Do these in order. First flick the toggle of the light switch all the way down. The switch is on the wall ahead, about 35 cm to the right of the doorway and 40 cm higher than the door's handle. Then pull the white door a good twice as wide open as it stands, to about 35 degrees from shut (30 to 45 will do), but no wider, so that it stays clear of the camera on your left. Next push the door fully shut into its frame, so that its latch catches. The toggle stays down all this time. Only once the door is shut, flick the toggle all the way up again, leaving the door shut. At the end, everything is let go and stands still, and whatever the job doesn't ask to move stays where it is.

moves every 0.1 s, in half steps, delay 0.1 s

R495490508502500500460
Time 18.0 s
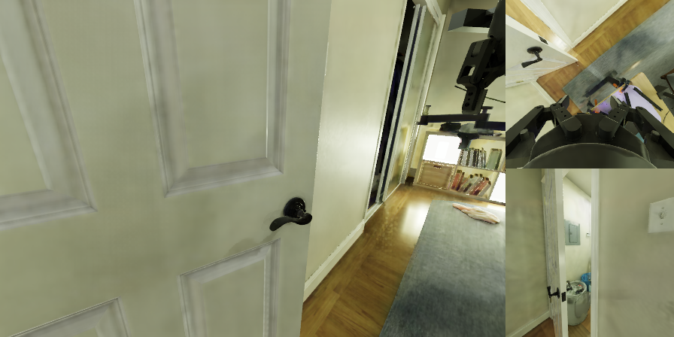C518 R598507338499600500599501512085

R489478517504502502460
R476452544514504503460
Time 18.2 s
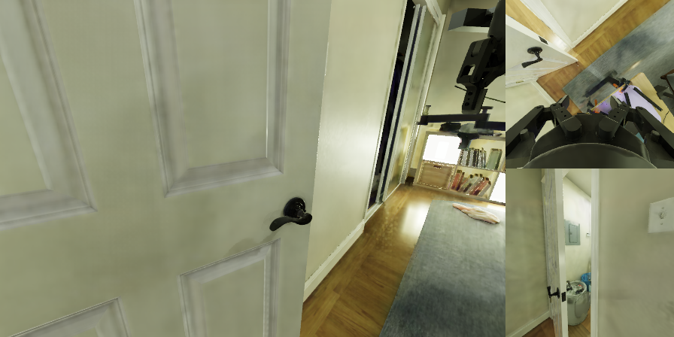C518 R598507338498600500599502511085

R464430569520506504490
R453408608535508507460
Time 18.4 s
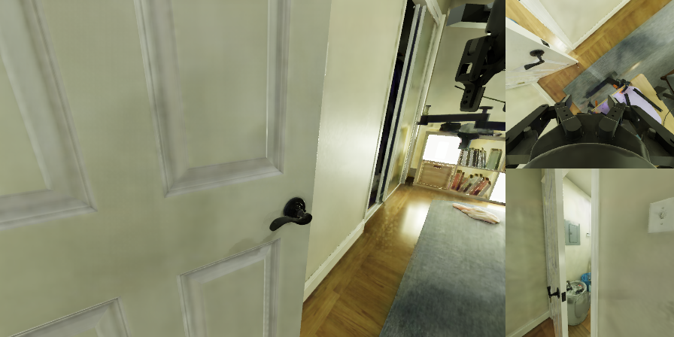C518 R597504341498600503599502510059

R443392639543512510460
R442390669553514512460
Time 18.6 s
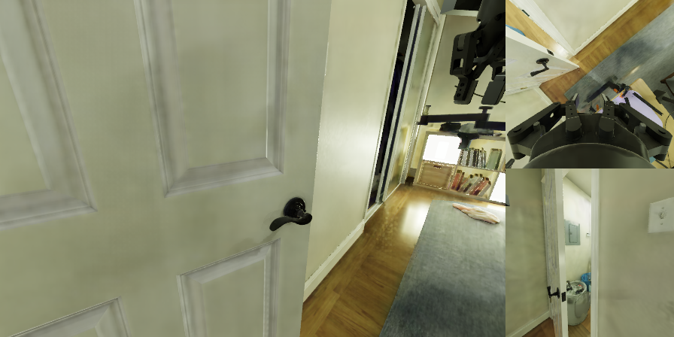C518 R594498348496599511600503509045

R443390687561516513460
R447398703567518514462
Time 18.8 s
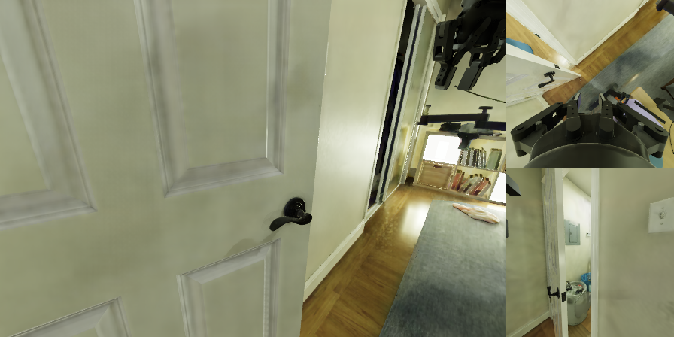C518 R590491358494597522600505506025

R451406711572520516475
R456416718574520516490
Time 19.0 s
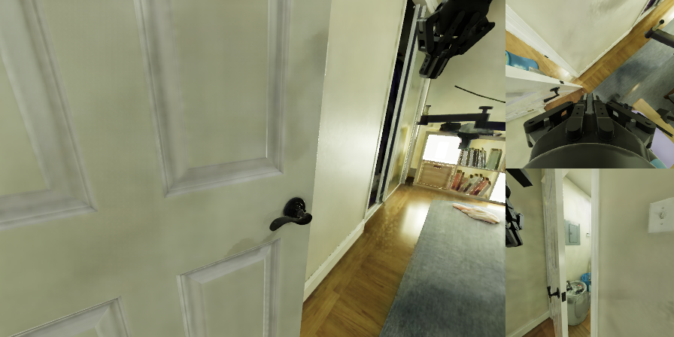C518 R587485371492593536600507503005

R460424722576520518495
R467432726576520518500
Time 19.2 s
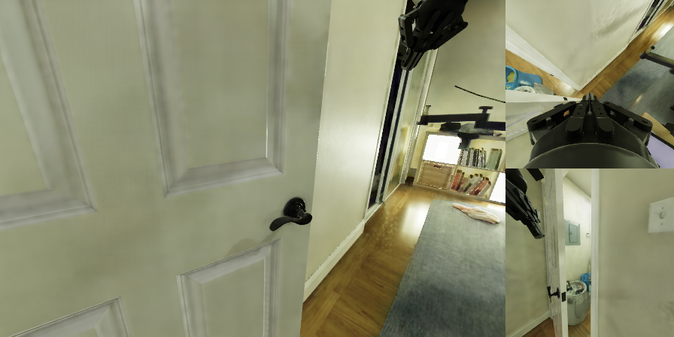C518 R584480384491586551599510500001

R471438727576520518500
R475448731574520518500
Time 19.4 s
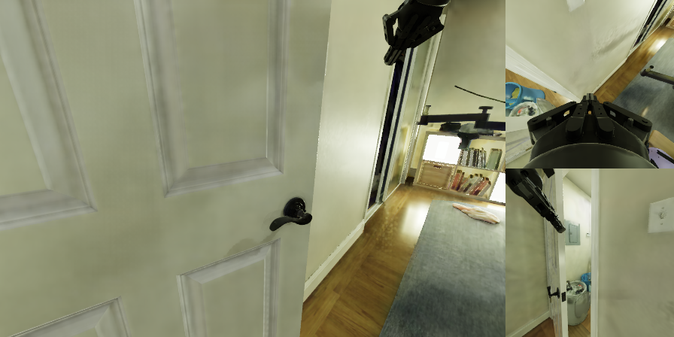C518 R582477395490579561599513499001

R479454731574520516500
R483462732570520516499
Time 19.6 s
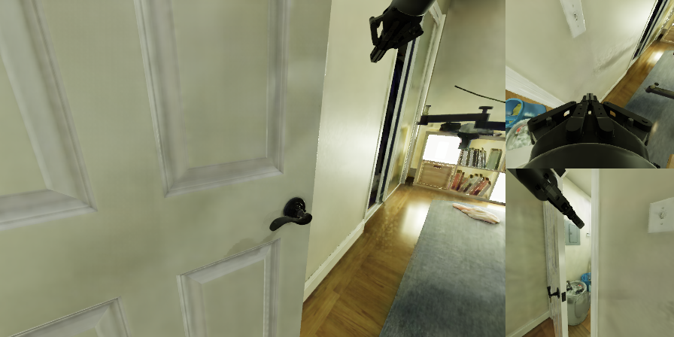C518 R580472412490565576598518497001

R485468732567520514499
R489478726559518513499
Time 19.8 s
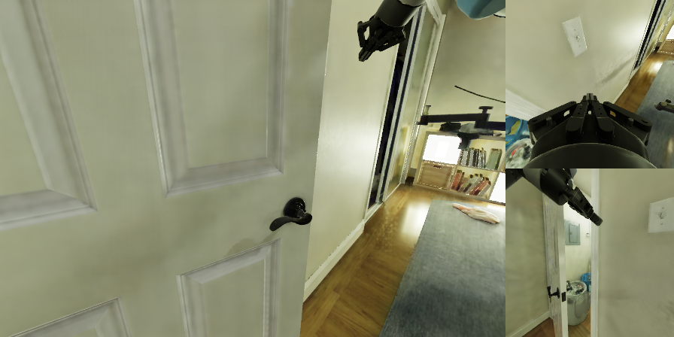C518 R579470426492552585597522496001

R492486717553516512499
R496494693541512509499
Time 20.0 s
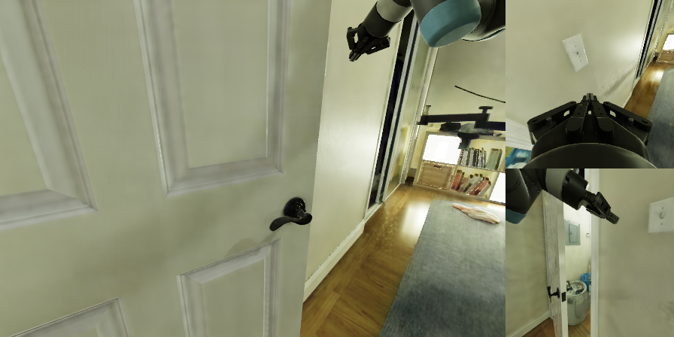C518 R578468440493541591597525495001

R498500669529508506499
R501504630518506502499
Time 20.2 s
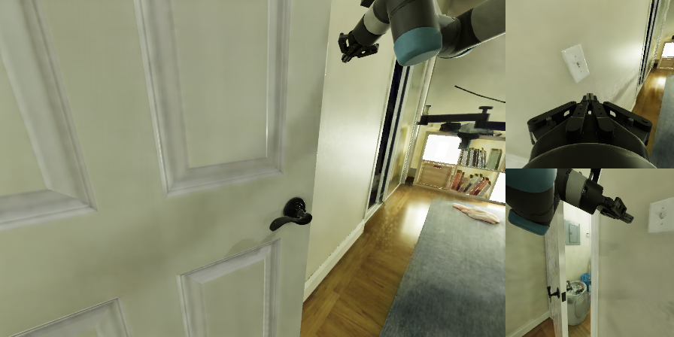C518 R578467451495533594596528495001

R502506598510504501499
R501508564
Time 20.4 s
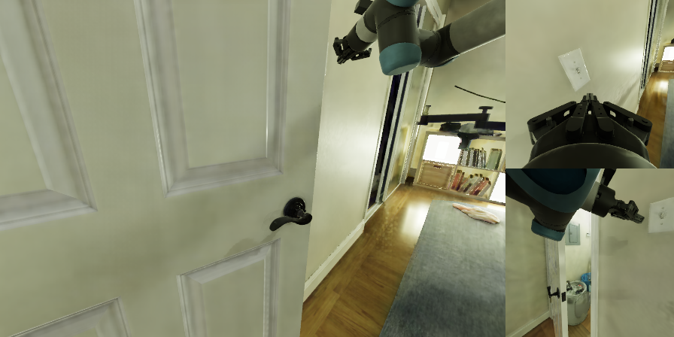C518 R578467459496530595596528495001

R501508538
R502506522
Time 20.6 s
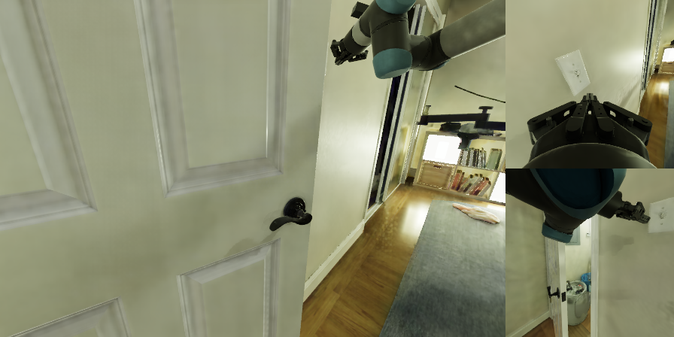C518 R578467461496529596596529495001

R501506512
R502506506
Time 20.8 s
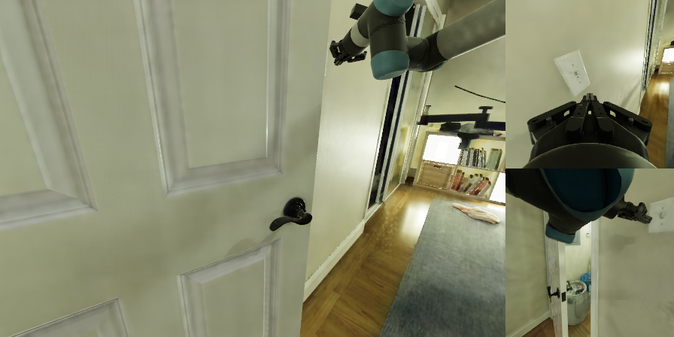C518 R578467463496529596596529495001

R502506504
R502506502
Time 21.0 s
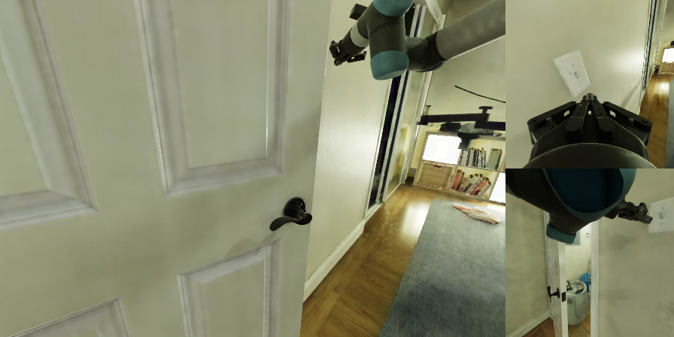C518 R578467463496529596596529495001

R500504502
hold
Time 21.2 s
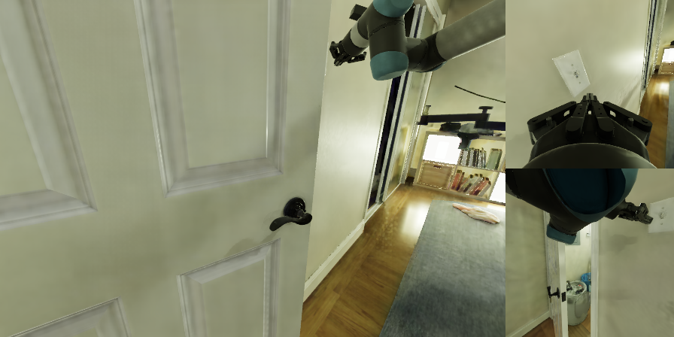C518 R578468463496529596596528495001

hold
hold
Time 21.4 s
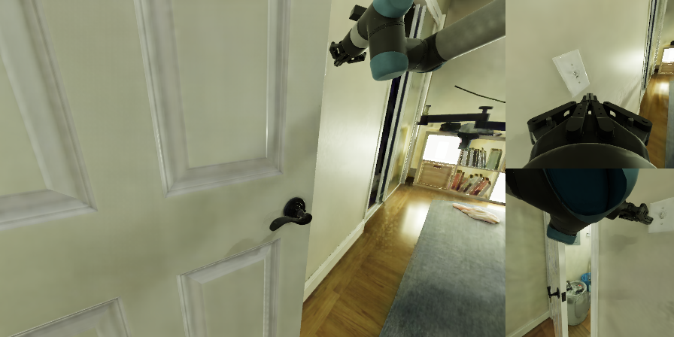C518 R578468464496529596596528495001

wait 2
R499488508
R500474518
R496444545
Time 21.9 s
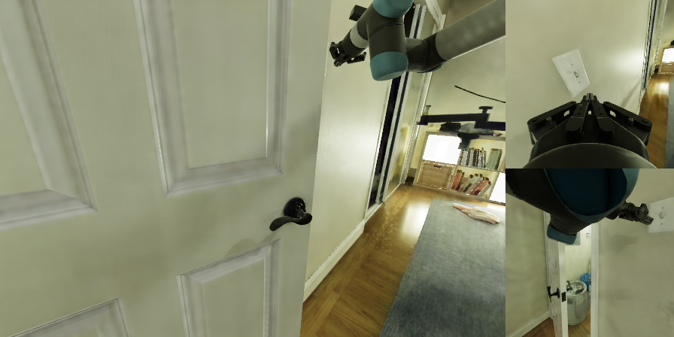C518 R578468464496529596596528495001

R494418569
R489408587
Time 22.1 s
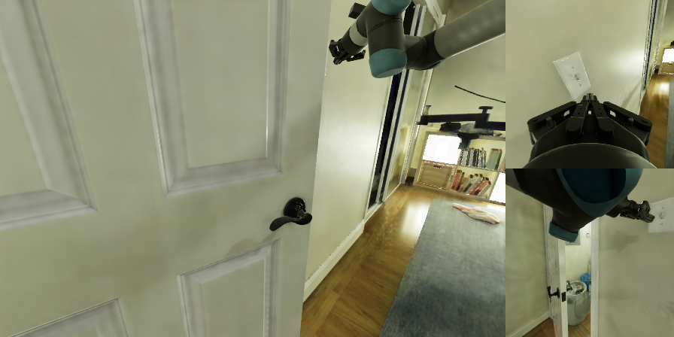C518 R577464467496529596596528495001

R484404598
R482428592
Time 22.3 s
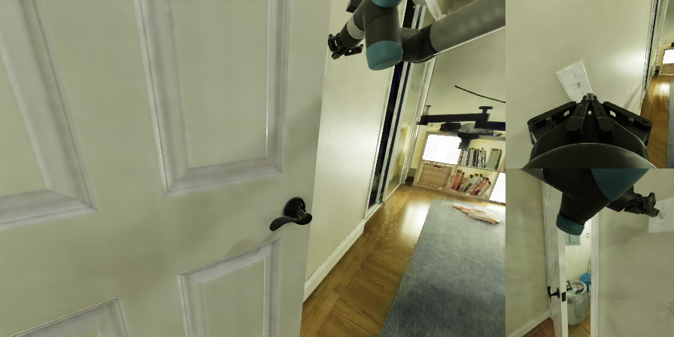C518 R577458472496529596596528495001

R481452584
R483478562
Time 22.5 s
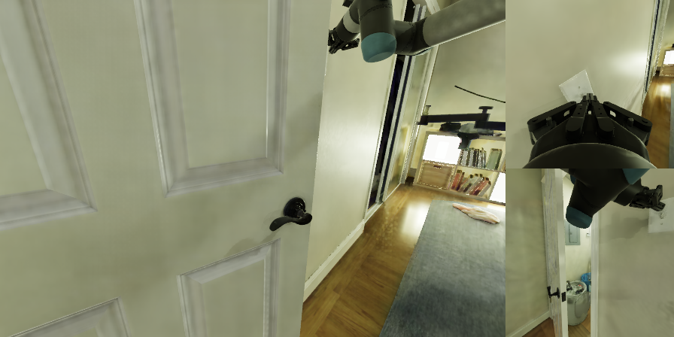C518 R575454478496529596596528495001

R486500543
R490512525
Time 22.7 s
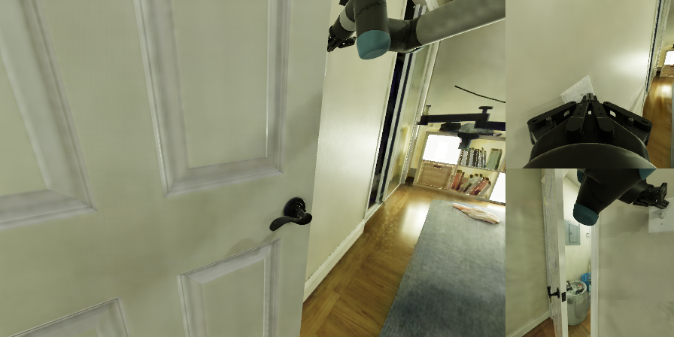C518 R574452482496529596596528495001

R495520512
R499524506
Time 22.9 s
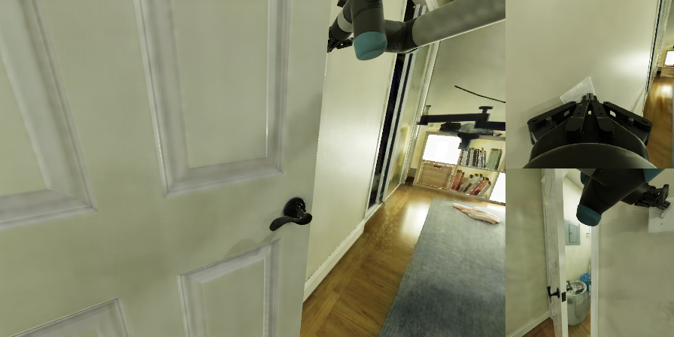C518 R574453483496529596596528495001

R500524502
R500526500
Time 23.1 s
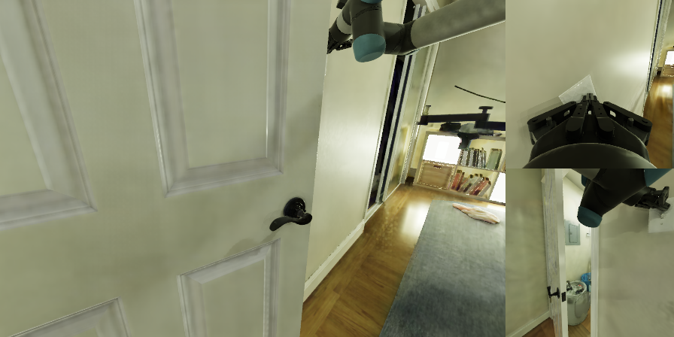C518 R574454483496529596596528495001

R502526500
R502526498
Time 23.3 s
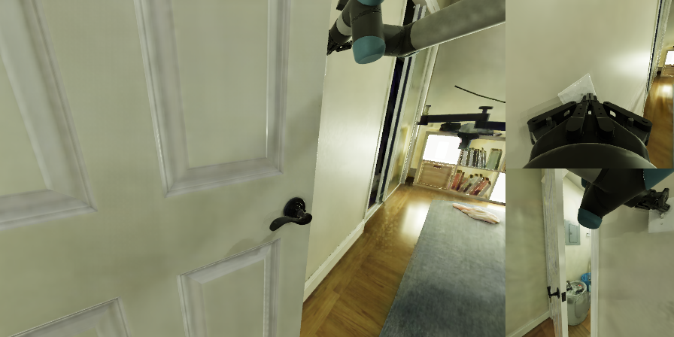C518 R574455483496529596596529495001

R502528498
R512526479
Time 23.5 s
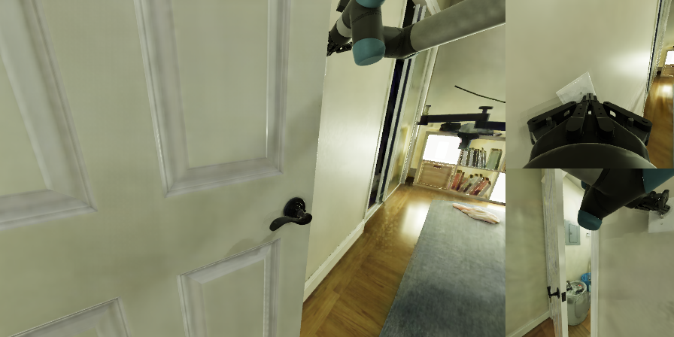C518 R574457483496528596596529495001

R525524462
R541532414493500509499
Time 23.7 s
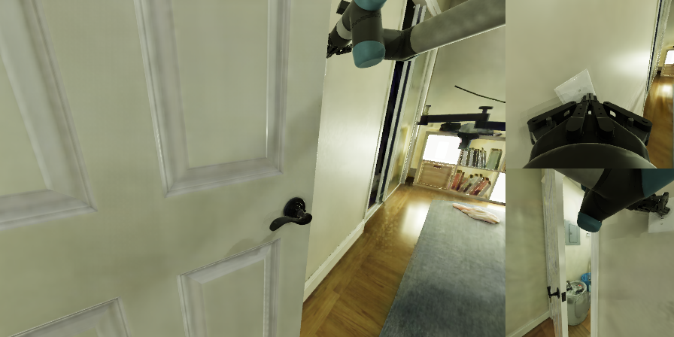C518 R574458483496529596596528495001

R554540373487502515499
R554558331480504528499
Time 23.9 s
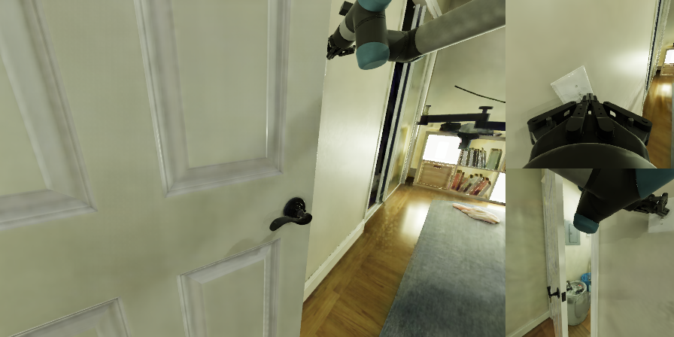C518 R577461477496530595595530495001

R550572301475506534499
R534588282471508543540
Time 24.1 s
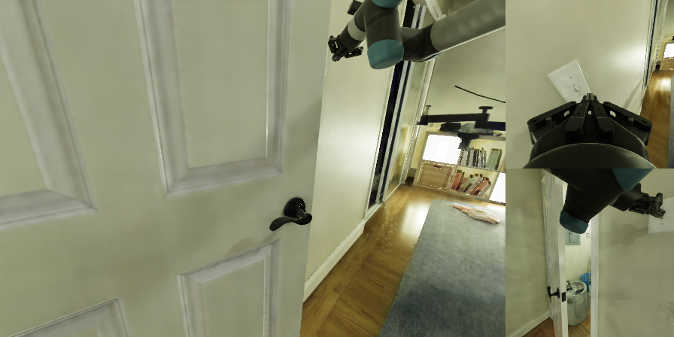C518 R580463470495533594594533493001

R521600273468508549540
R505610269464510553540
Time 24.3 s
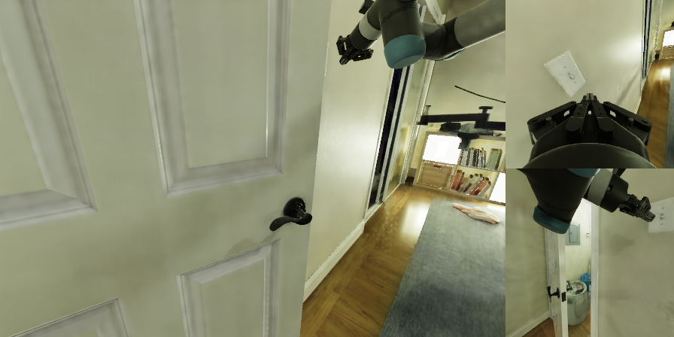C518 R583470454493540592590542488001

R491616268460510555540
R477622271457510560536
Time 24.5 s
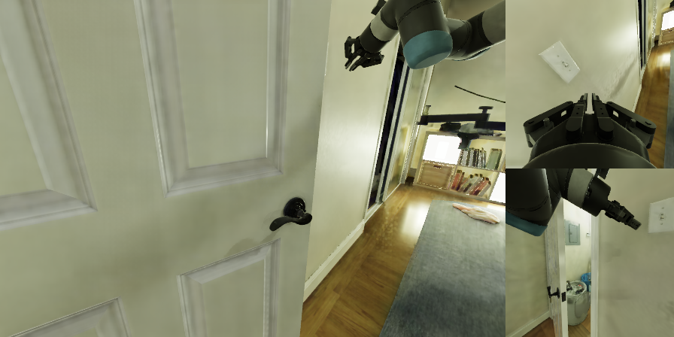C518 R583477441490546588584551483026

R467628274455510562521
R457632277455510562506
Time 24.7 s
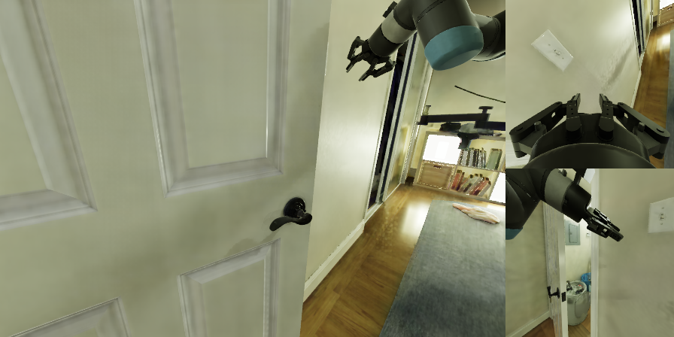C518 R581484427486552584577559476041

R449634279453510564506
R440638284453510564500
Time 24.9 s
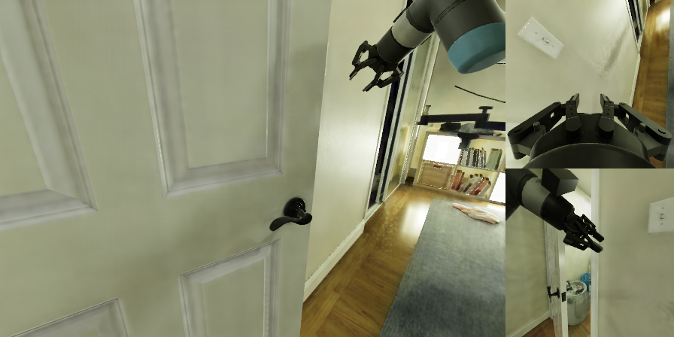C518 R579492414481558579568566469046

R432640287453510564500
R423642294453510564500
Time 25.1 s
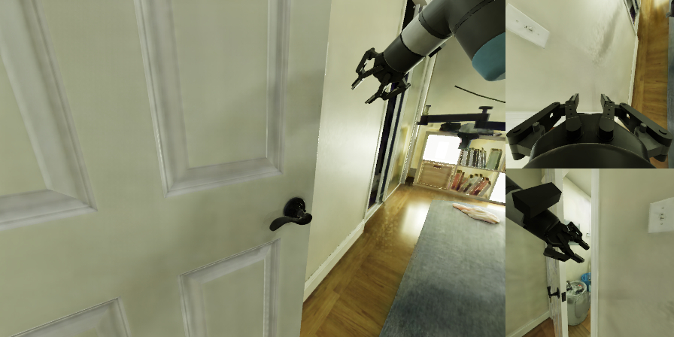C518 R575501402474562574558571461047

R417642296453510562500
R407642303455510560500
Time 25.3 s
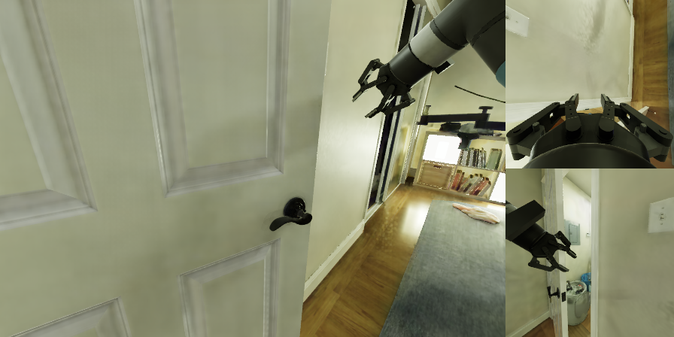C518 R570510390467565568547574452047

R402644308457510560500
R392644316458510556500
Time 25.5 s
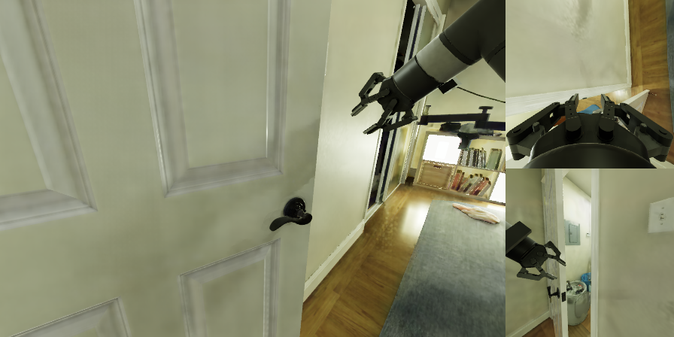C518 R565518378460567563537575444047

R383648323460510553500
R374648334464508549500
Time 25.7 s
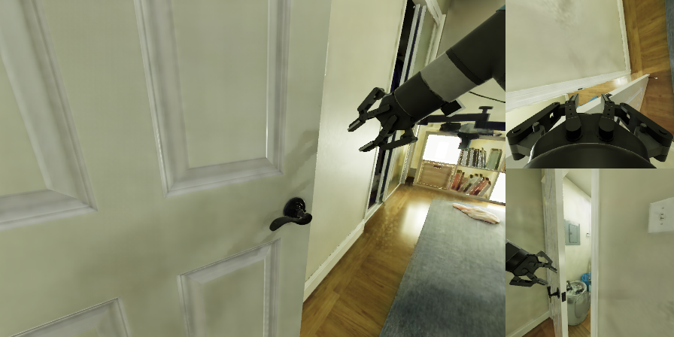C518 R558527368454567559527573437047

R366648343466508545500
R370634366473506534500
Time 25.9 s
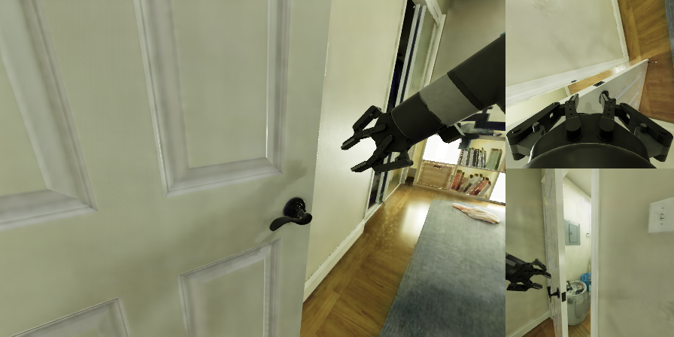C518 R550536358448566555518571432047

R378622386480504526500
R403596416487502515500
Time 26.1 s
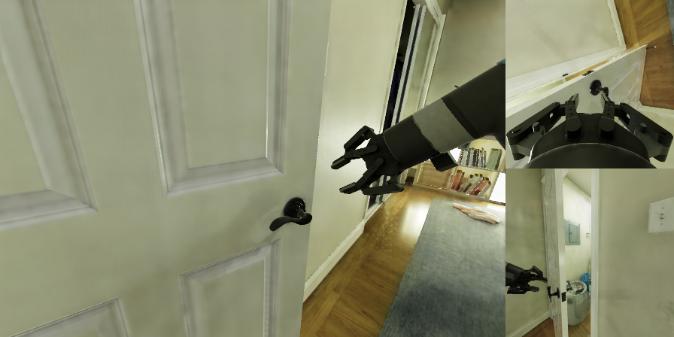C518 R542544351444565551512568428047

R423572438493502509500
R449546462
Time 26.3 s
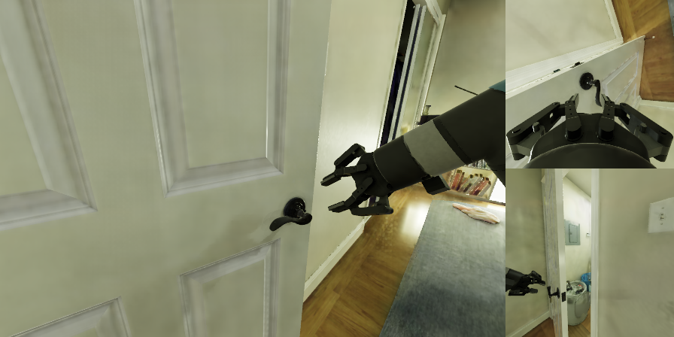C518 R536550346442565550510566426047

R468526477
R483514487
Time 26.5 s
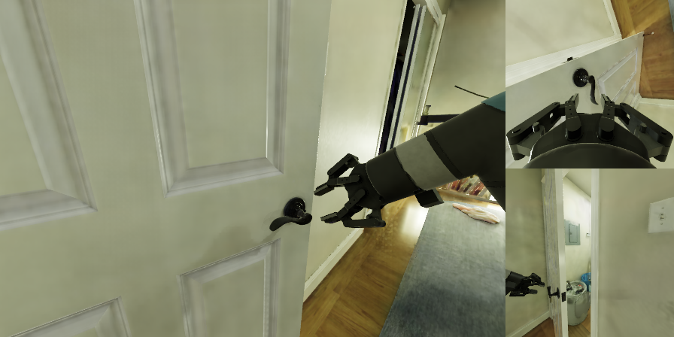C518 R533552344442565550509566425047

R491506493
R496502494
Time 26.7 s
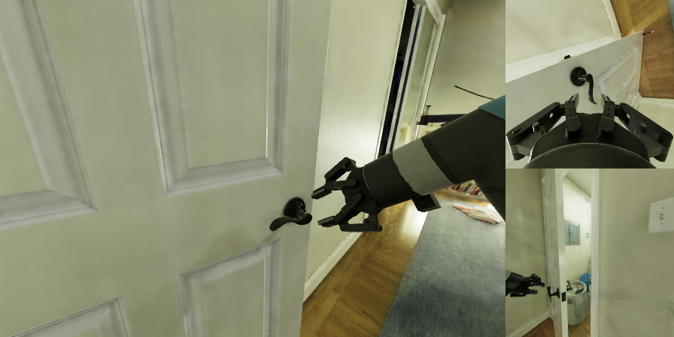C518 R533553344442565550509566425047

R498500496
hold
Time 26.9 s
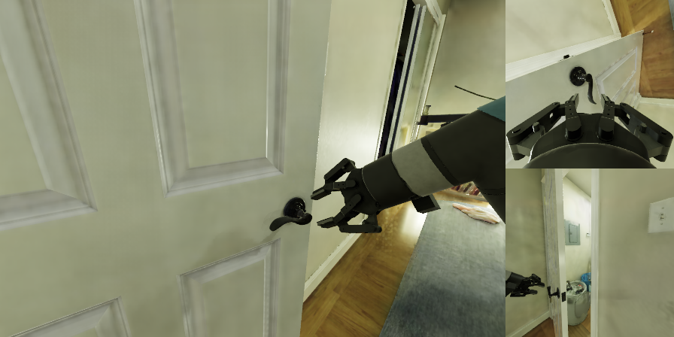C518 R532553343442565550509566425047

hold
hold
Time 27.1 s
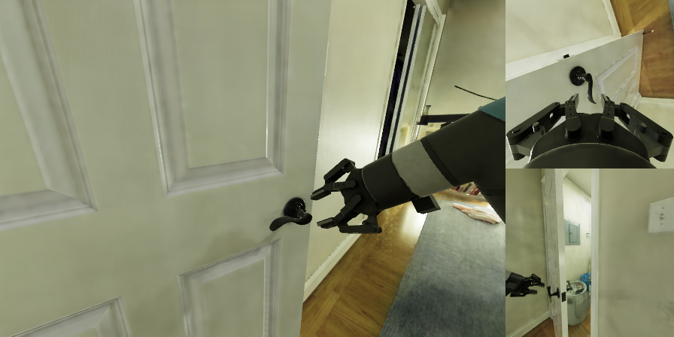C518 R532553343442564550509566425047

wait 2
R495506506
R487514511
R470532527
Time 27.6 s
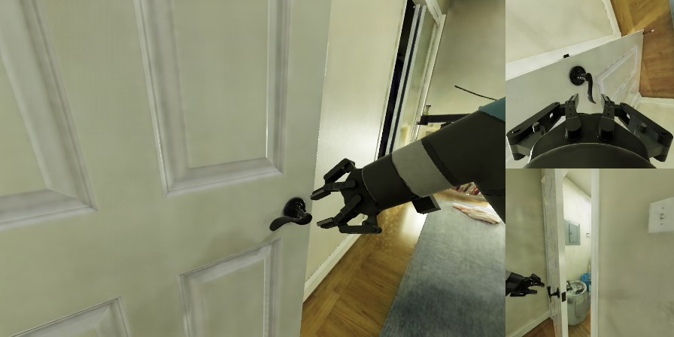C518 R532553343442564550509566425047

R455548538
R448556545
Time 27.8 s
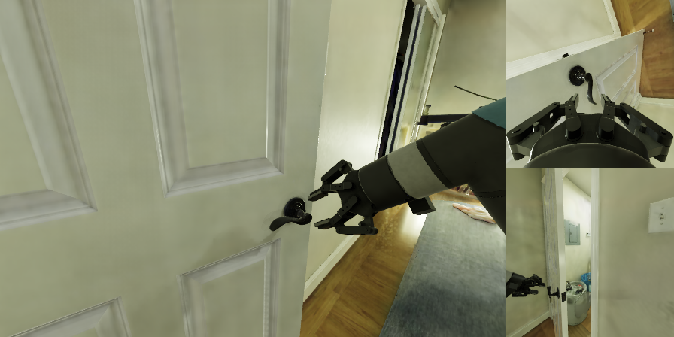C518 R531555344442564550509566425047

R446560549
R453552542
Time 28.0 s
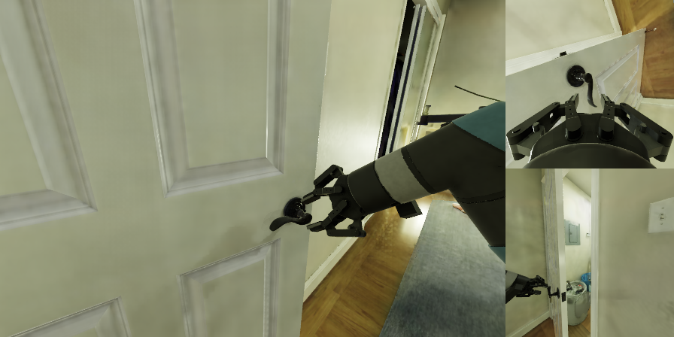C518 R527558347442564550509566425047

R463544535
R474532526500500500460
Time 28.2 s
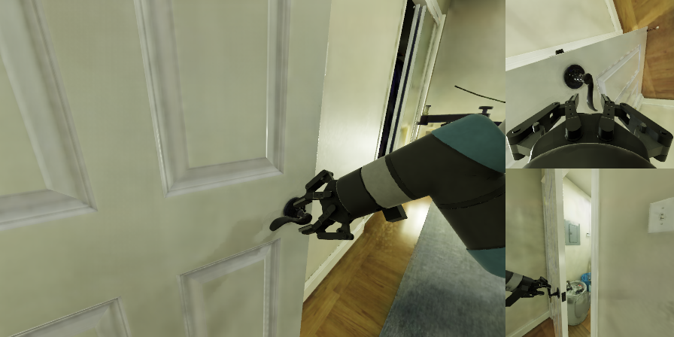C518 R524562350442564550509566425047

R484522519500500500460
R489514515500500500460
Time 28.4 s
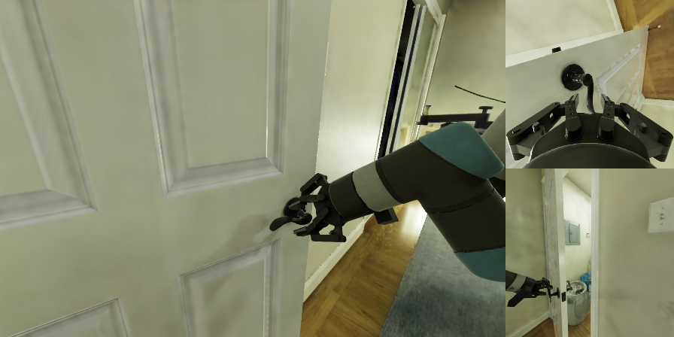C518 R522564351442564550509566425047

R495510510
R497506508500500500464
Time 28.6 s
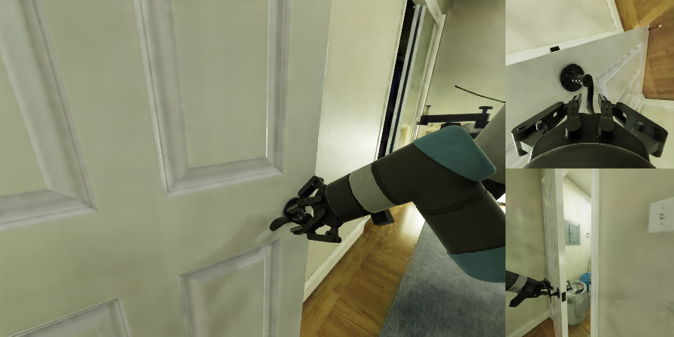C518 R521564352442564550509566425021

R499504506500500500479
R502502500500500500486
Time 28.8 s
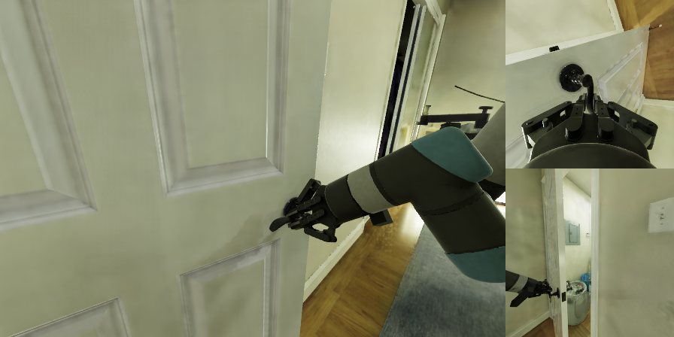C518 R521564352442564550509566425014

R505502492500502500486
R514502475500504500486
R521502458500508500490
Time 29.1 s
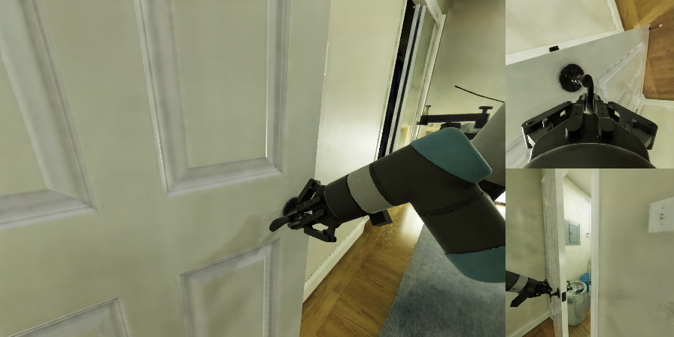C518 R521565352442564550509566425014

R533502433500512500490
R541502412500516500490
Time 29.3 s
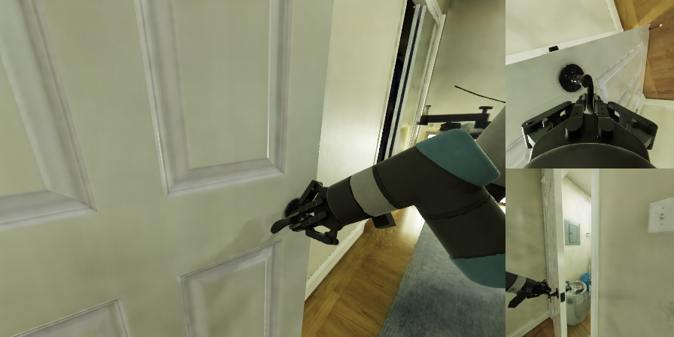C518 R523565349443564551507566425014

R547500388500520500490
R553500369500522500490
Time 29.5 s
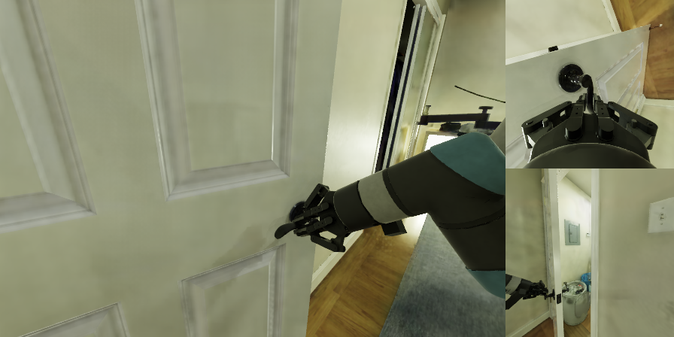C518 R525565343445564553505566425014

R554500353500524500490
R553498345500526500490
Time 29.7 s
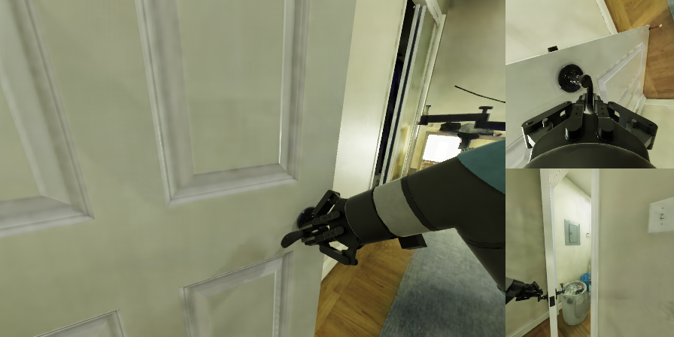C518 R528565335447564556501566425014

R551498339500526500490
R546498336500526500490
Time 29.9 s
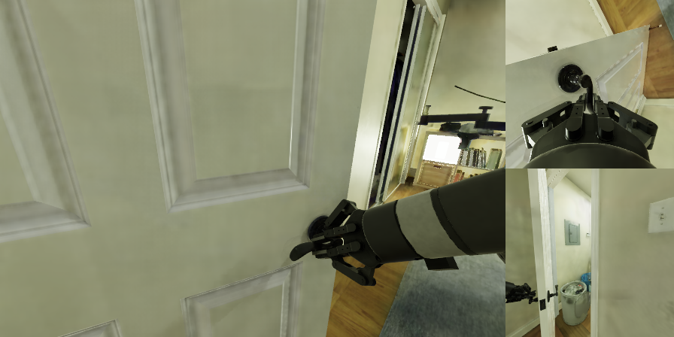C518 R531565326451564559497566425014

R541498344500524500490
R536498353500524500490
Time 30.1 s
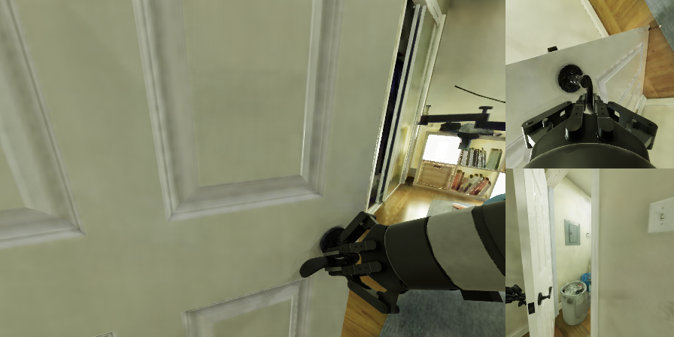C518 R534565316454564561493566425014

R528496373502520500490
R523496390502518500490
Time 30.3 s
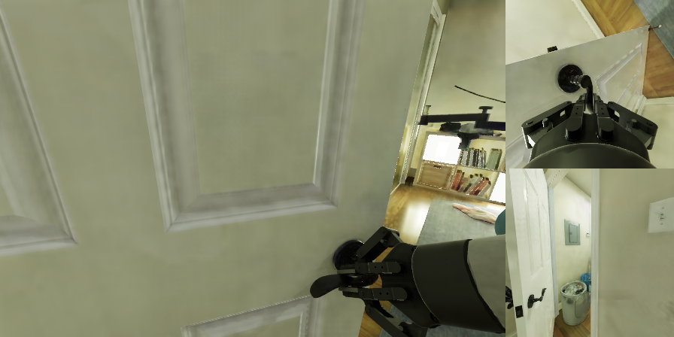C518 R535566310456565563490566425014

R517496416502514500490
R513496439502510500490
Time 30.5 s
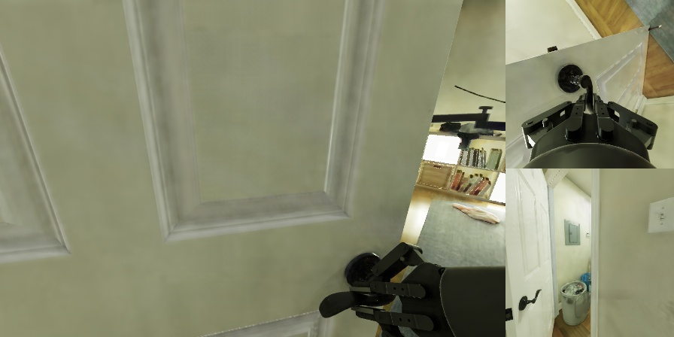C518 R537565301459564565487566426014

R509496461500506500490
R506496477
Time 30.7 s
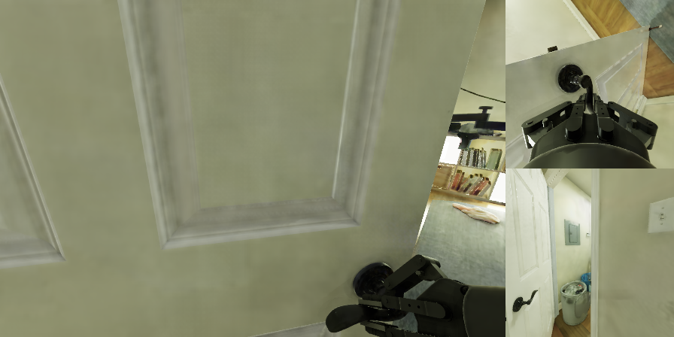C518 R537565299460564566485566426014

R505496490
R504498496
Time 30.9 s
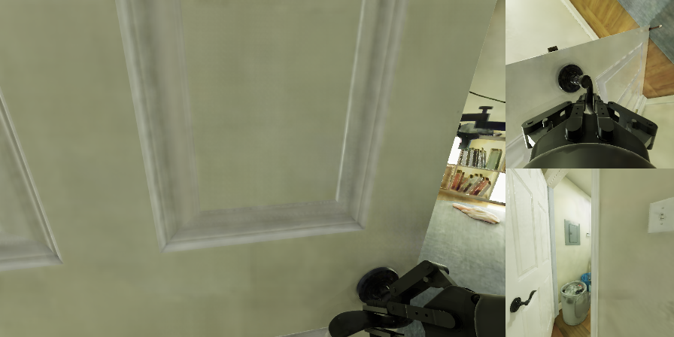C518 R537565297461564566485566426014

R504498498
R504498500
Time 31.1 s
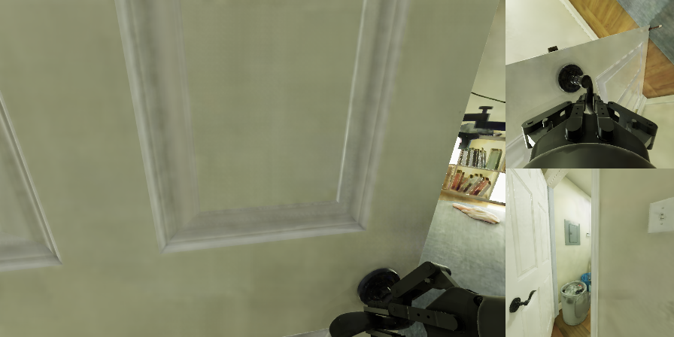C518 R537565297461564566485566426014

R504498500
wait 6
R501500508
R499500516502498500490
R497500540500494500490
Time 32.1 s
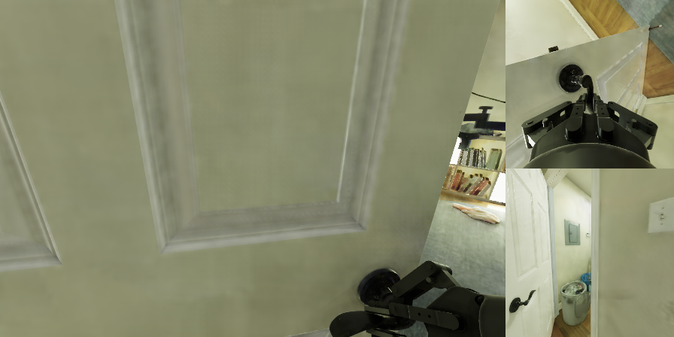C518 R537565297461564566485566426014

R493500563500490500490
R486502597500484500490
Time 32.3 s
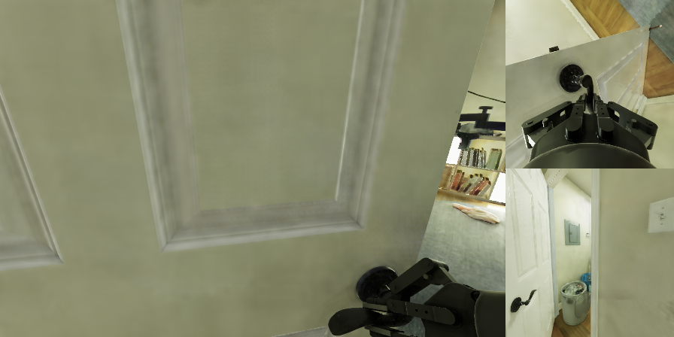C518 R537565299460564565485566426014

R478502624500480500490
R469502655500474500490
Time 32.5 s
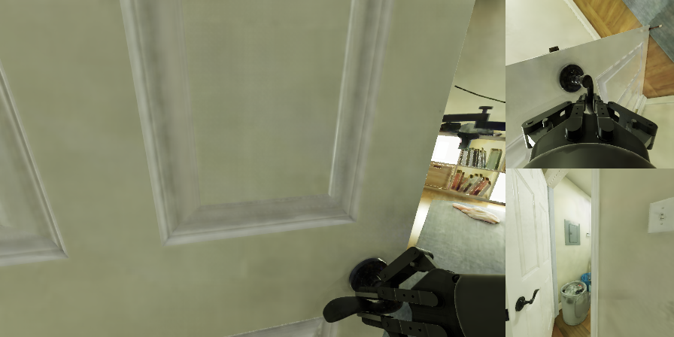C518 R536565305458564564488566426014

R461500676500470500490
R450500691502468500490
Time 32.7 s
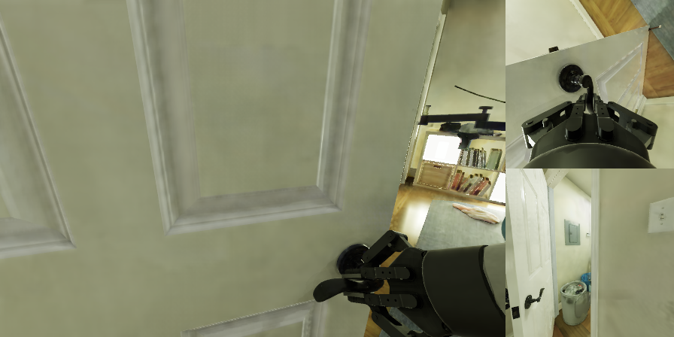C518 R534565314455565562492566425014

R442498697502466502490
R432498700502466502490
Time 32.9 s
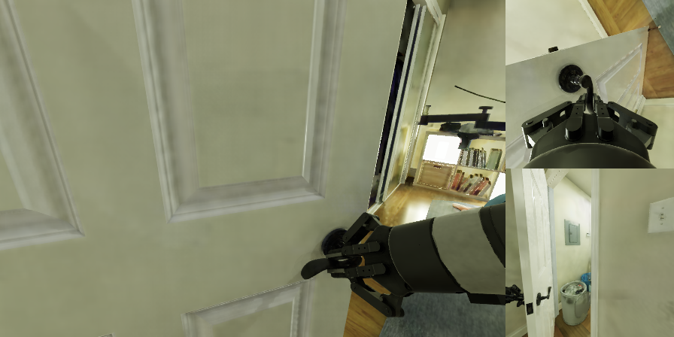C518 R531565326451565558497566425014

R424496701500464502490
R416496700500464502490
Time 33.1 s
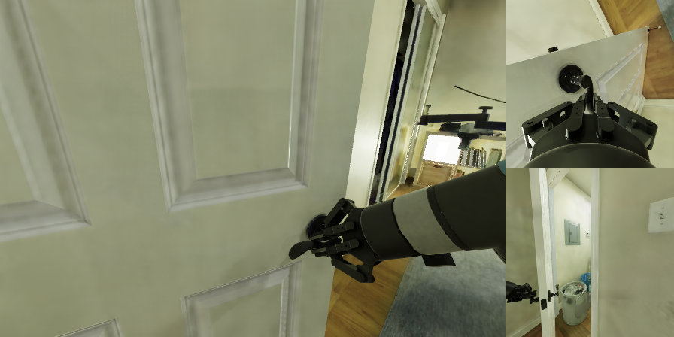C518 R528565335448565556501566425014

R408496698500464502490
R400498693500464502490
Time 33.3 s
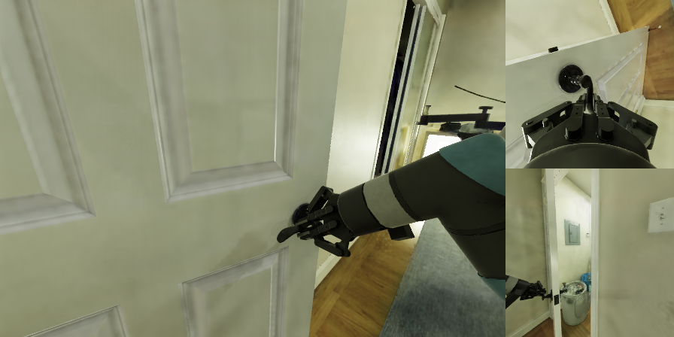C518 R522565350443565551508566425014

R395498689500464502490
R389498680500464502490
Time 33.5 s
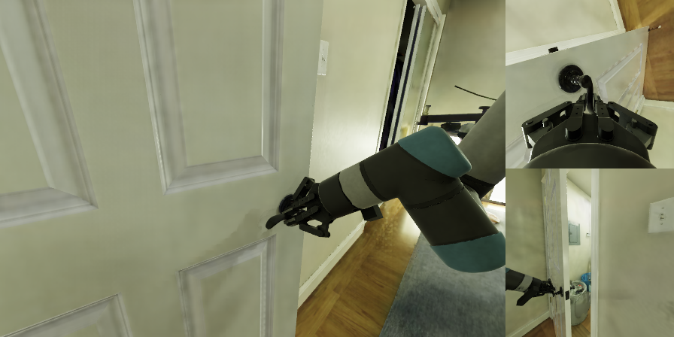C518 R518565359441565548512566426014

R386498672500464502490
R392498653500468502490
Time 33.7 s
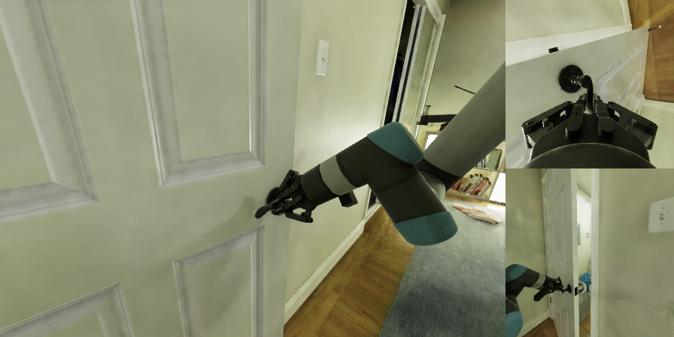C518 R510565373437565543518566427014

R399498635500470502490
R415498607500476500490
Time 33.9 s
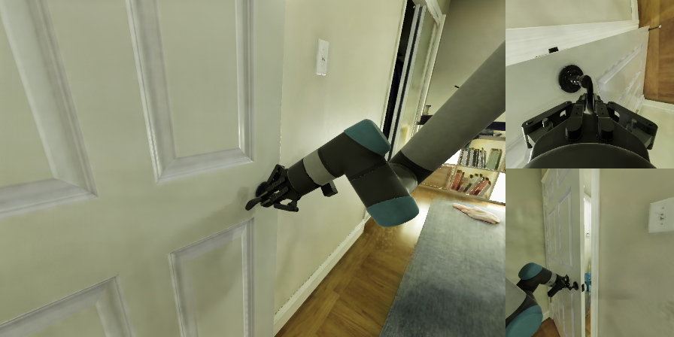C518 R504565382434564538523566428014

R429500586500480500490
R447500563500484500490
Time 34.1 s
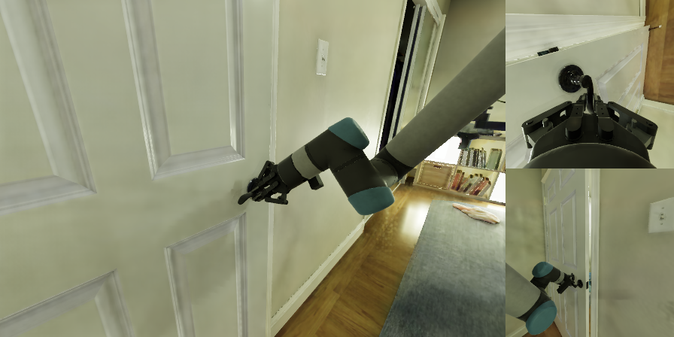C518 R499565388432564535526566430014

R458500546500488500490
R471502533500492500490
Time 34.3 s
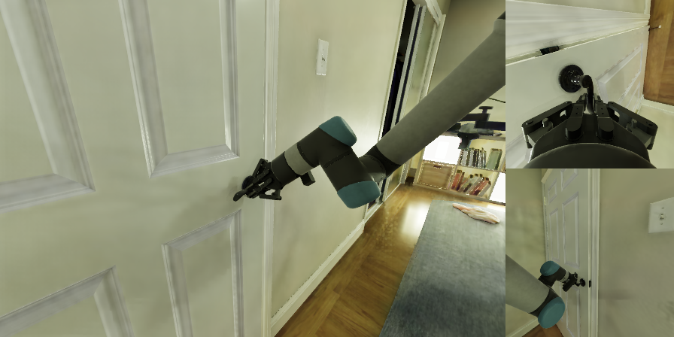C518 R496565392431565533528566430014

R478502524500494502490
R485502515
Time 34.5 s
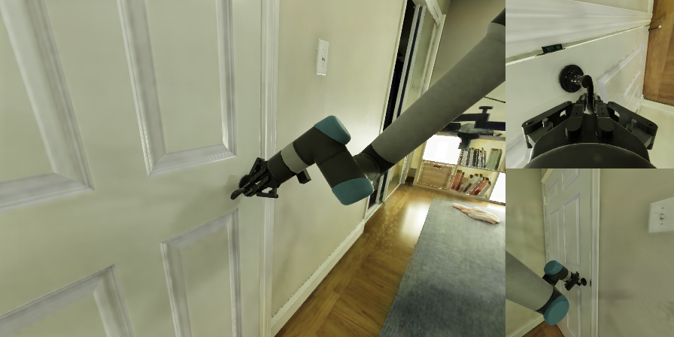C518 R494565393431565532529566431014

R489502509
R492502505
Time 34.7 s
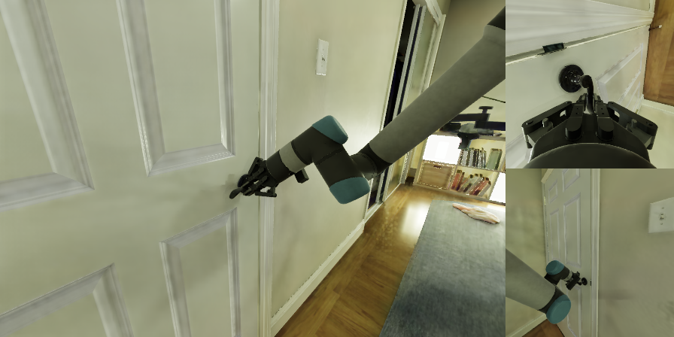C518 R493565394430564532529566431014

R496502502
R496502502
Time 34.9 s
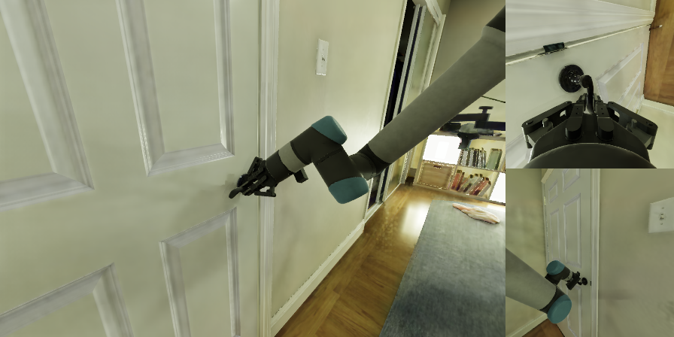C518 R493565394430564532529566431014

hold
hold
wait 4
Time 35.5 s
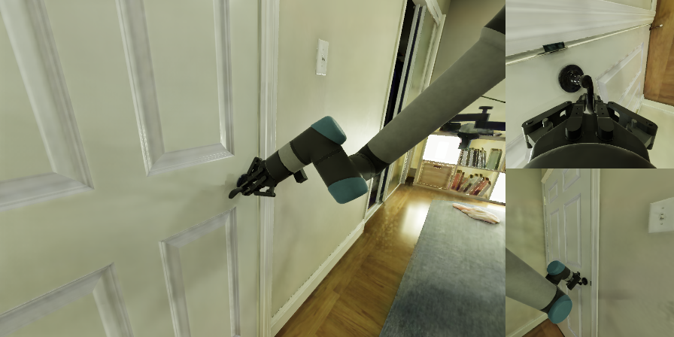C518 R493565395430564532530566431014

R500500500500500500521
R500500500500500500521
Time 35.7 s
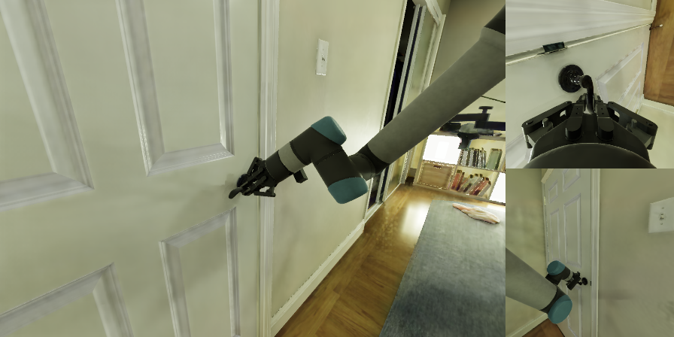C518 R493565395430564532530566431014

R500498498500500500521
R502498498500500500521
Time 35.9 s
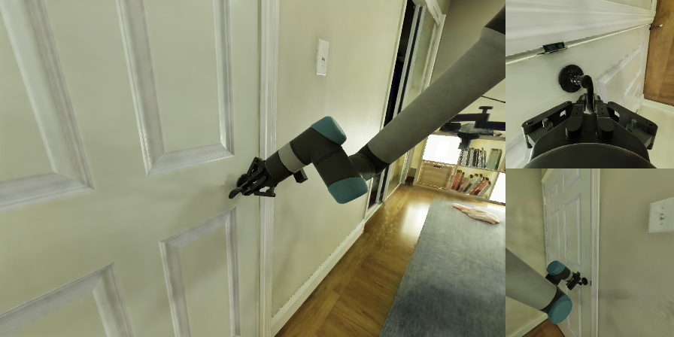C518 R493565395430564531530566431017

R512488495500500500518
R523478490
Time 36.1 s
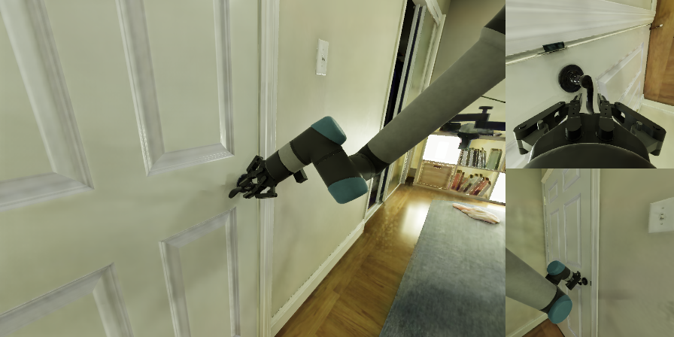C518 R493565395430564531530566431034

R551450486502500498500
R577422486
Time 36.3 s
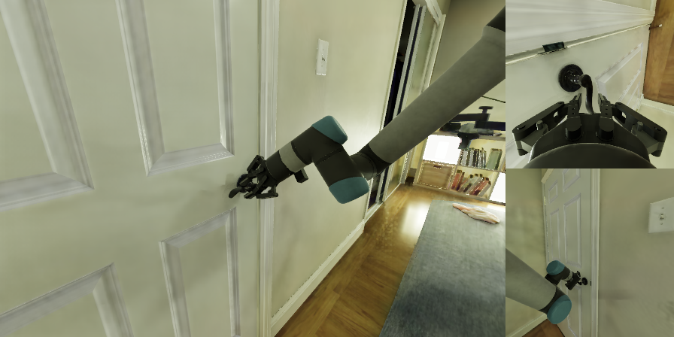C518 R494564394430564531530566431035

R608388495513500487465
R631362505522500476465
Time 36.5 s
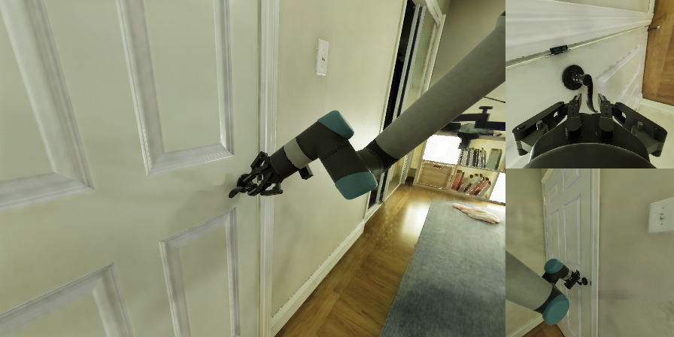C518 R499559393430565531531566432035

R645344524535500465465
R652334541543502456490
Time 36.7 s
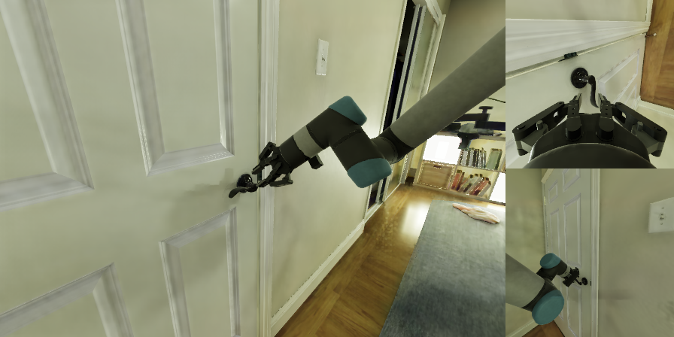C518 R507550393434566535534568435025

R651330560550502450475
R651328576555502443491
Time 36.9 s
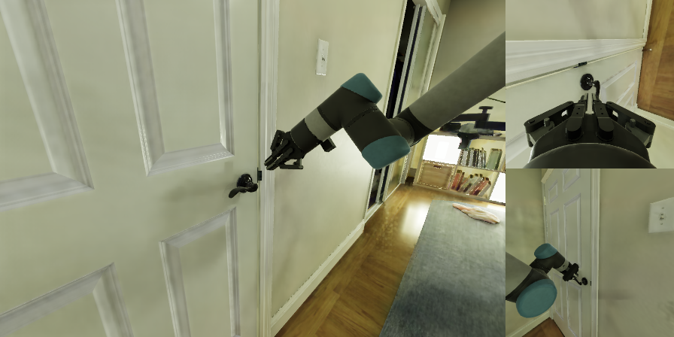C518 R515540396440569541541570442001

R648330590559502439500
R645330602563502437500
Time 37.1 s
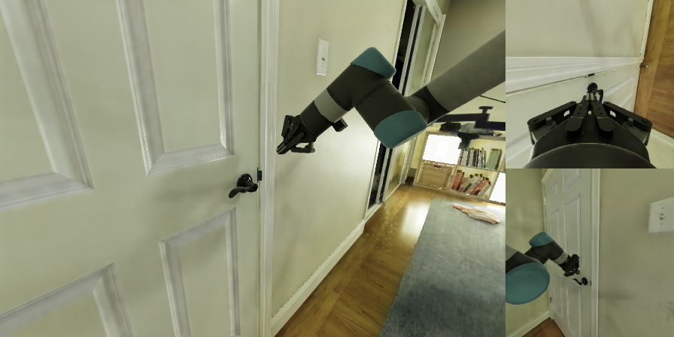C518 R522533400446570547547571448001

R640330615565502434500
R637332623567502432499
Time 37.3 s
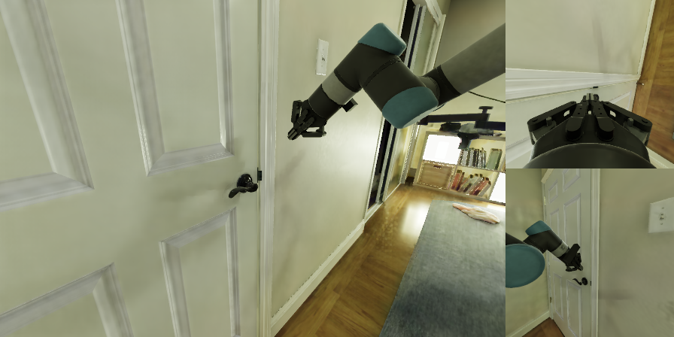C518 R532521407458569559558570459001

R633334631567502432499
R630336638567502432499
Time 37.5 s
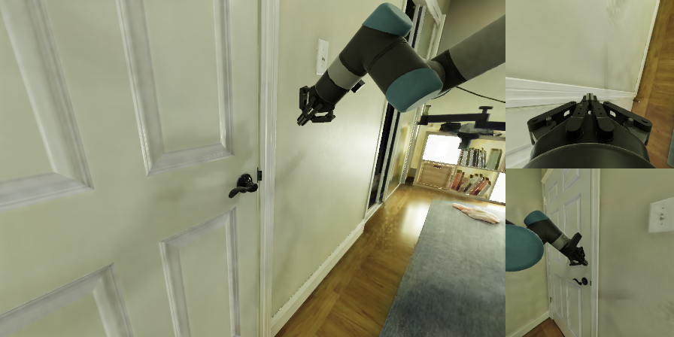C518 R540511415467565568568566469001

R627340646565502434499
R623342650565502434499
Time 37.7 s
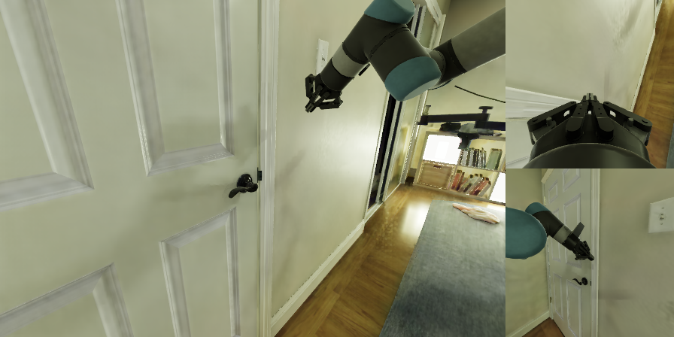C518 R547502423476559577577560478001

R620350659561504439499
R618358663557504441499
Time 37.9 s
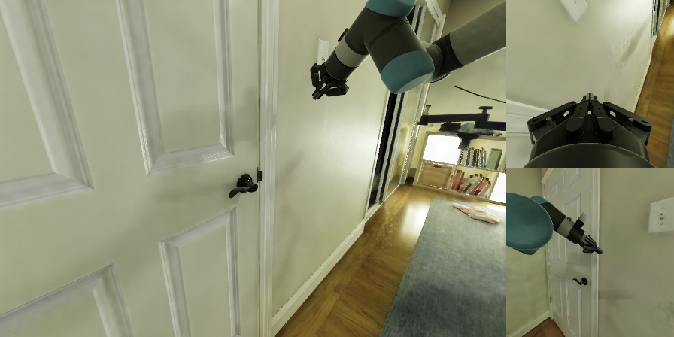C518 R554493432483551584584552486001

R612370663552504448499
R608380664546504452499
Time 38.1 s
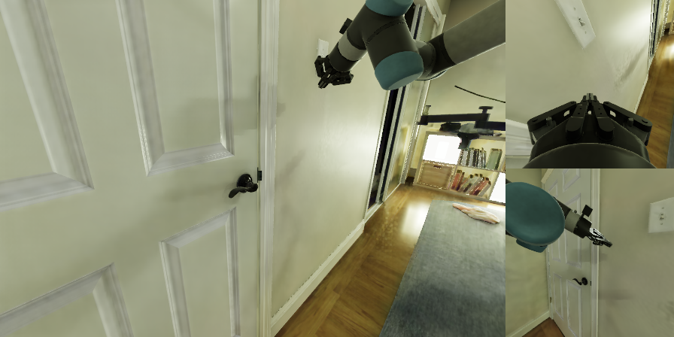C518 R561484442489543590590543491001

R595400647535502465499
R581418632526502474499
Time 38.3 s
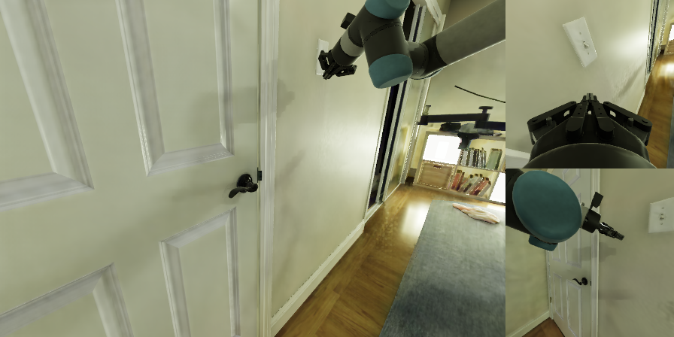C518 R566477452493535593594535494001

R565440603515502485499
R549458580509502491499
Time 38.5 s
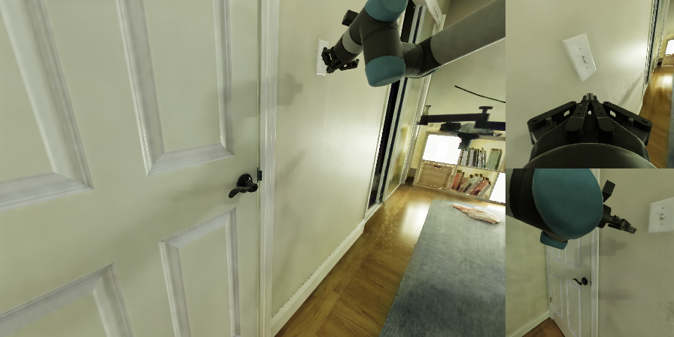C518 R571472459495531595595530495001

R532474551504502496499
R521486532
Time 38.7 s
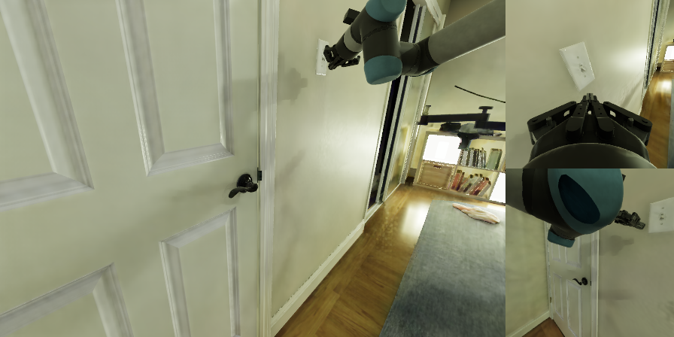C518 R573470464495529596596529496001

R513494517
R509498509
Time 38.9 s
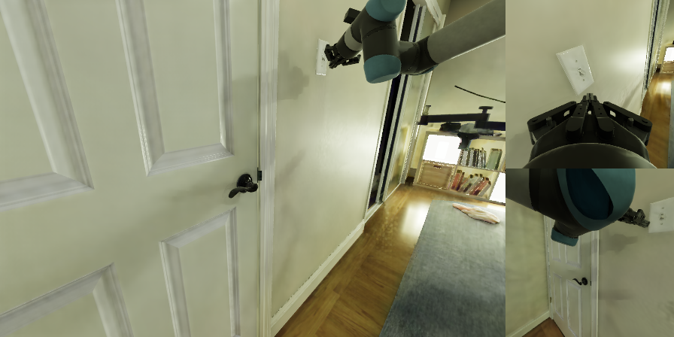C518 R574469465496529596596529496001

R506500505
R506500503
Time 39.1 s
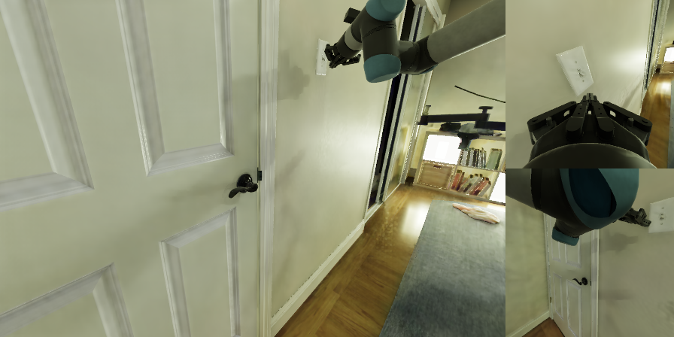C518 R574469465496529596596529496001

R504500504
R504502502
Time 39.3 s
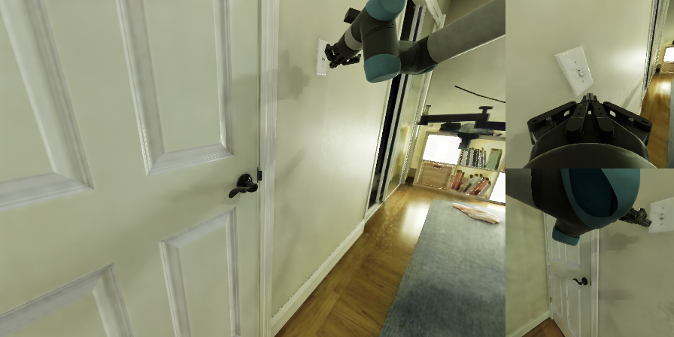C518 R575469466496529596596529495001

hold
hold
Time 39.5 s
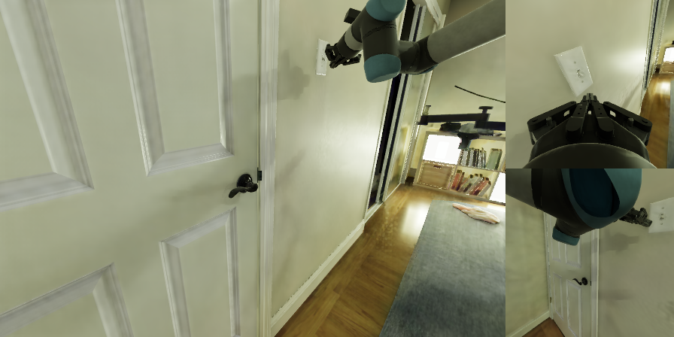C518 R575469466496529596596529495001

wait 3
R497504514
R496508528
R491508557
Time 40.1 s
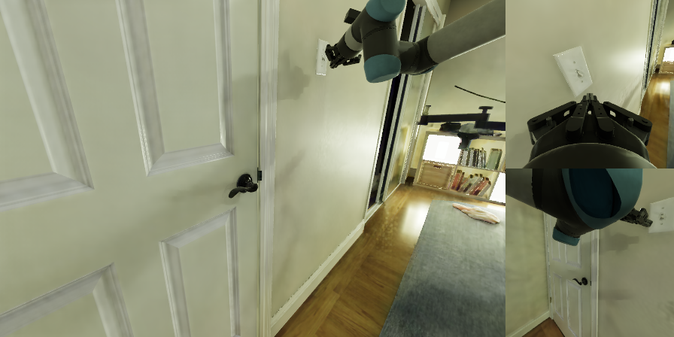C518 R575470467496529596596528495001

R487506581
R481496586
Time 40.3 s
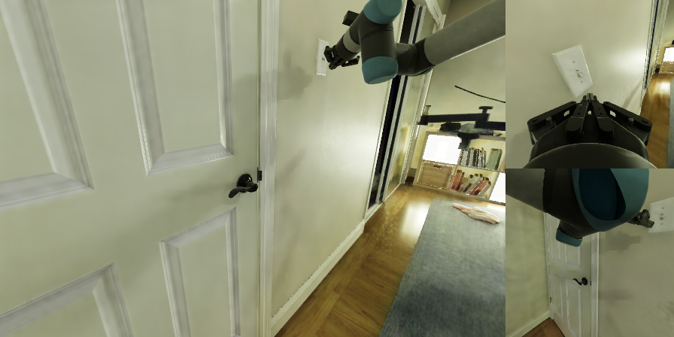C518 R575470470496529596596528495001

R479488582
R481480560
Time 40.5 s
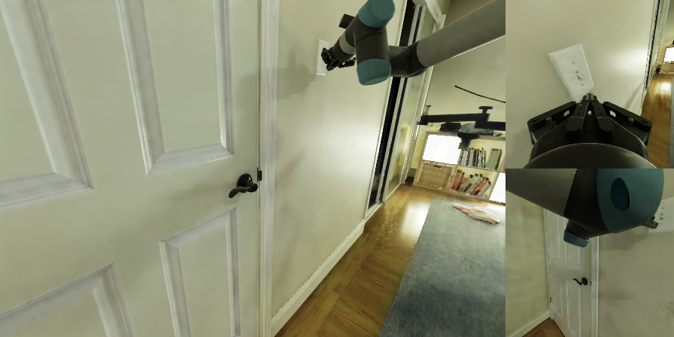C518 R573470476496529596596528495001

R483474542
R490472523
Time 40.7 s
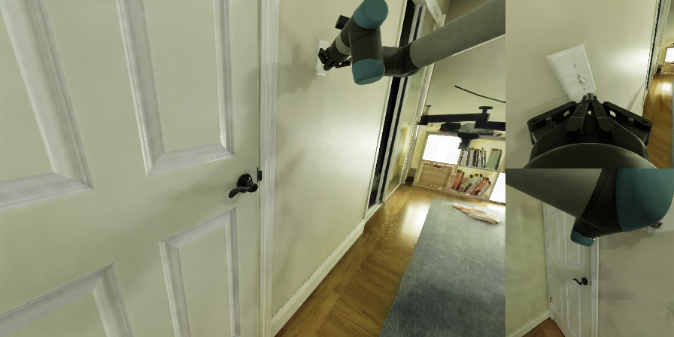C518 R572469479496529596596528495001

R495472510
R498472502
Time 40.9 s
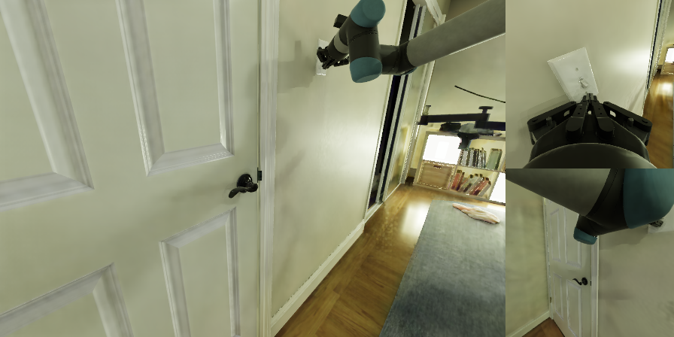C518 R572467480496529596596528495001

R502472498
R502470498
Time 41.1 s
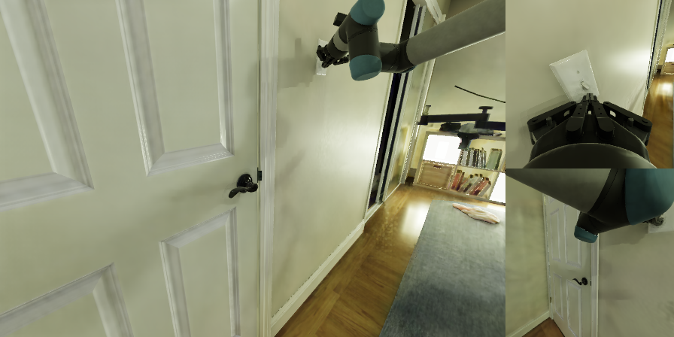C518 R572467481496530595596528495001

R502464496
R502462496
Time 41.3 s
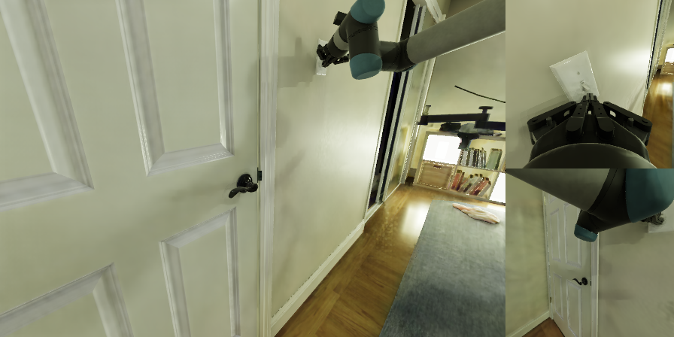C518 R572466481497530595596528495001

R503460494
R510460481
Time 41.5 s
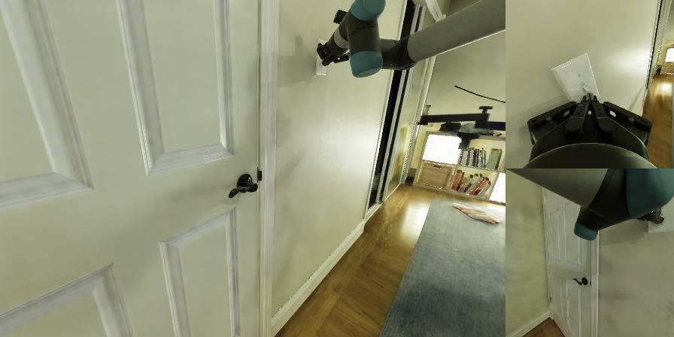C518 R572465481497530595596528495001

R517460466
R524456432502500502540
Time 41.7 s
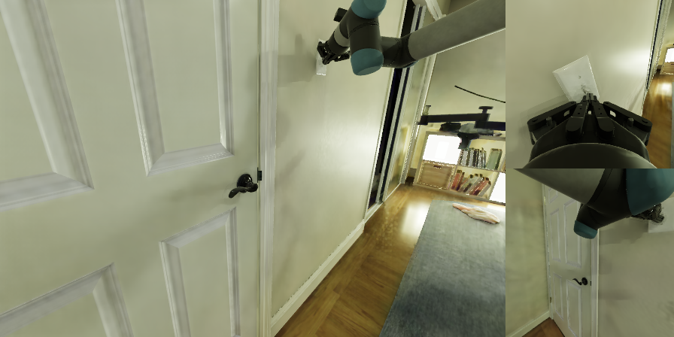C518 R573463480496530595596528495001

R530454401502500500540
R526450373502500500540
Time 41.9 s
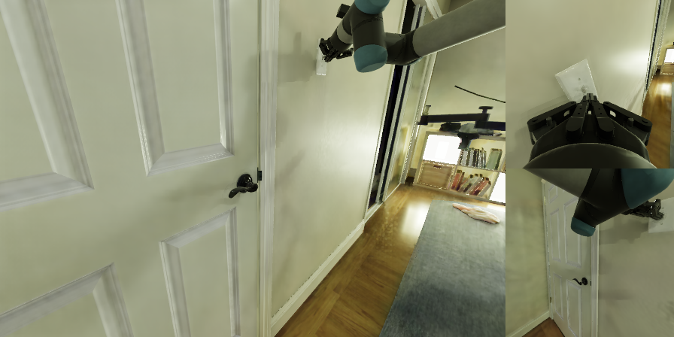C518 R574461476497530595596528495001

R520448356502500500540
R510450359502498502540
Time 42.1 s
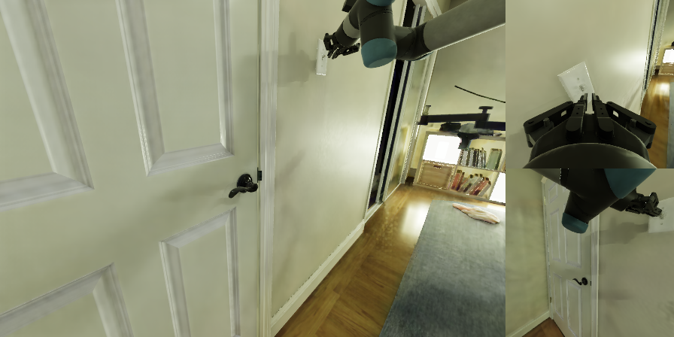C518 R576459468497530595596528494026

R501452367502498502540
R497460394502498502540
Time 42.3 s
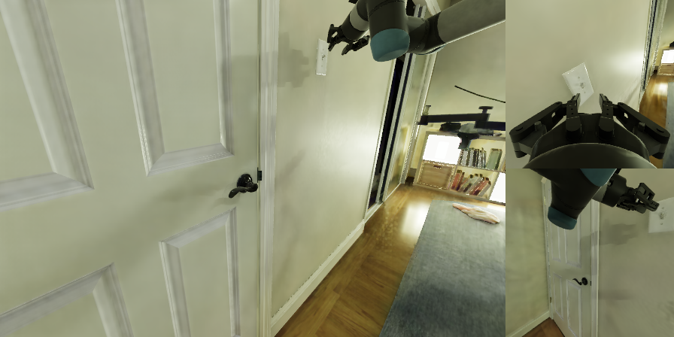C518 R577456460497530595596528495041

R495468418502500502540
R495476444502500502538
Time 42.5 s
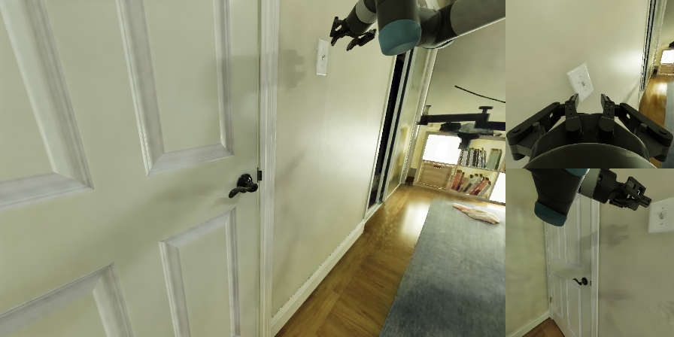C518 R577454454496529596596528495060

R495484464500500500525
R496488478500500500510
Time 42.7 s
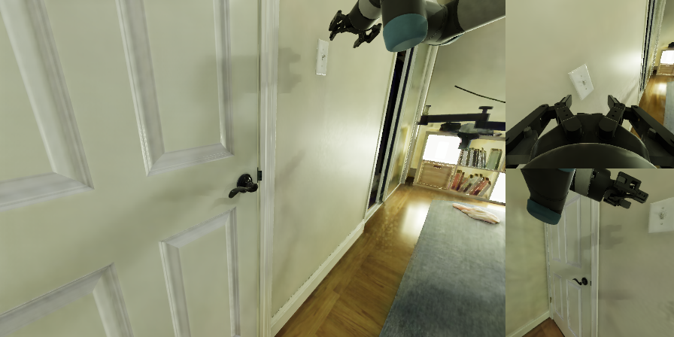C518 R577453452497529596596528495081

R495490486
R495490490
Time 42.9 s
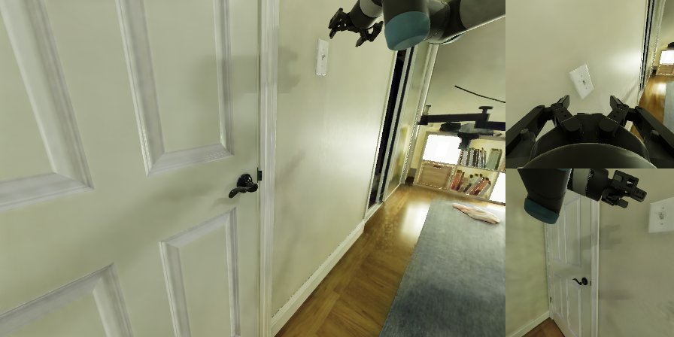C518 R576453451497529596596528495085

R495492492
R497492492
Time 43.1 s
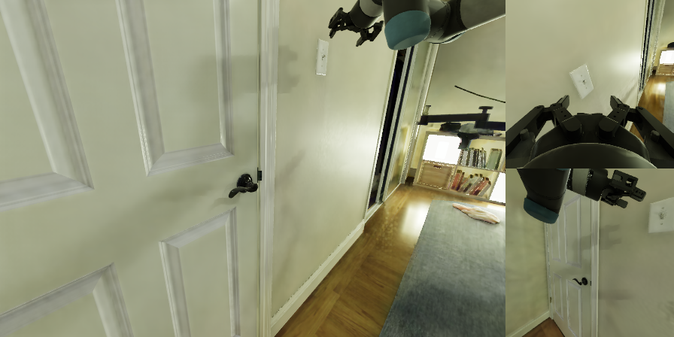C518 R576453451497529596596528495085

R498492494
R500494496
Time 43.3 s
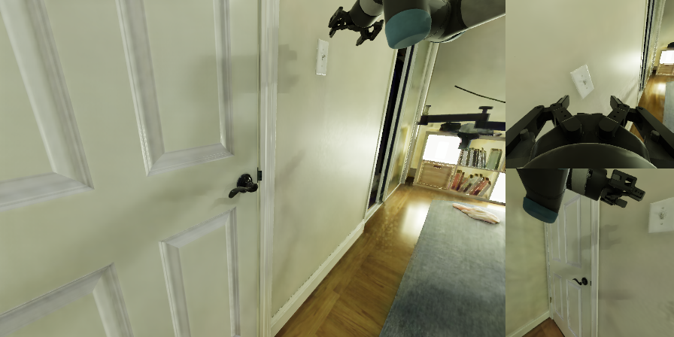C518 R576452450497529596596528495085

hold
hold
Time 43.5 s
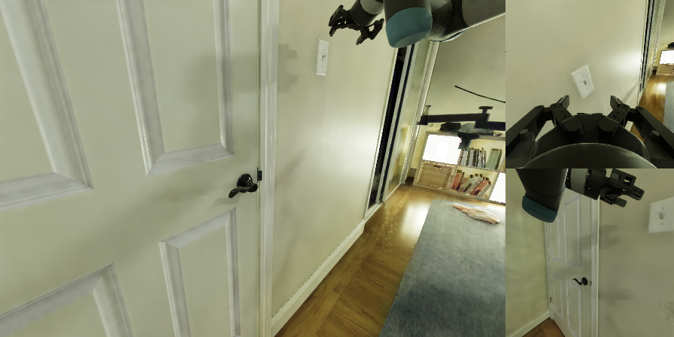C518 R576452450496529596596528495085

hold
hold
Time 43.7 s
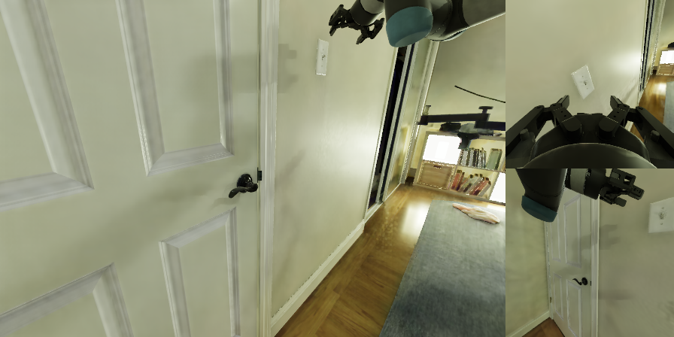C518 R576452450496529596596528495085

R500504502
R500504502
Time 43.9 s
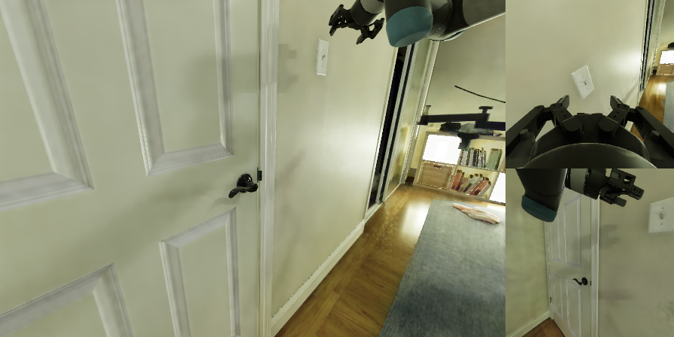C518 R576452450496529596596528495085

hold
hold
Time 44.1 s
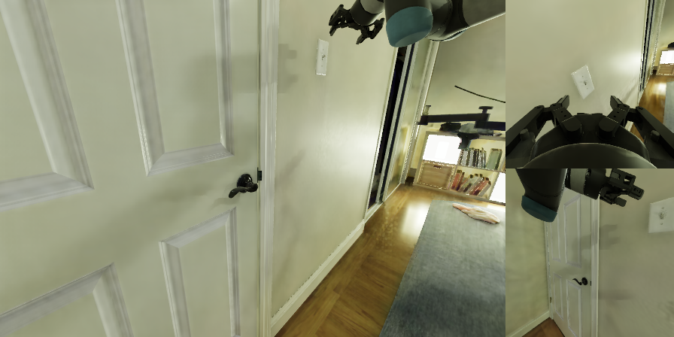C518 R576452450496529596596528495085

hold
hold
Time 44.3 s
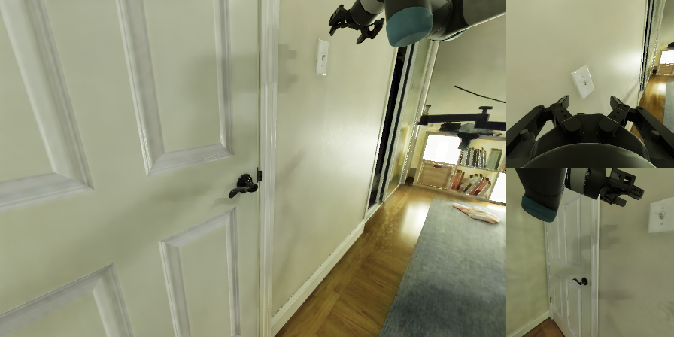C518 R576452450496529596596528495085

hold
hold
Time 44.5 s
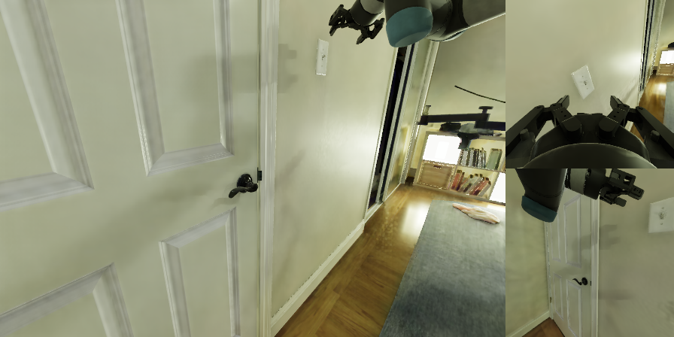C518 R576452450496529596596528495085

hold
hold
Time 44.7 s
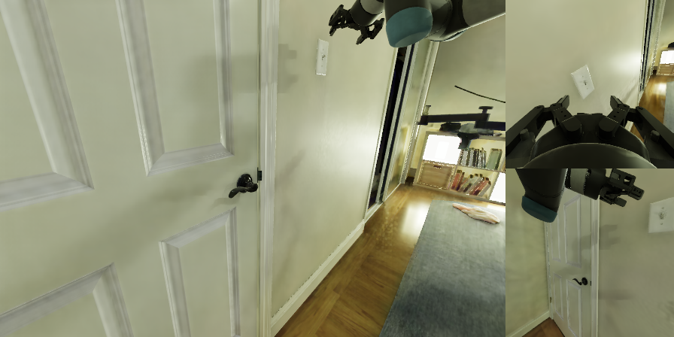C518 R576452450496529596596528495085

done
